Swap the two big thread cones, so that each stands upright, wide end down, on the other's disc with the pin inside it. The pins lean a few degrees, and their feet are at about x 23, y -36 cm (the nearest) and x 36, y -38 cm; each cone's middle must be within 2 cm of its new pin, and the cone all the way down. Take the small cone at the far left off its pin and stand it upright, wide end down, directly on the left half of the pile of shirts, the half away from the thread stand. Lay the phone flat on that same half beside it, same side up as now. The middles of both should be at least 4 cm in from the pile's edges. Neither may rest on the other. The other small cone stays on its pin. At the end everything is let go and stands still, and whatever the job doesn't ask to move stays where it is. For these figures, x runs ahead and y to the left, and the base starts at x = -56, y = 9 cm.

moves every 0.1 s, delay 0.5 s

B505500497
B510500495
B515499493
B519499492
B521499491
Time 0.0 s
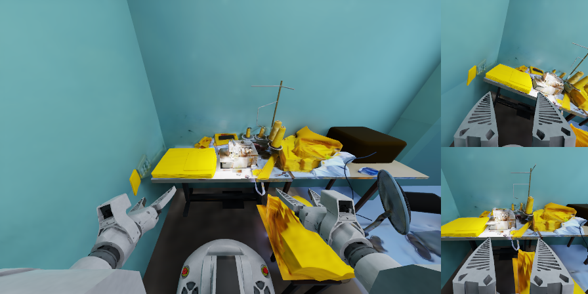C531 R571604337503535594600499498119e547566175 L436606336497538593594469516119e456565174 E500530

B522499491
B522499491
B522498492
B522498492
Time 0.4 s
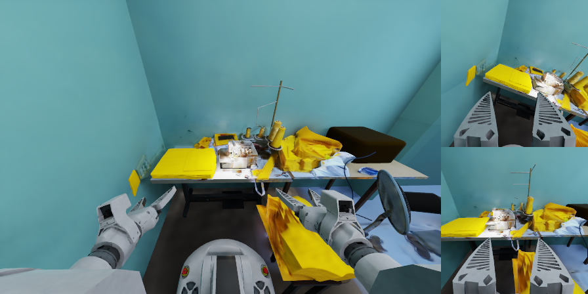C531 R571604338503535594600499497119e546566175 L436606336497538593594469516119e456565174 E500530

B522498492
B522497491
B523497491
B523497491
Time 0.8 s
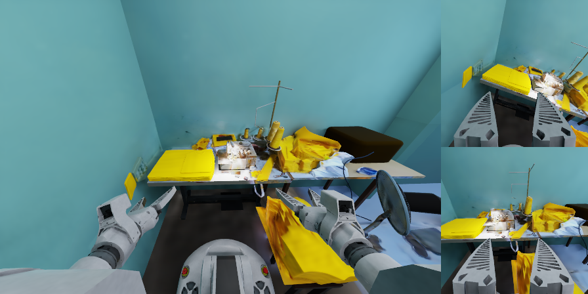C530 R573602337503535594600499497119e547564175 L437604336497538593594469515119e456563174 E500530

B523497491
B523497491
B522497491
B522497491
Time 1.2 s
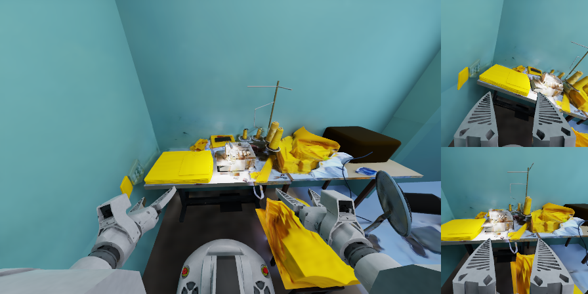C530 R576601336504535594600499496119e549562174 L441603337498538593594469514119e458562174 E500530

B522497491
B522497491
B523497491
B523497492
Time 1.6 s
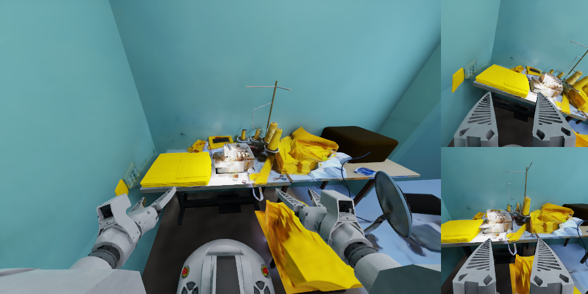C531 R575602337502535594600499498119e552563174 L440604334496538593594469516119e461563172 E500530

B523497492
B523497492
B522497491
B522497491
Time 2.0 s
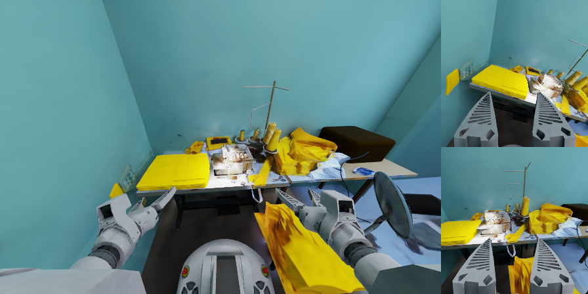C530 R575602337503535594600499497119e549563175 L439604337497538593594469515119e459563174 E500530

B522498491
B522498491
B523498491
B523497491
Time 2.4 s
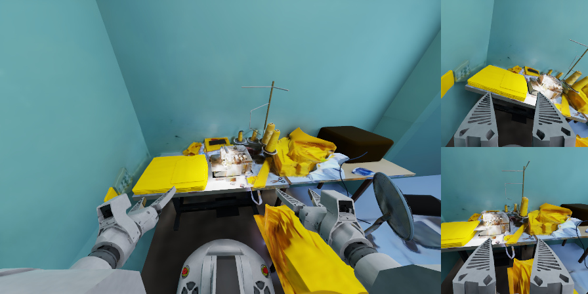C531 R572602335503535594600499497119e547563173 L437604334497538593594469515119e456563172 E500530

B523497492
B523497492
B523497491
B522497491
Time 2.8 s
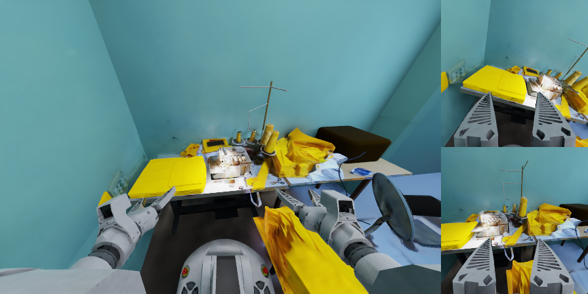C530 R570601335501535594600499499119e548563172 L435604331496538593594469517119e458563169 E500530

B522497491
B522497491
B522497491
B523497491
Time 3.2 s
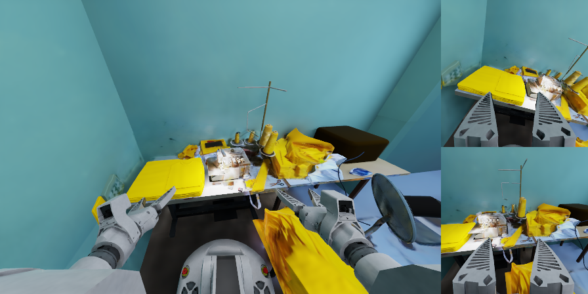C530 R572602339502535594600499498119e549563176 L437604336496538593594469516119e458563174 E500530

B523498491
B523498492
B523498492
B523497492
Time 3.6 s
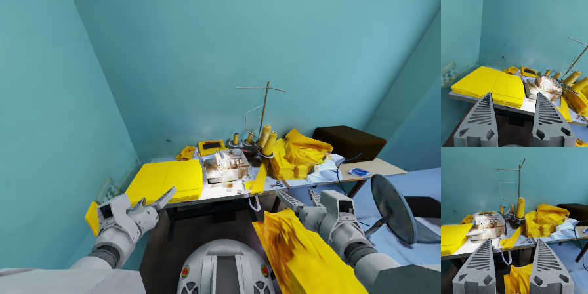C530 R572602337502535594600499498119e549564174 L437604335496538593594469516119e458563173 E500530

B522497491
B522497491
B522497491
B523497491
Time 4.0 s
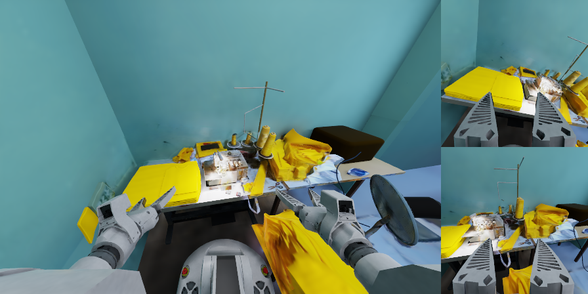C530 R568603337503535594600499497119e543564175 L433605336497538593594469515119e453564173 E500530

B523497491
B523498491
B523498491
B523498491
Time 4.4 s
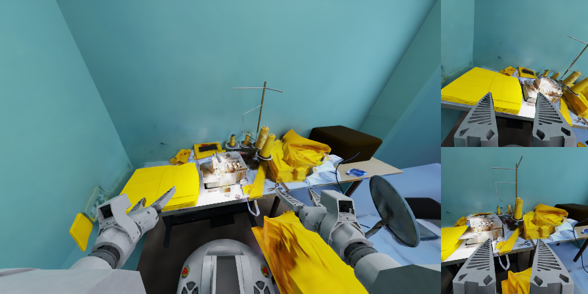C530 R573601339503535594600499498119e549563177 L438603338497538593594469516119e458562175 E500530

B523498492
B523497492
B523497492
B522497491
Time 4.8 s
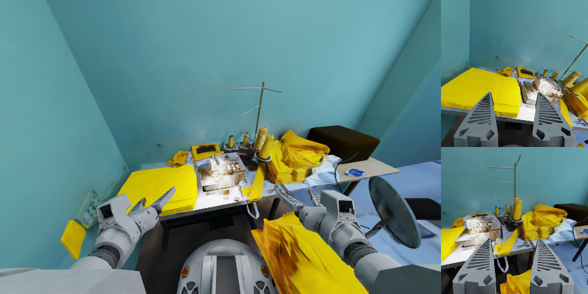C530 R572602338503535594600499497119e547563175 L437604337497538593594469515119e456563174 E500530

B522497491
B522497491
B523498491
B523498491
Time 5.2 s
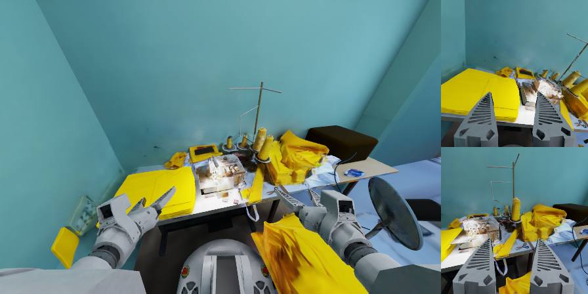C530 R571601338501535594600499499119e549562175 L436603334495538593594469517119e459562172 E500530

B523498491
B523498491
B523497492
B523497491
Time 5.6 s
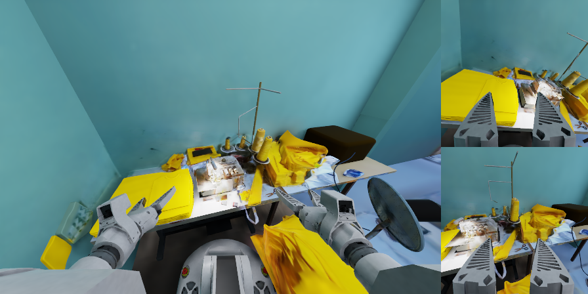C530 R572605340501535594600499499119e550567177 L437607337496538593594469517119e459566175 E500530

B523497491
B523497491
B523498491
B523498492
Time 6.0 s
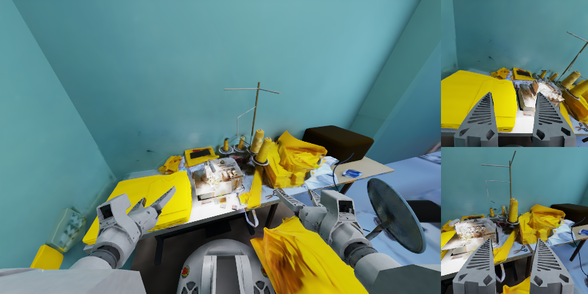C531 R574604336504535594600499496119e547565174 L438606336498538593594469514119e456565173 E500530

B523498492
B523498491
B522498491
B522497491
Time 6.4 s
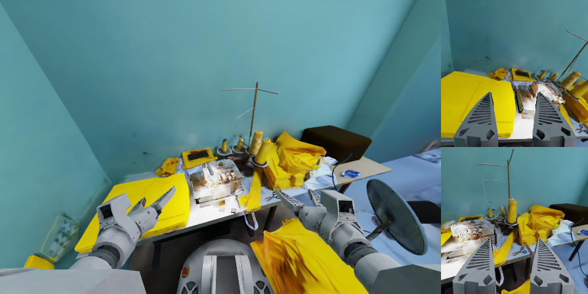C531 R575604340502535594600499499119e552565177 L440606337496538593594469517119e461565175 E500530

B522497491
B523497491
B523498491
B523498491
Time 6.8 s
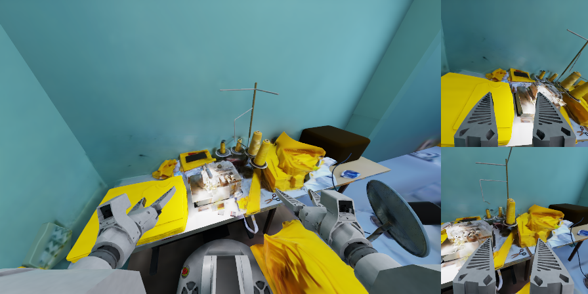C530 R576601341501535594600499499119e553562178 L440603338496538593594469517119e462562175 E500530

B523498492
B523498492
B523498491
B523497491
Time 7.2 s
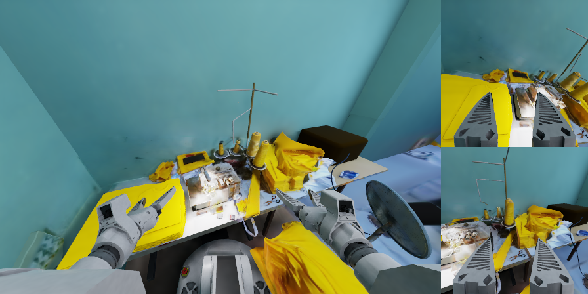C530 R573603337503535594600499497119e548565174 L438605336497538593594469515119e457564173 E500530

B523497491
B523497491
B523498492
B523498492
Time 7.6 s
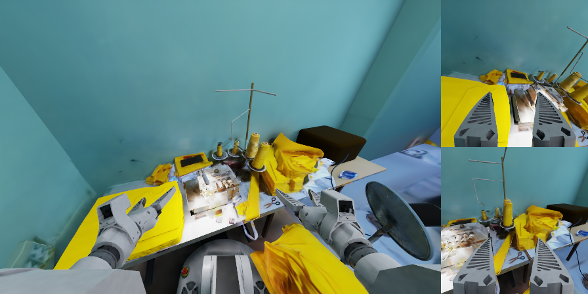C530 R574601337502535594600499498119e550562174 L439603335497538593594469516119e459562173 E500530

B523498492
B523498491
B523498491
B523498491
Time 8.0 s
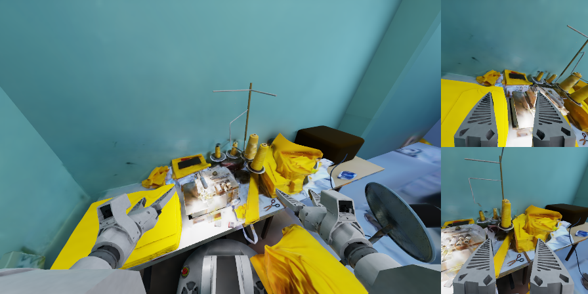C531 R573600338502535594600499498119e549562175 L438602336496538593594469516119e459561173 E500530

B523498491
B523498491
B523498491
B523498491
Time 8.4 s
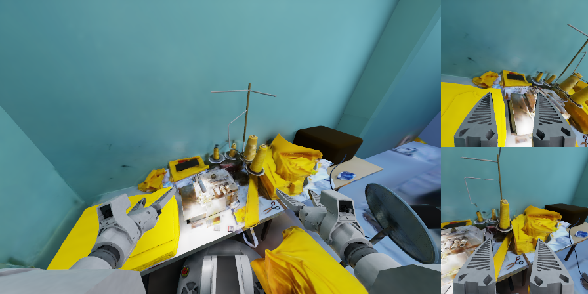C530 R575602340500535594600499500119e554564177 L439604335495538593593469518119e463563174 E500530

B523498492
B518498494
B513498497
B508498498
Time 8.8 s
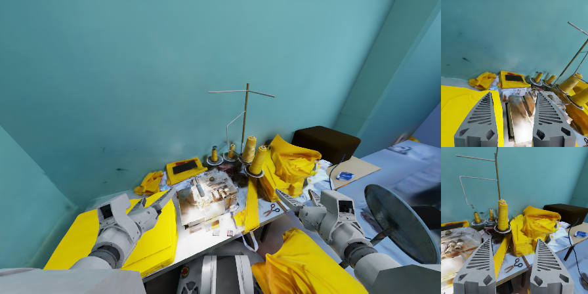C531 R574603336503535594600499497119e549565173 L439605335497538593594469515119e458564173 E500530

hold
hold
hold
hold
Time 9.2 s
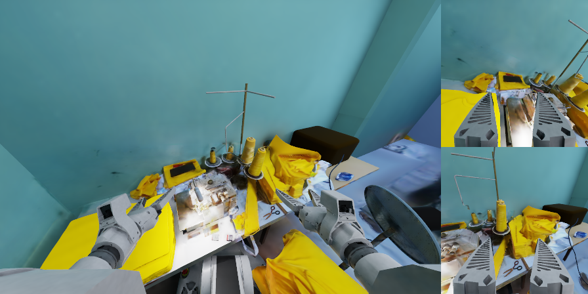C530 R571601336502535594600499498119e547562173 L436603334497538593594469516119e456562171 E500530

L499501508498504502500
L498501515497507505500
L499498529496513507500e448557541
L498497537494517509500e430566563
L498495545493520513500
L497494548493522514500
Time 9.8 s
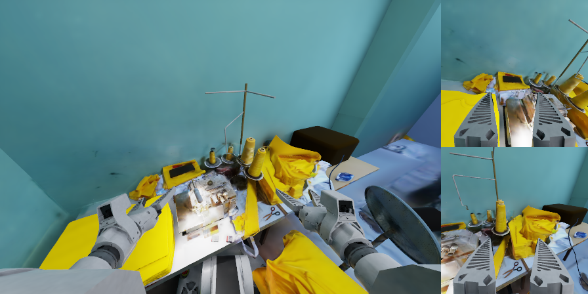C531 R575604337501535594600499499119e553565174 L439607334496539592594470517119e460567173 E500530

L495493549493522514500
L491494548493522515500
L486499548491522517500e399431577
L485499549491523518500e415412578
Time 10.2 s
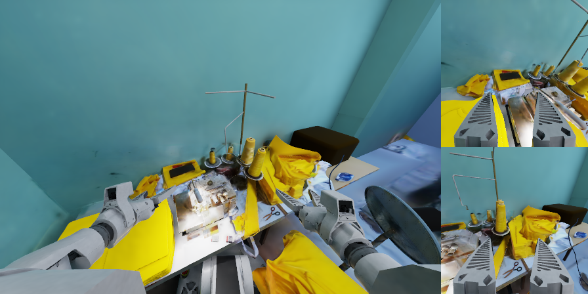C531 R575604337501535594600499499119e553565174 L437609343508548587598481502119e440584189 E500530

L484498550491522518500e438398576
L485499550491522517500e461393576
L483498553492521517494
L476492559495520517494
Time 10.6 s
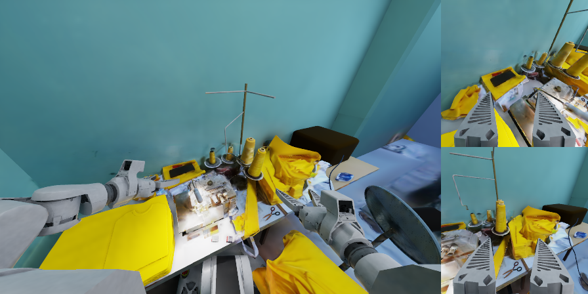C531 R575604337501535594600499499119e553565174 L437610359524559577596494474119e405584221 E500530

L480492568496521517486e516469589
L485495578495524517489e530483602
L495504582493526517483e543486609
L502510583492527518489e558481614
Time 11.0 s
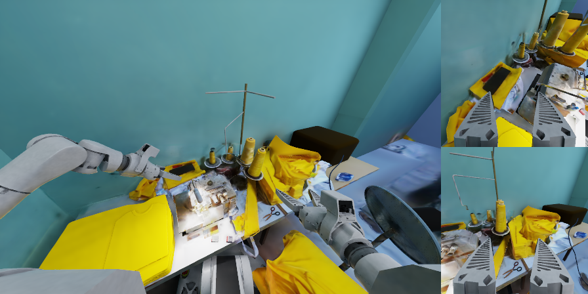C531 R575604337501535594600499499119e553565174 L437615373534574558585503447119e382554247 E500530

L507516571494522516492e559481596
L511517556497516513500e554484572
L513509538501508506500e535492539
L511512519502503501500
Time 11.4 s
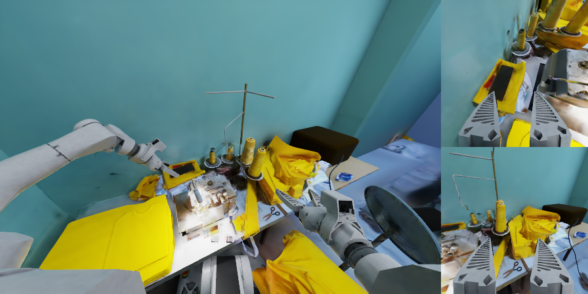C531 R575604337501535594600499499119e553565174 L431623389533585542569509428098e386540274 E500530

L504509507
L501506501
L499502500
hold
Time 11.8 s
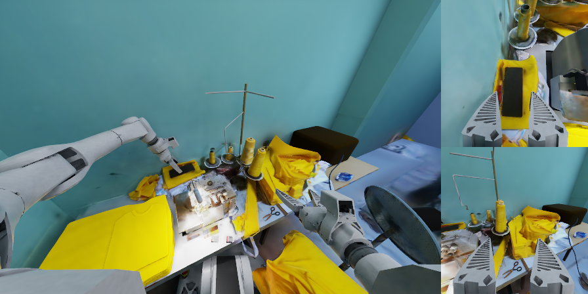C531 R575604337501535594600499499119e553565174 L433633409527592528549512414087e401538302 E500530

hold
hold
hold
hold
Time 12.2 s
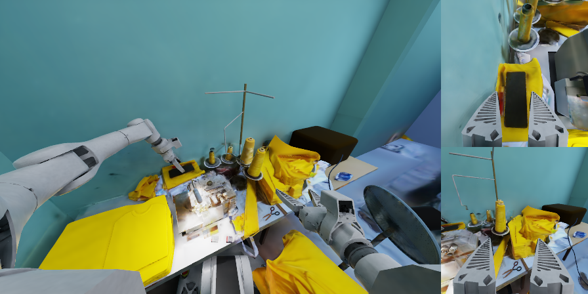C531 R575604337501535594600499499119e553565174 L434635412527592529548513413087e405539306 E500530

hold
L500505499
L500510498
L500512498
L500511498500500499500
L501509499
L502508500
L503507501e503497504
L503507501e504496504
L502501501499500499495
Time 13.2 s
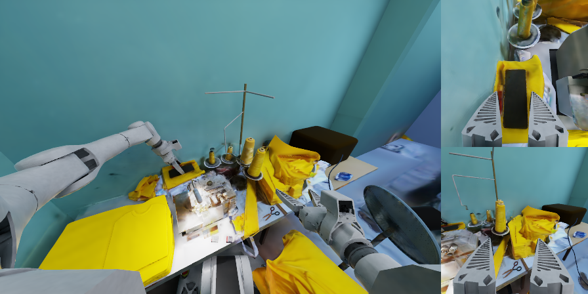C531 R575604337501535594600499499119e553565174 L434639412526592529548514413087e405540305 E500530

L501499501500500499495
L502499500500500499489
L502500499500500499489
L503500498499500499489
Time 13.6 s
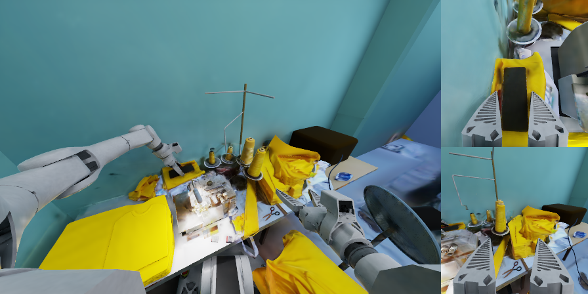C531 R575604337501535594600499499119e553565174 L433643412526592529548514413087e406541306 E500530

L503500498499500499489
L503500498499500499489
L502500499500500499489
L502500499500500499495
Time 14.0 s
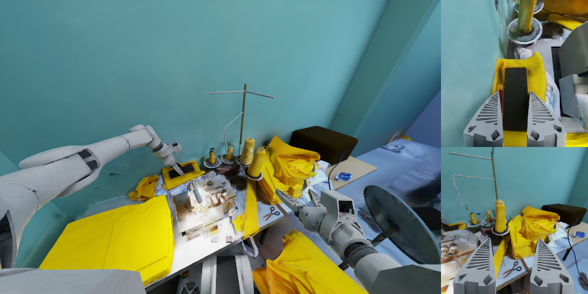C531 R575604337501535594600499499119e553565174 L433643413526592530548514413075e406540306 E500530

L502500499499500499495
L502500499499500499495
L502499499500500499505
L502499499
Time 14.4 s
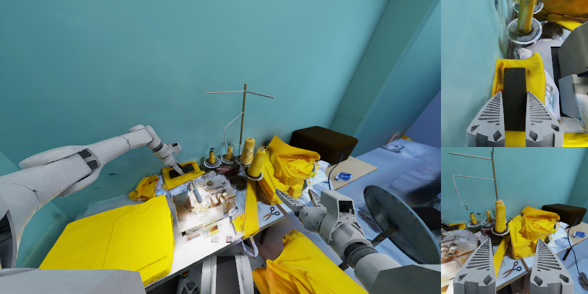C531 R575604337501535594600499499119e553565174 L433643412527592529548514413065e406540306 E500530

L502500499
L502500499
hold
hold
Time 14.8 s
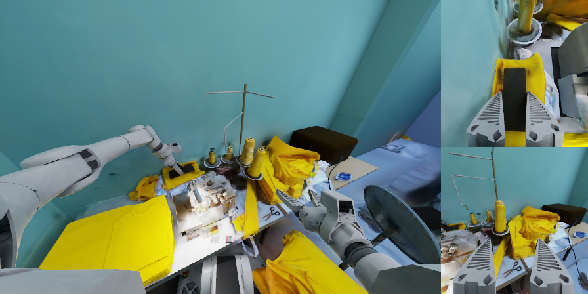C531 R575604337501535594600499499119e553565174 L433643412527592529548514413065e406540307 E500530

hold
hold
hold
L500492498
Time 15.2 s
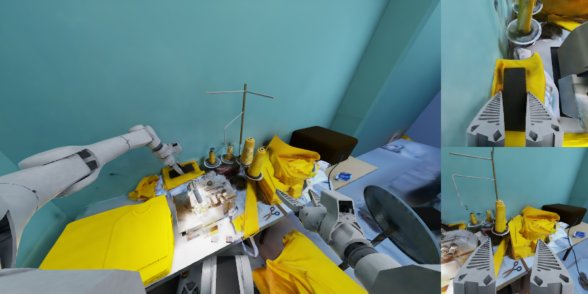C531 R575604337501535594600499499119e553565174 L434643412527592529548514413065e406540306 E500530

L500483495
L496470489500498500500
L493460484
L478471468500493500500
L466484455500488500500
L455501444498485500500
L453507440498484500500
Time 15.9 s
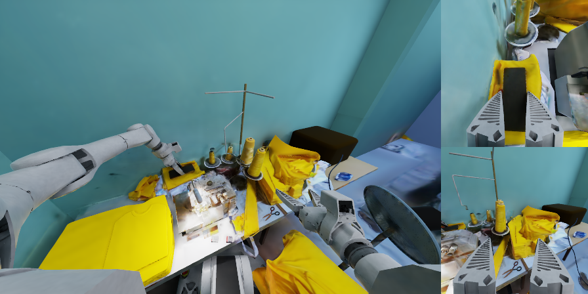C531 R575604337501535594600499499119e553565174 L434640410528592528548512413065e403539303 E500530

L452510440498484501500
L452511438497485501500
L452511438497485501500
L452508440498484501500
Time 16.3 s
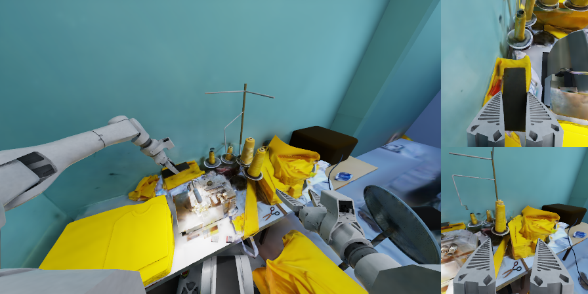C531 R575604337501535594600499499119e553565174 L428629396527591532558511419065e391534289 E500530

L453520424495482500500e492535425
L445527402493478498500e491548409
L429526388493473498500e492551393
L411525375492468498500e496546380
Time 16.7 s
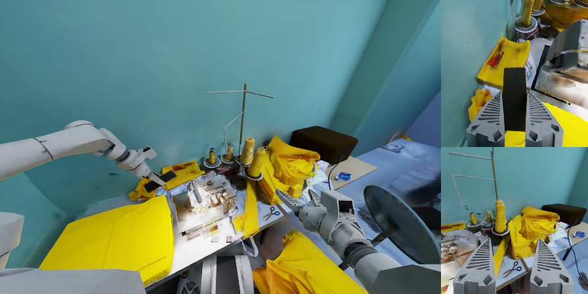C531 R575604337501535594600499499119e553565174 L413629376522591536573509433065e382528268 E500530

L395523365491464499500e501536372
L386522360491462500500e508524370
L388522361491463501500e515511377
L402521370491467501500e521501393
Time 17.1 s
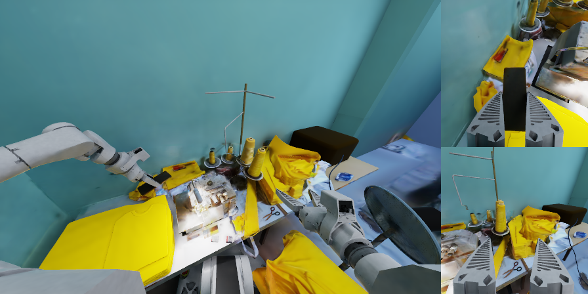C531 R575604337501535594600499499119e553565174 L411627371520590539577510437065e381531259 E500530

L429522390492475500500e523495419
L454517419495482498500
L462516438497485499500
L461520444498485500500
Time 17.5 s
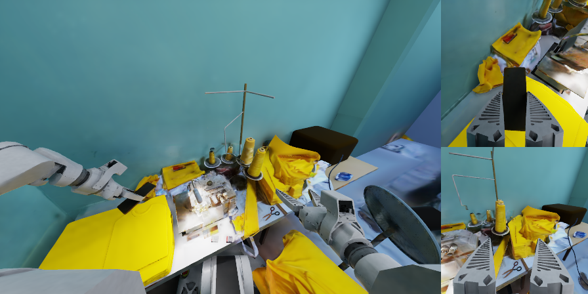C531 R575604337501535594600499499119e553565174 L393630344514590542591504460065e382544230 E500530

L471534461499490500500
L480545477500494500500e508506490
L491542491e502506499
L495533497
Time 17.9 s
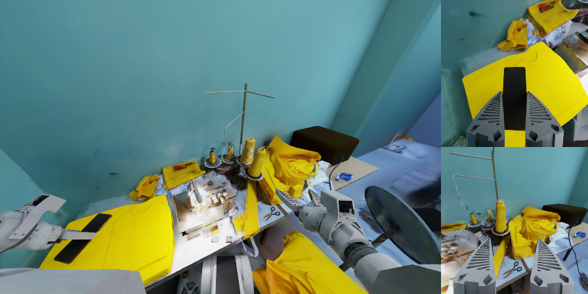C531 R575604337501535594600499499119e553565174 L368636306503593537600501491065e390544200 E500530

L498522501
L497515503
L495507503
L496502502
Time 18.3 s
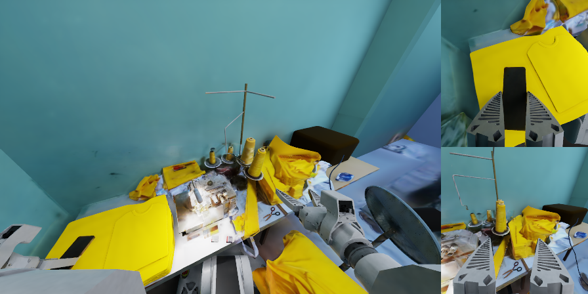C531 R575604337501535594600499499119e553565174 L359650292499593536600500503064e395546193 E500530

L497501501
L497501501
L497501501
L497501501
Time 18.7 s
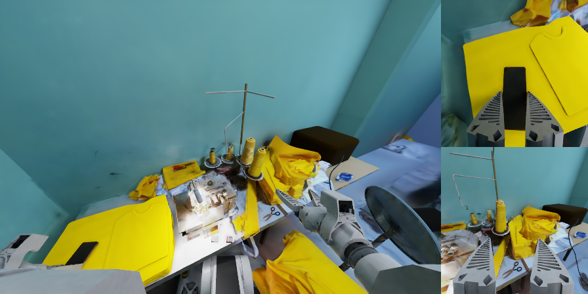C531 R575604337501535594600499499119e553565174 L359658291500593536600499504064e395548193 E500530

L497501501
L497500501
L497500501500500501518
L497501501500500501518
L497501501500500501513
L498500501
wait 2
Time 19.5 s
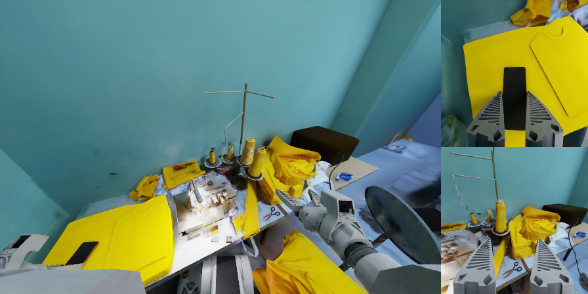C531 R575604337501535594600499499119e553565174 L359659292499593536600499504067e395548194 E500530

hold
L500490501
L499481502
L501466504
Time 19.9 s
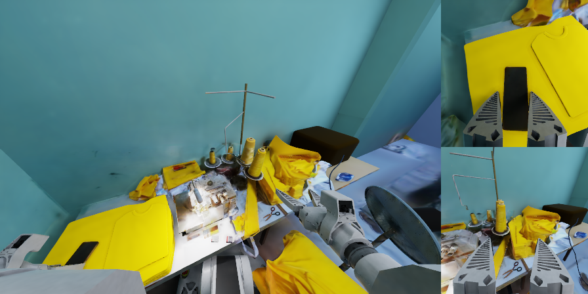C531 R575604337501535594600499499119e553565174 L358659292499593536600500504081e395548194 E500530

L504456506
L518455521503503499500
L531459534506506498500
L542467546509508497500e496498506
L545475550510509497500e495502509
L545479551511509498500
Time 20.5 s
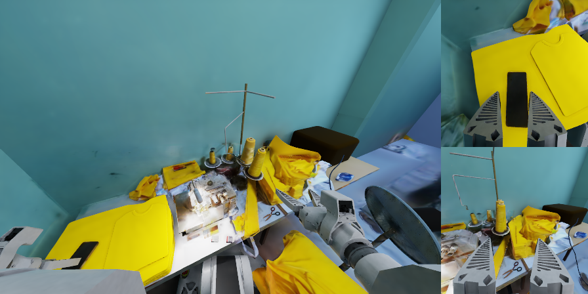C531 R575604337501535594600499499119e553565174 L357649294497593537600501504081e394546194 E500530

L547480552511509498500
L547478554512509498500
L547477555512509498500e491506520
L547476555512509497500e490502522
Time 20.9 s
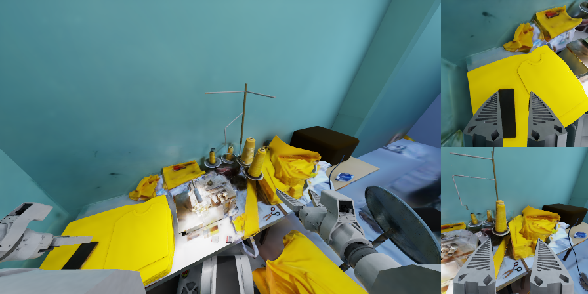C531 R575604337501535594600499499119e553565174 L369634308503589545600499496081e393545195 E500530

L546478552511510498500
L545478552511510498500
L546476554511509498500
L545475554512509498496
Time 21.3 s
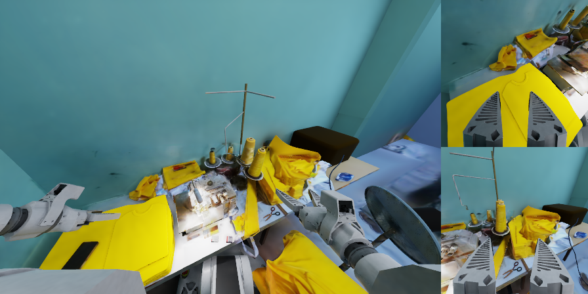C531 R575604337501535594600499499119e553565174 L386627328511582556599499484081e391550201 E500530

L545474554512509498500
L544474554512509498500
L544473554512509498500
L545476554511508498500
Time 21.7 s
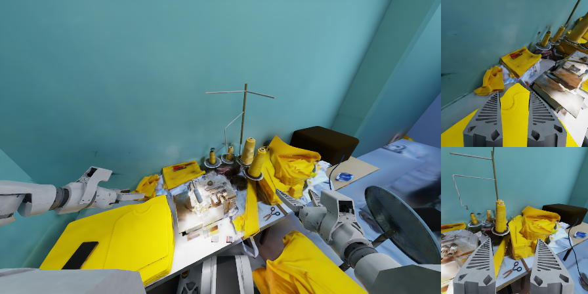C531 R575604337501535594600499499119e553565174 L404620349521573566596499471081e387552211 E500530

L547479554510507498500
L548483553508505498500
L548485553508504499500
L549489552507503499500
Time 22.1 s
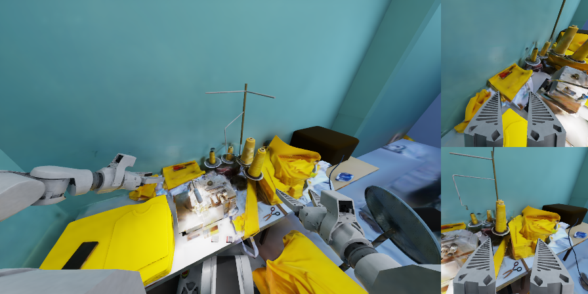C531 R575604337501535594600499499119e553565174 L422614369531562572591502459077e384555225 E500530

L550492551506502499500
L550494550505500499500
L552500548503500499500
L550503542
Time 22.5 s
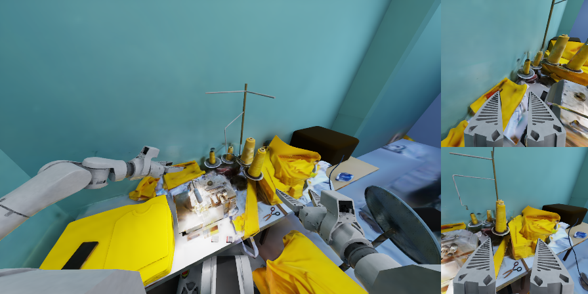C531 R575604337501535594600499499119e553565174 L439612386538555574587504452077e383555242 E500530

L546503538
L536503528
L529503521
L514500512
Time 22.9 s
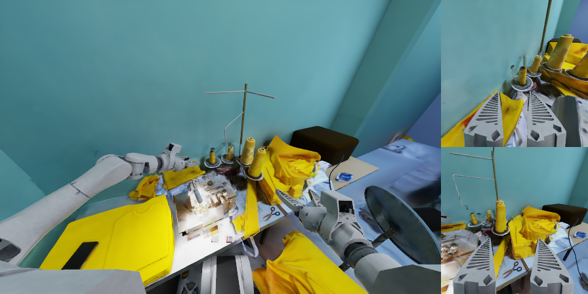C531 R575604337501535594600499499119e553565174 L462617405541551575586506449077e389564265 E500530

L506498504
hold
hold
hold
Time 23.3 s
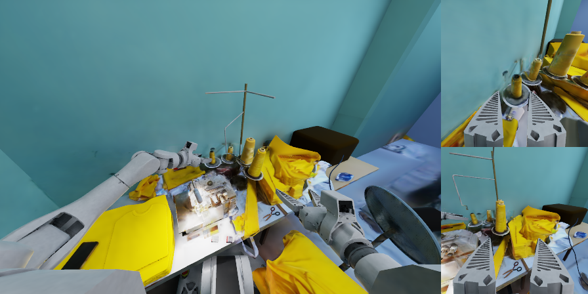C531 R575604337501535594600499499119e553565174 L477620418541550576586507449077e399572279 E500530

L503503505
L506506510
L511508515501500500500
L513508519
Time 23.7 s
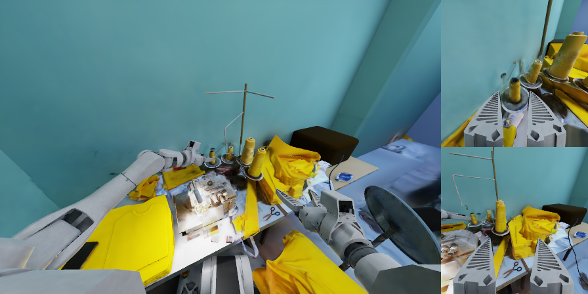C531 R575604337501535594600499499119e553565174 L480620420542550576586506449077e402573282 E500530

L513508519
L512506518
L511506516
L510505514
L506502508500500499495
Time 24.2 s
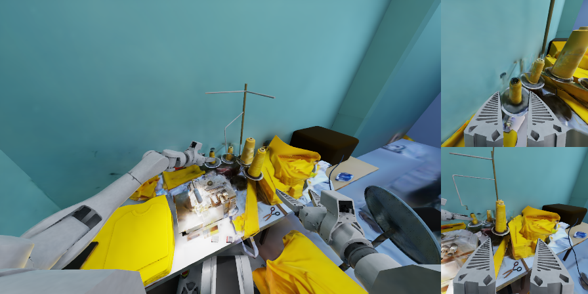C531 R575604337501535594600499499119e553565174 L482623424541550576586507449077e405573286 E500530

L503499503500500499495
L502499500500500500491
L501499500500500500491
L501500500500500500491
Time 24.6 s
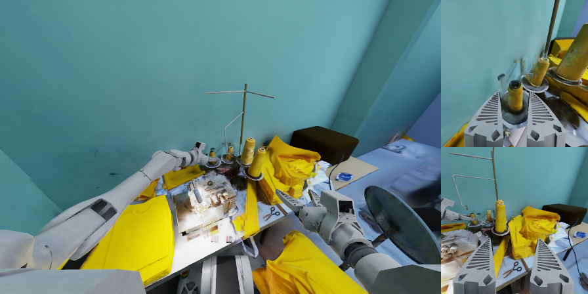C531 R575604337501535594600499499119e553565174 L486627431541550577586507450077e410574291 E500530

L501501500500500500491
L500500500500500500491
L500500500500500500491
L500500500500500500491
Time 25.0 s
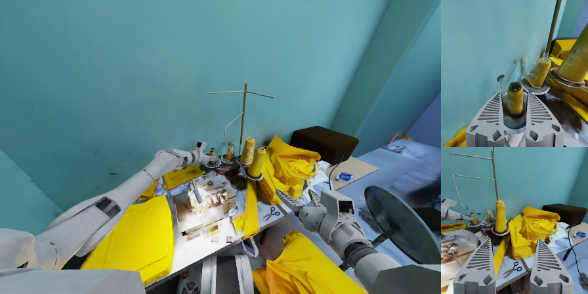C531 R575604337501535594600499499119e553565174 L487627432541549577586507450066e412574292 E500530

L500500500500500500491
L500500500500500500491
L500500500500500500491
L500500500500500500495
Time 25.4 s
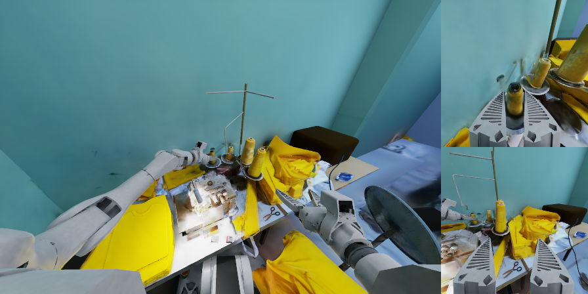C531 R575604337501535594600499499119e553565174 L487627432541549577586507450050e412574292 E500530

L500500500500500500495
L500500500500500500495
L500500500500500500506
hold
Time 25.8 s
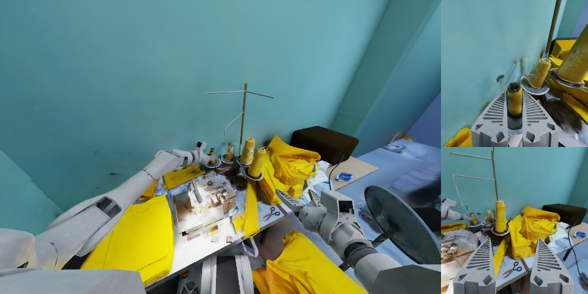C531 R575604337501535594600499499119e553565174 L487627432541549577586507450041e412574292 E500530

hold
L500490499
L500480497
L499466496
L500458495
L500452495
L501452494
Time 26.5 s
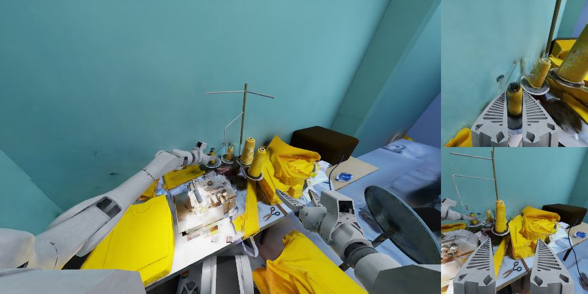C531 R575604337501535594600499499119e553565174 L487627432541550577586507450041e411574292 E500530

L493455490
L486458486
L467477477
L454494469
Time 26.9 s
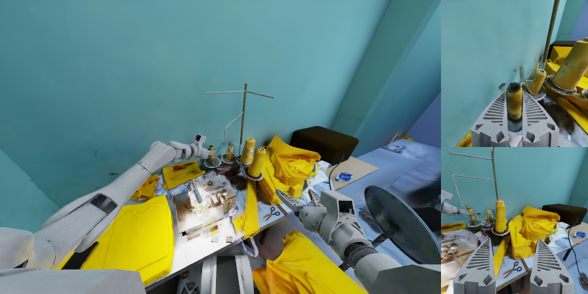C531 R575604337501535594600499499119e553565174 L487614431541550577586507450041e409572292 E500530

L445511463
L444514461
L444516460
L446517460
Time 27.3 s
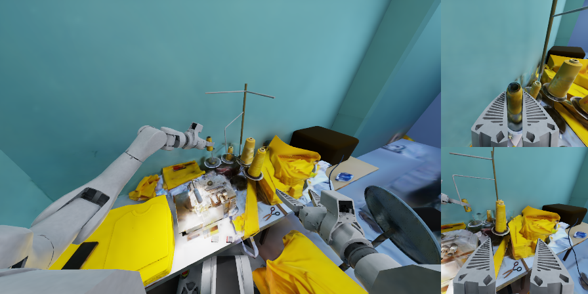C531 R575604337501535594600499499119e553565174 L482596426541549577586507450041e405568290 E500530

L447519459498499500500
L447521459497497500500
L449525457496496500500
L450525457496495499500
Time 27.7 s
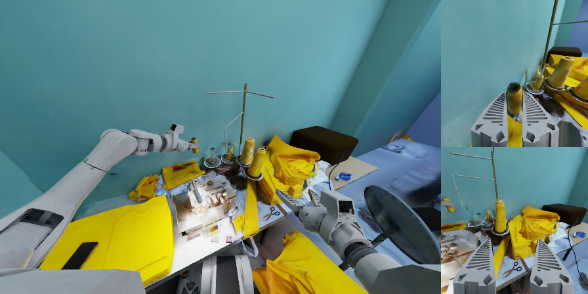C531 R575604337501535594600499499119e553565174 L463594415541548578586507450041e393566275 E500530

L450526457496493499500
L449527457496491499500
L450526457496489499500
L450525458496488498500
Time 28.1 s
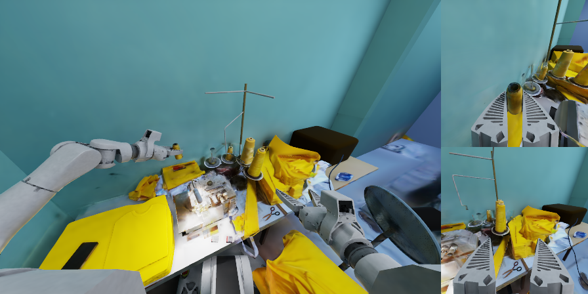C531 R575604337501535594600499499119e553565174 L437596400538548579588508454041e385561251 E500530

L449525458496487498500
L448524458497486499500
L448523458497486499500e520510459
L447522458497486498500
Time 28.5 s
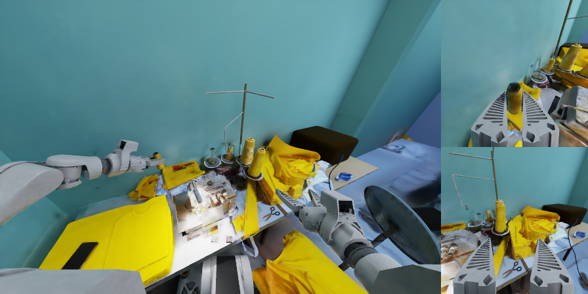C531 R575604337501535594600499499119e553565174 L416602384529549582593506464041e386562231 E500530

L447520459497486498500
L447520459497486498500
L446519460497486499500
L445518460497486499500
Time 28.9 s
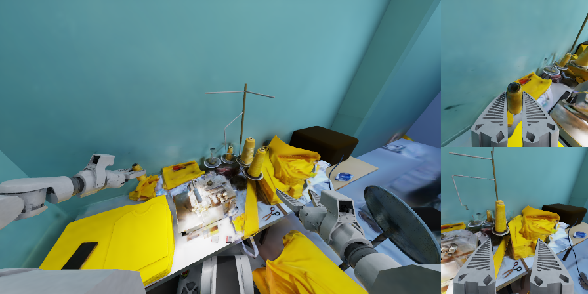C531 R575604337501535594600499499119e553565174 L395609369514552584598504481041e391564213 E500530

L445518461498486499500
L445519461498486499500
L449528463498487499500
L453535466498488499500
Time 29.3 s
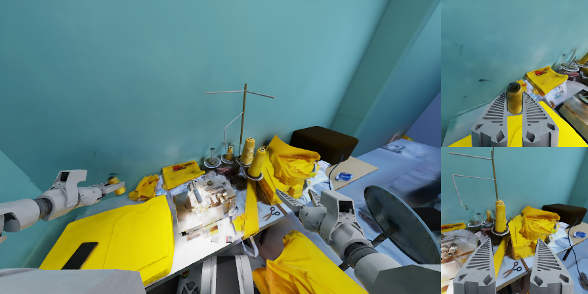C531 R575604337501535594600499499119e553565174 L377614355501554584600502497041e398566202 E500530

L471546478499492499500
L485552489500496499500
L495543497
L497532500
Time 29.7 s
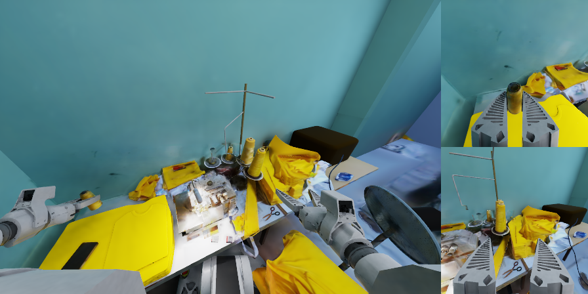C531 R575604337501535594600499499119e553565174 L353623338484557581598501518041e404567194 E500530

L499521501
L499515501
L500507501
L500502501
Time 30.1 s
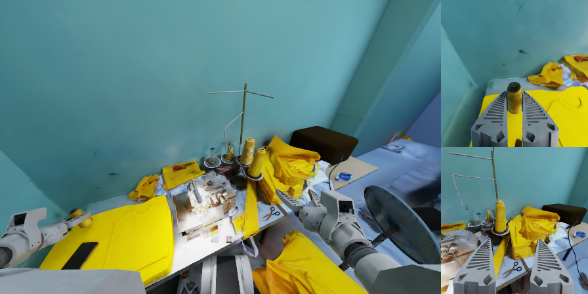C531 R575604337501535594600499499119e553565174 L343641330478558578596500527041e407571194 E500530

hold
hold
L501499501500500500535
L501499501500500500535
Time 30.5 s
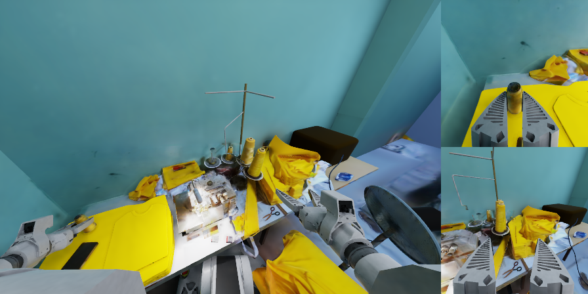C531 R575604337501535594600499499119e553565174 L343649330477558578596500528041e408573196 E500530

L500500501500500500522
hold
hold
hold
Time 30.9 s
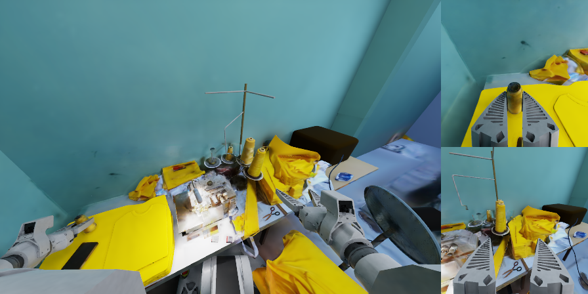C531 R575604337501535594600499499119e553565174 L343650330477558578596500528047e408574196 E500530

hold
L501491496
L502482492
L503467485
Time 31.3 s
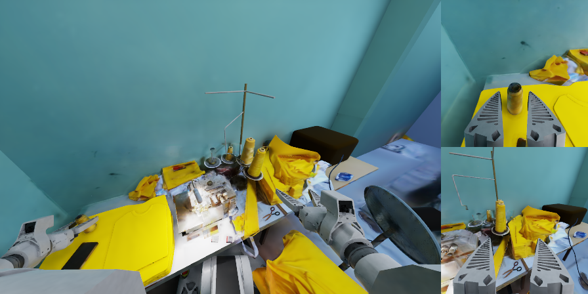C531 R575604337501535594600499499119e553565174 L343650330477558578596500528075e408573195 E500530

L506459481
Re509500498 L518452481500501500500
Re511499497 L529449483501503500500
L546458493503505500500
L558469503505506499500
L563474509506507499500
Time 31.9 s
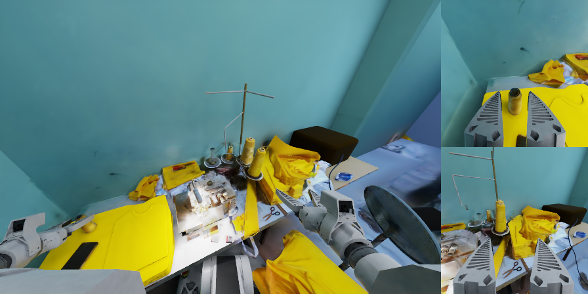C531 R575604337501535594600499499119e553565174 L343639327477558578596500528075e409570191 E500530

L564476512506508499500
R505498510500496500500 L564475513506508499500
R509496519500492500500 L564475513506507499500
R513492535501487500493 L565475513506507499505
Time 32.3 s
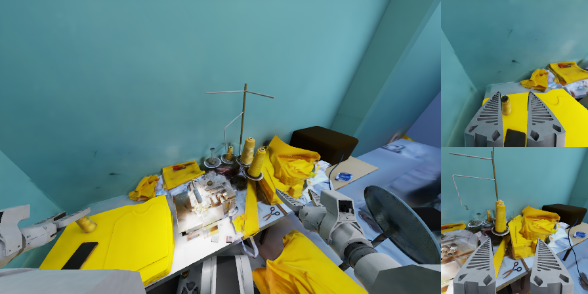C531 R575604337501535594600499499119e555565174 L357621324480555581597500523075e415564182 E500530

R517489546501483500493 L564474513507507499505
R521484558502479500490e584564587 L562474513507508500500
R523481565502476500494e596540595 L561474513506508501500
R526480568502475499490 L561474513506507500500
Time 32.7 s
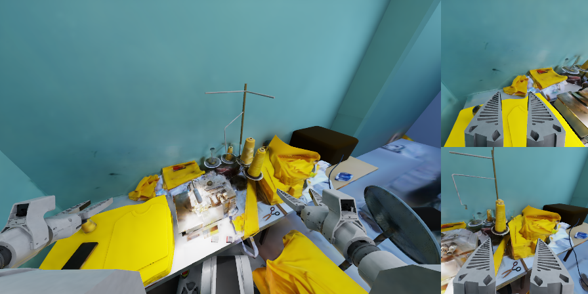C531 R576604339498535594600499503119e559570178 L382611330490548587599498513075e423564177 E500530

R527479568502476498494 L562474514507507500500
R520479570503476498492 L561474514507507500500
R511481571503475498495 L561473513506508500500
R501481571503476498495 L562473514506508501505
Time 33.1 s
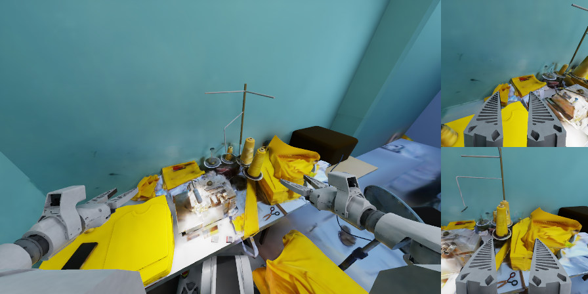C531 R583602356474536590596501528107e581592203 L408602336500540592600497501078e428565175 E500530

R496479573504479497500 L563474515507508501505
R485477570505482496500 L563474515507507500500e475518528
R473477569506482497500e479458605 L563474515507507500500e473525539
R464478562506484498500e468455598 L565477516506507502500
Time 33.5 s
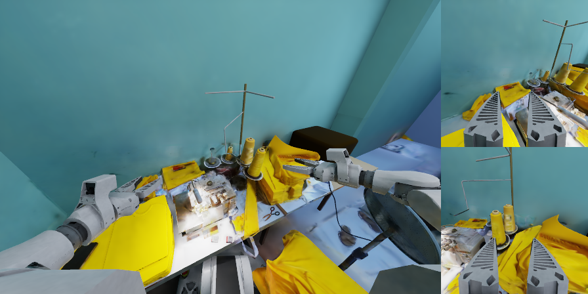C531 R589600380443535575580502560094e609591240 L433592342510532594600496491078e428567177 E500530

R462480557505486498500e465444590 L564478518505505502500
R459481541505491500500e473461558 L564479520505503503500
R464484528505495500500e483480529 L562479522505502503500
R470491514503498500500 L561481525505501504500
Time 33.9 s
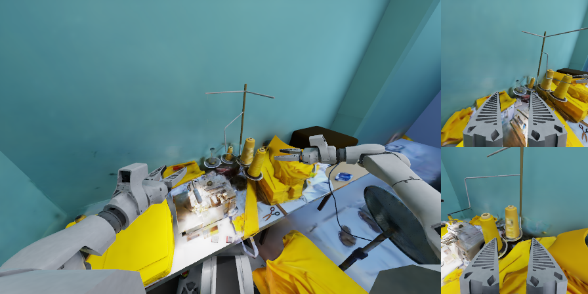C531 R583601400426537557562501579091e615581274 L455584348518525595598497483082e422572183 E500530

R477498504 L560483527505499504500
R488502499 L560485529504497504500
R497504498 L560488529503496503500
R501500501 L562490529502496503500
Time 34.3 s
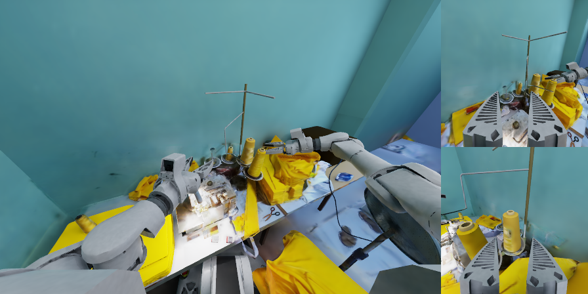C531 R566601417417536543545498589091e603568302 L485578354524521595597499475082e418591212 E500530

L563494528501495503500
L564495527500495503500
Re506497498 L565496526500495502500
Re507496497 L556504523501496501500e556485508
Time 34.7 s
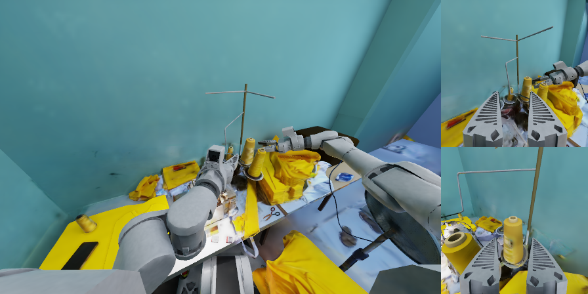C531 R558600419416535542544496590091e603568302 L511575363522519596597506476082e436605245 E500530

R504496502 L548514519500497501500e542488498
R501498501 L534532510
L521538505
R499502499 L509543503
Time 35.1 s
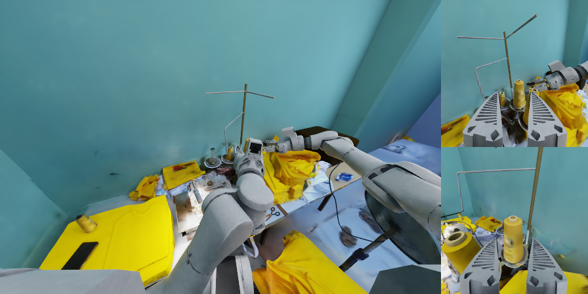C531 R557600419416535542544497590091e603568302 L535576374515520597598511483082e461604262 E500530

L505546502
R499498500 L503540501e496505486
L502532500e499503487
L501518499
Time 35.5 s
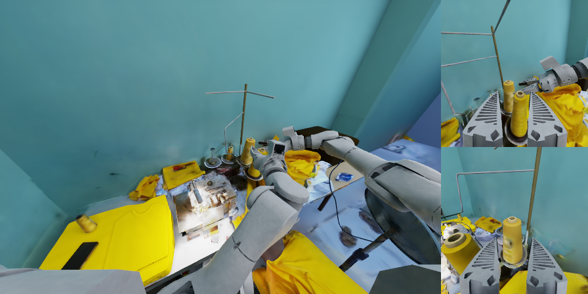C531 R558599419417535543544496590091e604567302 L551581381511520597598513486082e475600265 E500530

Re504497499 L499507500
Re504497499 L498502501
R502498502 L499502501
L499501501
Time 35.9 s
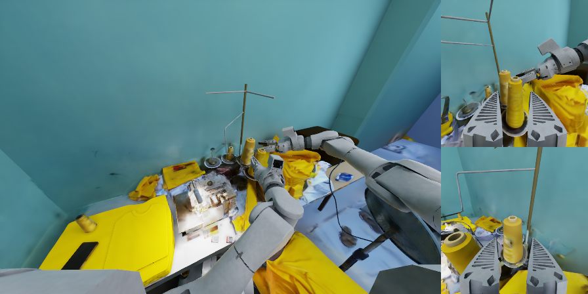C531 R558600419417535542544496590091e605567302 L554598382511520597598513486082e472602261 E500530

R499502499 L499501501
R500502499
hold
hold
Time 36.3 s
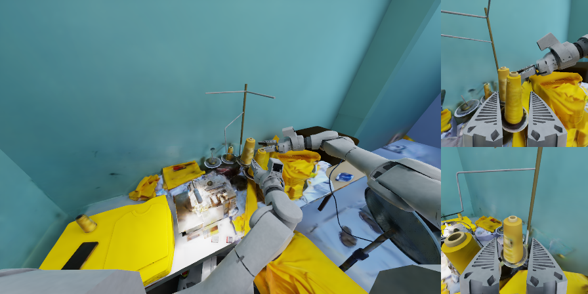C531 R558600419417535542544496590091e605566301 L554601382511520597598513486082e472602260 E500530

hold
hold
hold
hold
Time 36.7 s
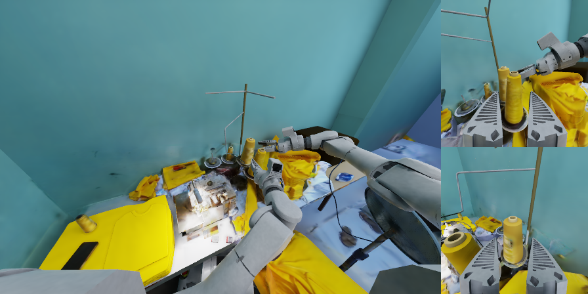C531 R558600419417535542544496590091e605566301 L554601382511520597598513486082e472602260 E500530

R494502502 L500501506
R488504504 L501501511500499501500
R479507505 L503500517
R475510506 L503499520
R475511506 L504500521
R478512506 L505502520
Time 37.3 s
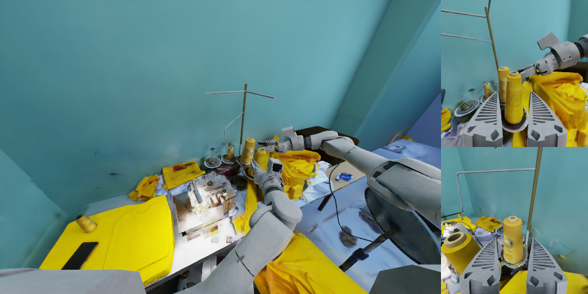C531 R558600419417535542544496590091e605566302 L554601382511521597598513486082e472602260 E500530

R482510507 L505501517
R484508508 L504501515
R490504505500500499494 L503500509500501499494
R495502502500500499494 L502499503500501499494
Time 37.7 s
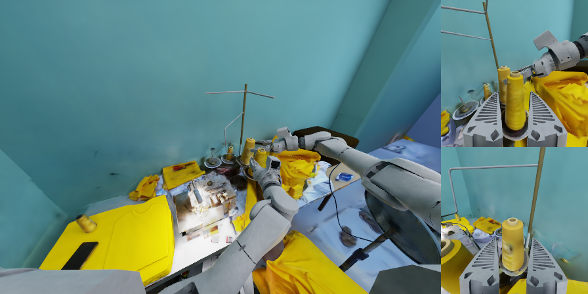C531 R551601422417534543545496589091e603567303 L554603389509521597598514488082e474601264 E500530

R499502499500499499488 L502499500500500500488
R500504499499500499488 L501499500500500500488
R499503499500500499488 L501499500500500500488
R499503499500499499488 L501499500500500500488
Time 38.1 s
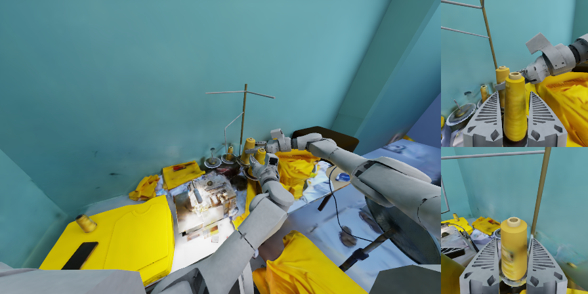C531 R545605424417535543544497590091e598568305 L555604394509521597598514488082e475599268 E500530

R501503498499500500488 L502500500500500500488
R500502499499500500494e503498500 L501500500500500500488
R500502499500500500494 L501500500500501500494
R501502500500500499494 L501500500500501500494
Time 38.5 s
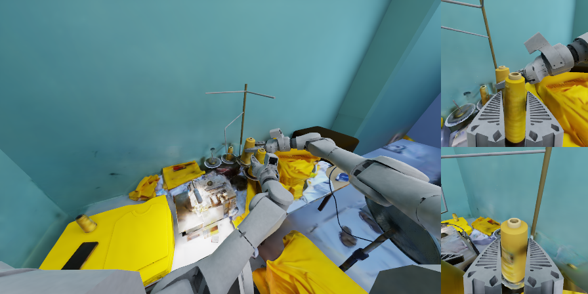C531 R544604425417535543545496589073e598568305 L555604395510521597598514487064e475599269 E500530

R502502500500500499504 L500500500500500500494
R502502500 L501500500500500500504
R502502500
R502502500
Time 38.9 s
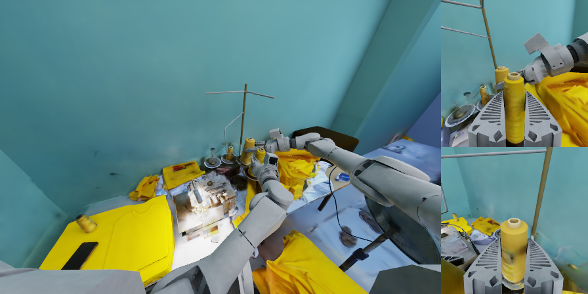C531 R544604425417535543544496590072e598568305 L555604395510520597598514487058e475599269 E500530

R502502500
R502502500
R502502500
R502502500
R502491500
R503481499
R503464499 L501489499
R504449500 L502479498
R504443500 L503468498
R504443499 L503462498
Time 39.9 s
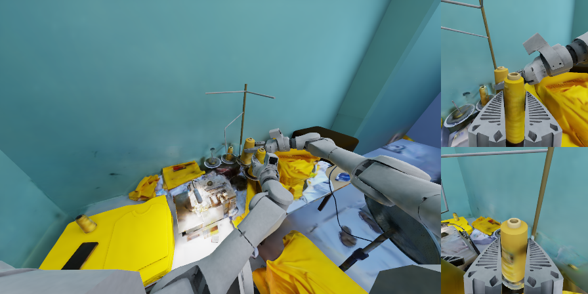C531 R544604424417535542544496590072e600567305 L555604395510520597598514487058e475599269 E500530

R519452498501503502500 L503458499e511490512
R534461497501505503500 L503458499e512489513
R554481496500508504500 L503459501
R565495493499510505500 L503459503
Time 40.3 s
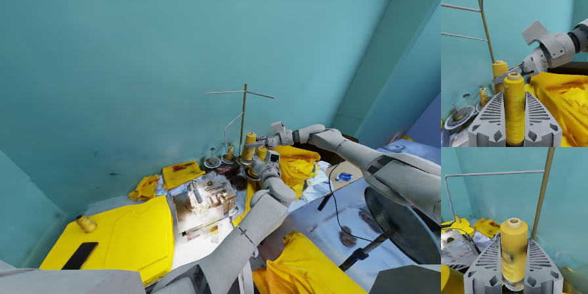C531 R544592423417537542544496590072e606564303 L556599395511521597598514486058e476598270 E500530

R565503493499510504500 L496471519500497498500
R560503493500509504500 L489484534501495497500
R546500495500507503500 L488494540501495497500
R536500496500506503500 L488497541501495497500
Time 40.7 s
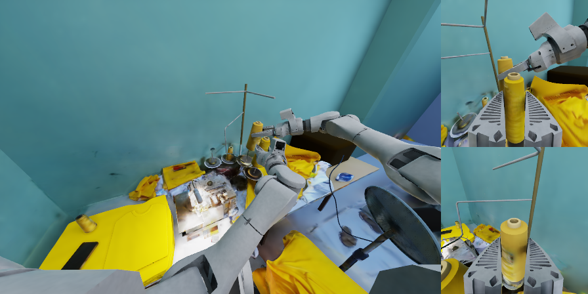C531 R554576422418534546548497588072e613558300 L558584394510521597598514487058e480594274 E500530

R518497498501503502500 L486497543501494498500
R507498499 L486496543501494498500
R501496500 L487498538502496498500
R500496500 L489502532502496498500
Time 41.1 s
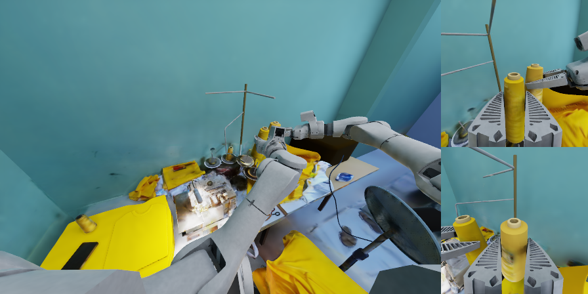C531 R575576421422531555558500582072e619558292 L556575401507520598599513490058e484590278 E500530

R500496500 L492511519
R500496500 L496515509
R500497500 L497511503
L498506501e495500504
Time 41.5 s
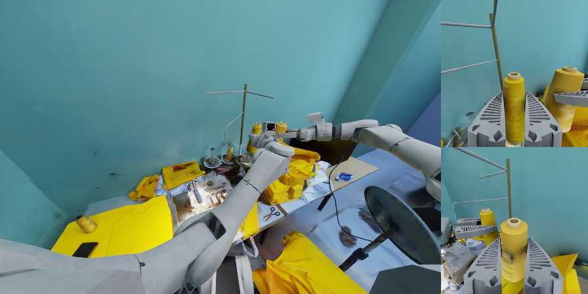C531 R584577420425531559562501579072e621558289 L551576418501519598600509498058e483583290 E500530

L499502500e496499504
L498498501
L498499501
L499499500
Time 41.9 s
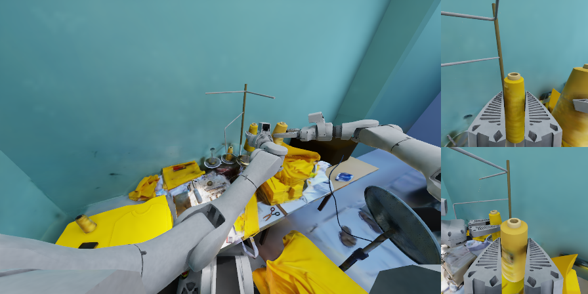C531 R584577420425530559562501579072e622558289 L549578425498518598600508500058e482581293 E500530

hold
hold
hold
hold
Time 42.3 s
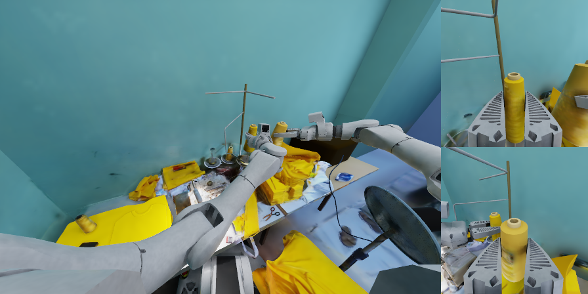C531 R584576420425530559562501579072e622558289 L548580425498518598600508500058e481580294 E500530

L500503500
L500505501
L500507501499500500500
L500506500
L500506500
L500507501e496497505
L500508501e496497506
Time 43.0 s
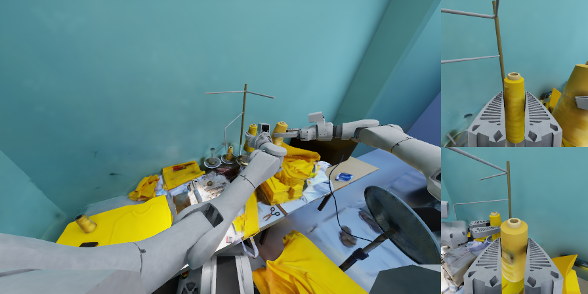C531 R584576420425529559562501579072e622558289 L548580425498518598600507501058e480580294 E500530

L498503502
L499503501500499500500
L500505500
L501504500
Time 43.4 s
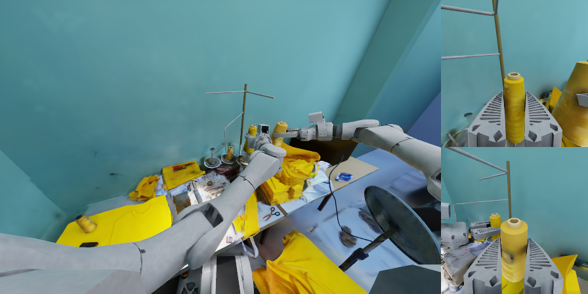C531 R584576420425529559562501579072e622558289 L548582425498519598600507501058e480580294 E500530

L501504500
L501503500
L501502500
L501502500
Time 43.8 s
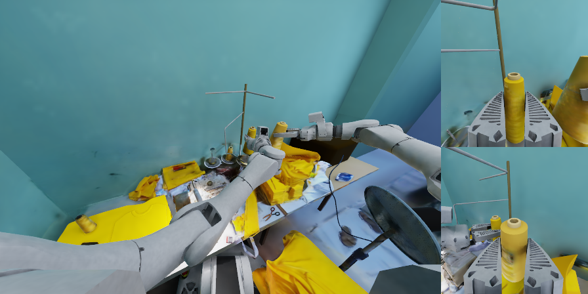C531 R584576420425529559562501579072e622558289 L548584426497519598600507501058e479580295 E500530

hold
hold
hold
hold
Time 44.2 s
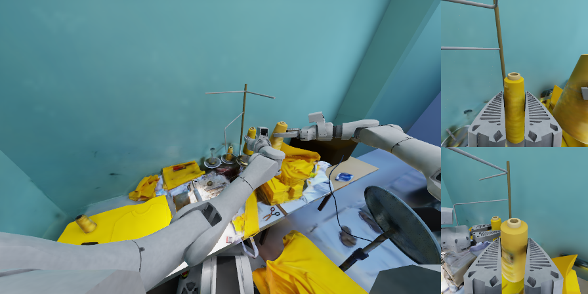C531 R584576420425529559562501579072e622558289 L548585426497519598600507502058e479580295 E500530

hold
L500509500
L499517501500499500500
L498526501500498501500
L498529501500497501500
L498528501
L498524502
L499516502501499500500
L499511501
L500502501
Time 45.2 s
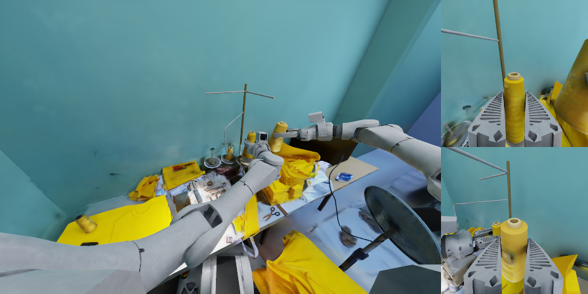C531 R584576420425529559562501579072e622558289 L548594426496519598600507503058e480580295 E500530

Le500495505
Le500496505
L498500502
L498500501
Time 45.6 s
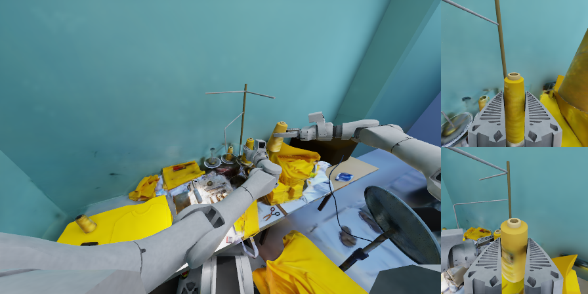C531 R584576420425529559562501579072e622558289 L547603426494520598600507505058e481580295 E500530

hold
hold
hold
L499500501500499500523
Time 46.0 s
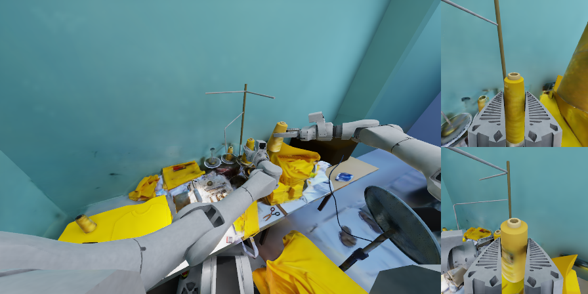C531 R584576420425529559562501579072e622558289 L547603426494519598600507505058e481579296 E500530

L499500501500499500523
L500499500500500500517
hold
L501502500
L501503499
hold
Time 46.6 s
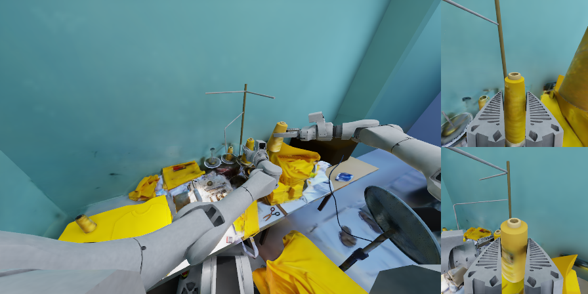C531 R584576420425529559562501579072e622558289 L547604427493519598600508505070e481579296 E500530

L501493493
L501489486
L501480474
L501473466
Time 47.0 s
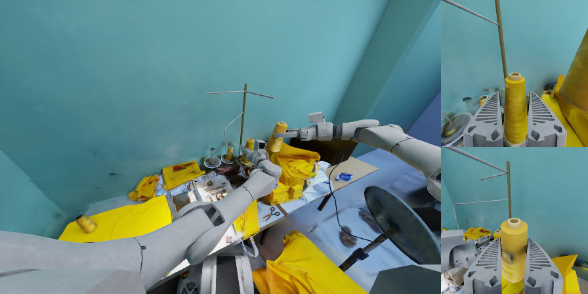C531 R584576420425529559562501579072e622558289 L547604427493519598600508506080e481579296 E500530

L500467455500503500500
L498465447500506499500
L494467442499510498500e483535456
L494470441499512497500e484532452
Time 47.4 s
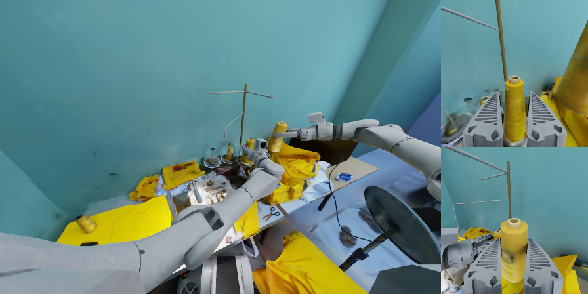C531 R584576420425529559562501579072e622558289 L547599423493519598600507505080e480581294 E500530

R492500493 L487474440499512497500
R484500486 L484475440499513497500
R476505475 L472481444499513498500
R472507468 L462486447500512499500e460518462
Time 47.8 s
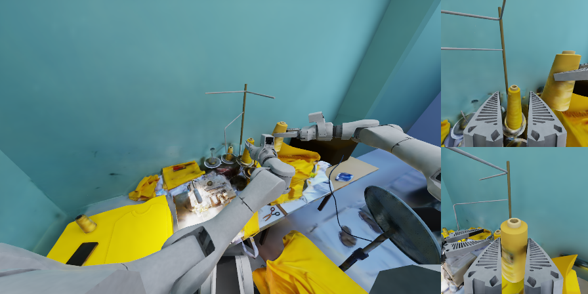C531 R584576420425529559562501579072e622558289 L549584405500518598600506499080e475591284 E500530

R469510464 L456494457500509501500e458514464
R468510464 L456500463499508501500
R467508464 L468502473499506501500
R468508464e509488468 L477502480499504501500
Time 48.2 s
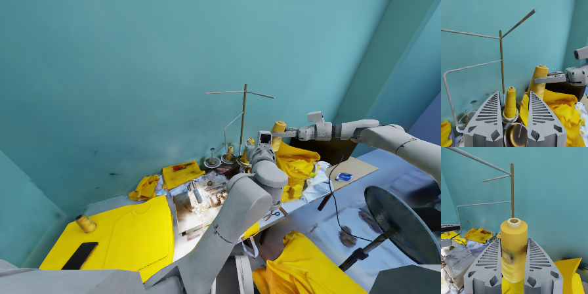C531 R579574416424528559562500579071e625558283 L544572382519518596598500480080e466601269 E500530

R473512469e503502475 L488502489
R474528469496499500500 L495502496
R482544475494499500500 L500502499
R491540488495500500500
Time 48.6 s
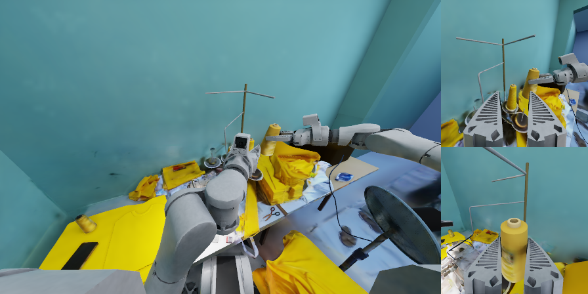C531 R566574404424528559562501579072e633553268 L529568366532518593595499468080e451606257 E500530

R499519499e494524498 Le494499503
R500503501e495519500 Le494499503
R500502500 L497499502
R500506499
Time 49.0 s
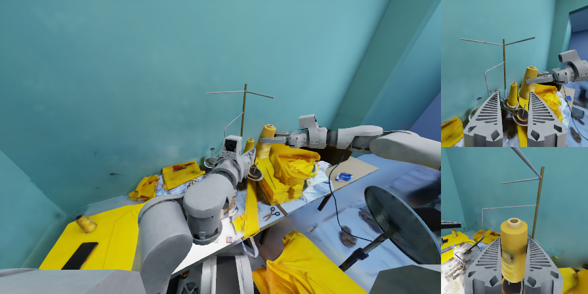C531 R556574394424528559561499579072e635551260 L525568362534519592594500465080e446606253 E500530

R500503500 L498499501
R500503500
hold
hold
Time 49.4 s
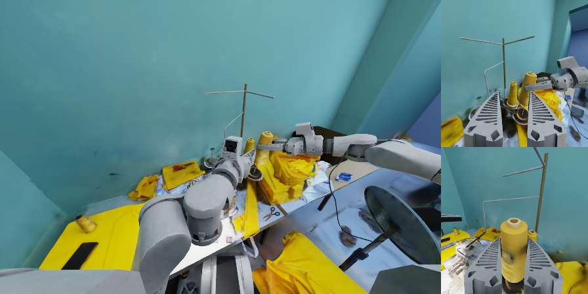C531 R555580392424529559561501579072e633556258 L525569361535519592594500465080e445606254 E500530

hold
hold
R500502500
R500504500
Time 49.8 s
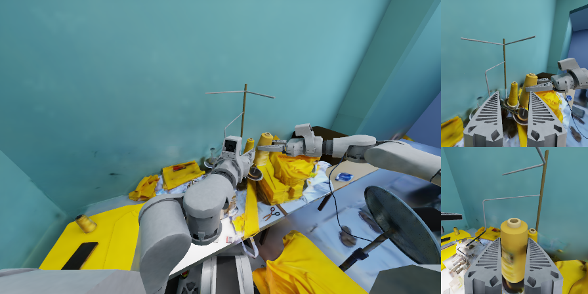C531 R555581392424529558561501579072e633557258 L525569362534519592594500465080e445606254 E500530

R500505500e493519500
R500503501e491523500
R499503501
R499504500
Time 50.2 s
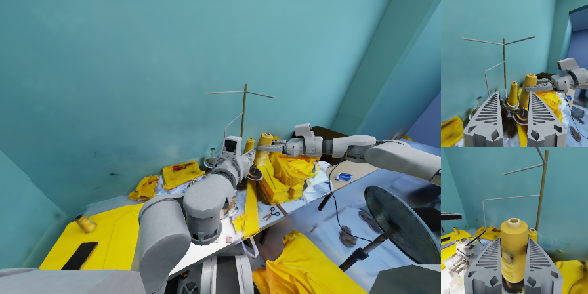C531 R555581392424529558561501579072e633558258 L525569362534519592594500465080e444606254 E500530

R500503501e492517500
R500503501e491519500
R499502501
R499502500
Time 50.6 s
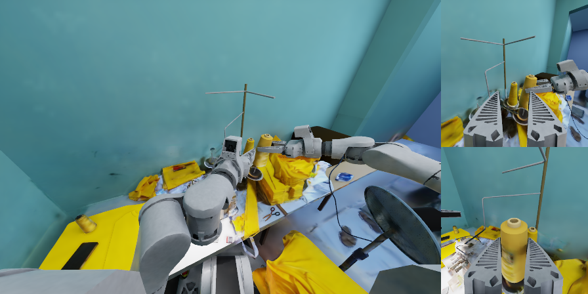C531 R555583392425530558561500579071e631562258 L525569362534519592594500465080e444606254 E500530

R500503501
R500503501e494511500
Re495510500
R501498501
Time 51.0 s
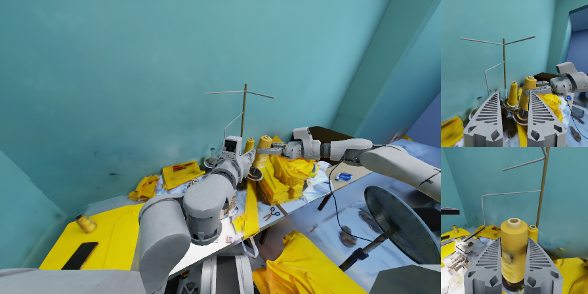C531 R555586392424530558561501579071e629568259 L525569362534519592594500465080e444606254 E500530

R501498501
R501498501
R501498500
hold
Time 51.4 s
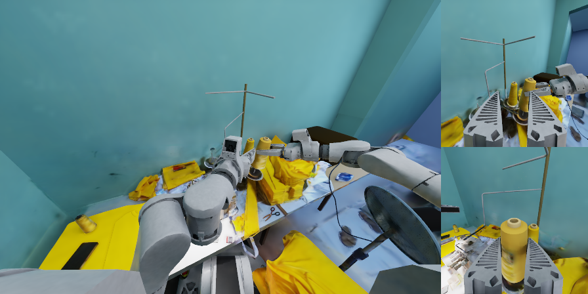C531 R554587392424530558561501579071e627570259 L525569362534519592594500465080e444606254 E500530

hold
hold
hold
hold
hold
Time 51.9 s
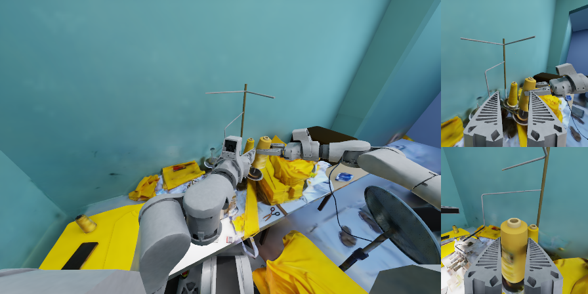C531 R554586393424529558561501579071e627571259 L525569362534519592594500465080e444606254 E500530

hold
R499509501
R498517501
R497526502501500500500
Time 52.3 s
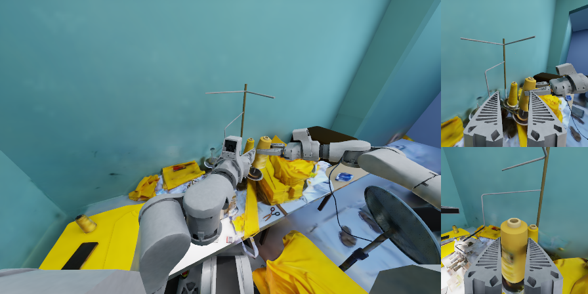C531 R554587393424529558561501579071e627571259 L525569362534519592594500465080e444606254 E500530

R496527504
R496526504
R497521504
R498515504
R498511503
R499504503
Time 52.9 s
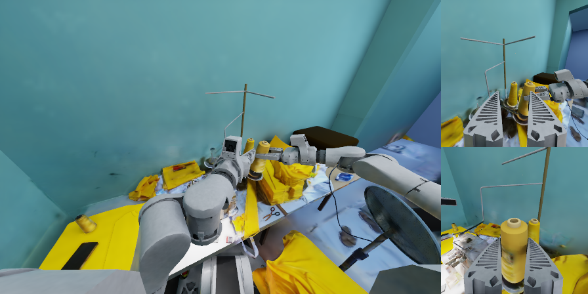C531 R554593392424530558561501579071e625574258 L525569362534519592594500465080e444606254 E500530

hold
hold
hold
R500500501501500499529
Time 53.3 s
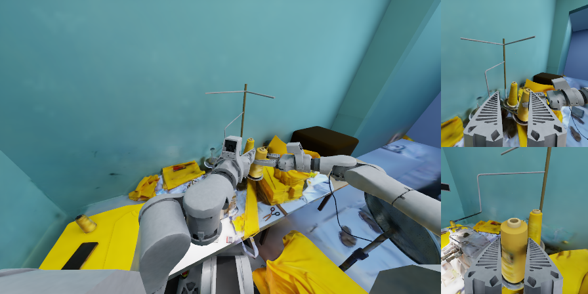C531 R552604393424529558561501579071e622578258 L525569362534519592594500465080e444606254 E500530

R500500500501500500529
R500501500500500500519
hold
hold
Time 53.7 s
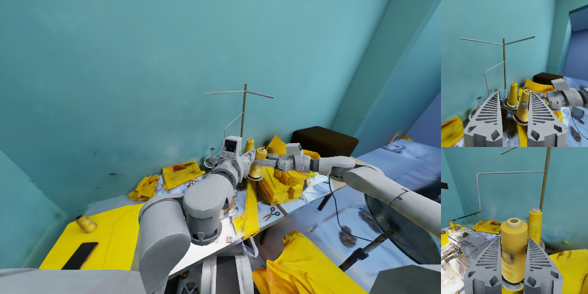C531 R552604394424529558561501579071e622579259 L525569362534519592594500465080e444606254 E500530

hold
hold
R506497495
R512493491
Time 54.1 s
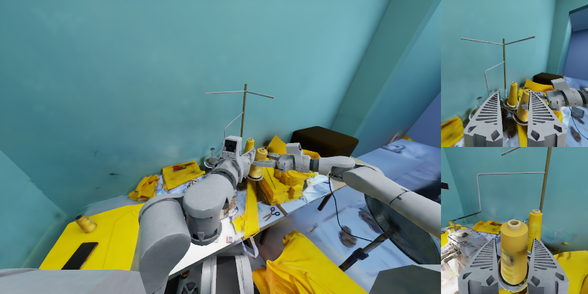C531 R552604394424529559561500579099e622579259 L525569362534519592594500465080e444606254 E500530

R518488482
R522486477
R524488474
R524490473
R518493476
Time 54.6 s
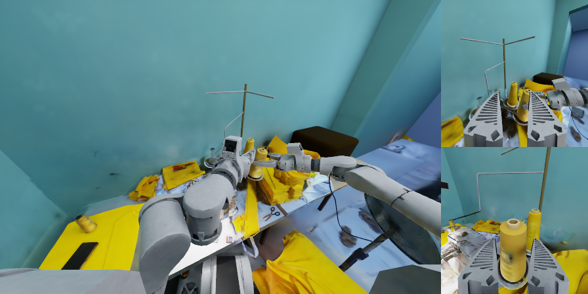C531 R554603393425529559562500579099e623578257 L525569362534519592594500465080e444606254 E500530

R513497480e500500484
R505499488e498504491
R500502495
R498501498
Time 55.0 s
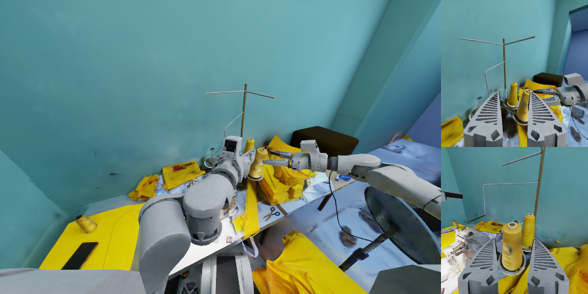C531 R565596387425528559562499579099e627573251 L525569362534519592594500465080e444606254 E500530

R498500498
R499500498
R499500498
hold
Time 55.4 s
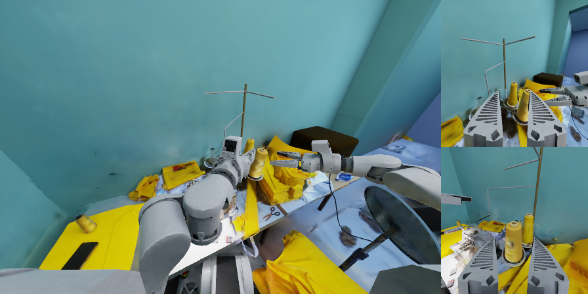C531 R570594381425529559561500579099e628571246 L525569362534519592594500465080e444606254 E500530

hold
hold
hold
hold
hold
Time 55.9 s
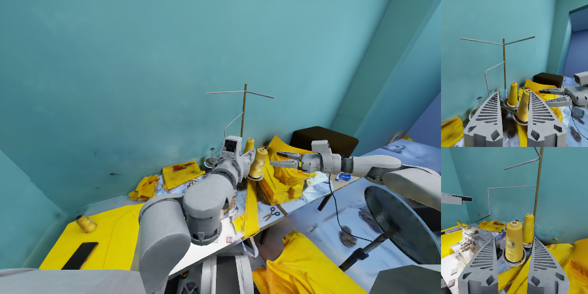C531 R569594381424529559561500579099e628571246 L525569362534519592594500465080e444606254 E500530

hold
hold
hold
hold
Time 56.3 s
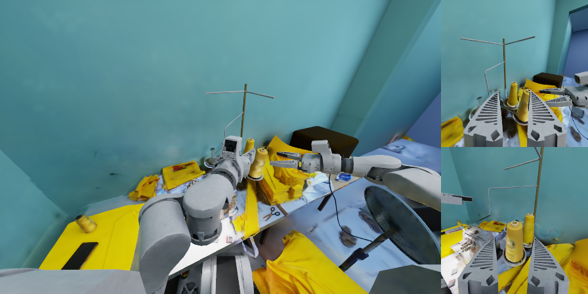C531 R569594381424529559561500579099e628571246 L525569362534519592594500465080e444606254 E500530

hold
hold
hold
hold
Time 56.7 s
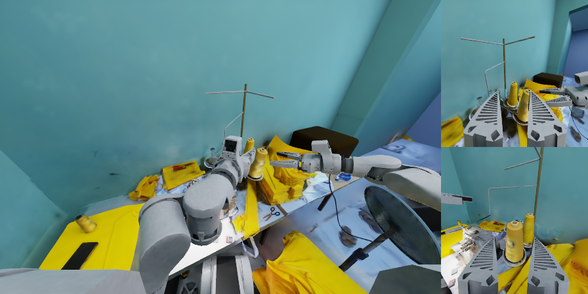C531 R569594381424529559561500579099e628571246 L525569362534519592594500465080e444606254 E500530

done
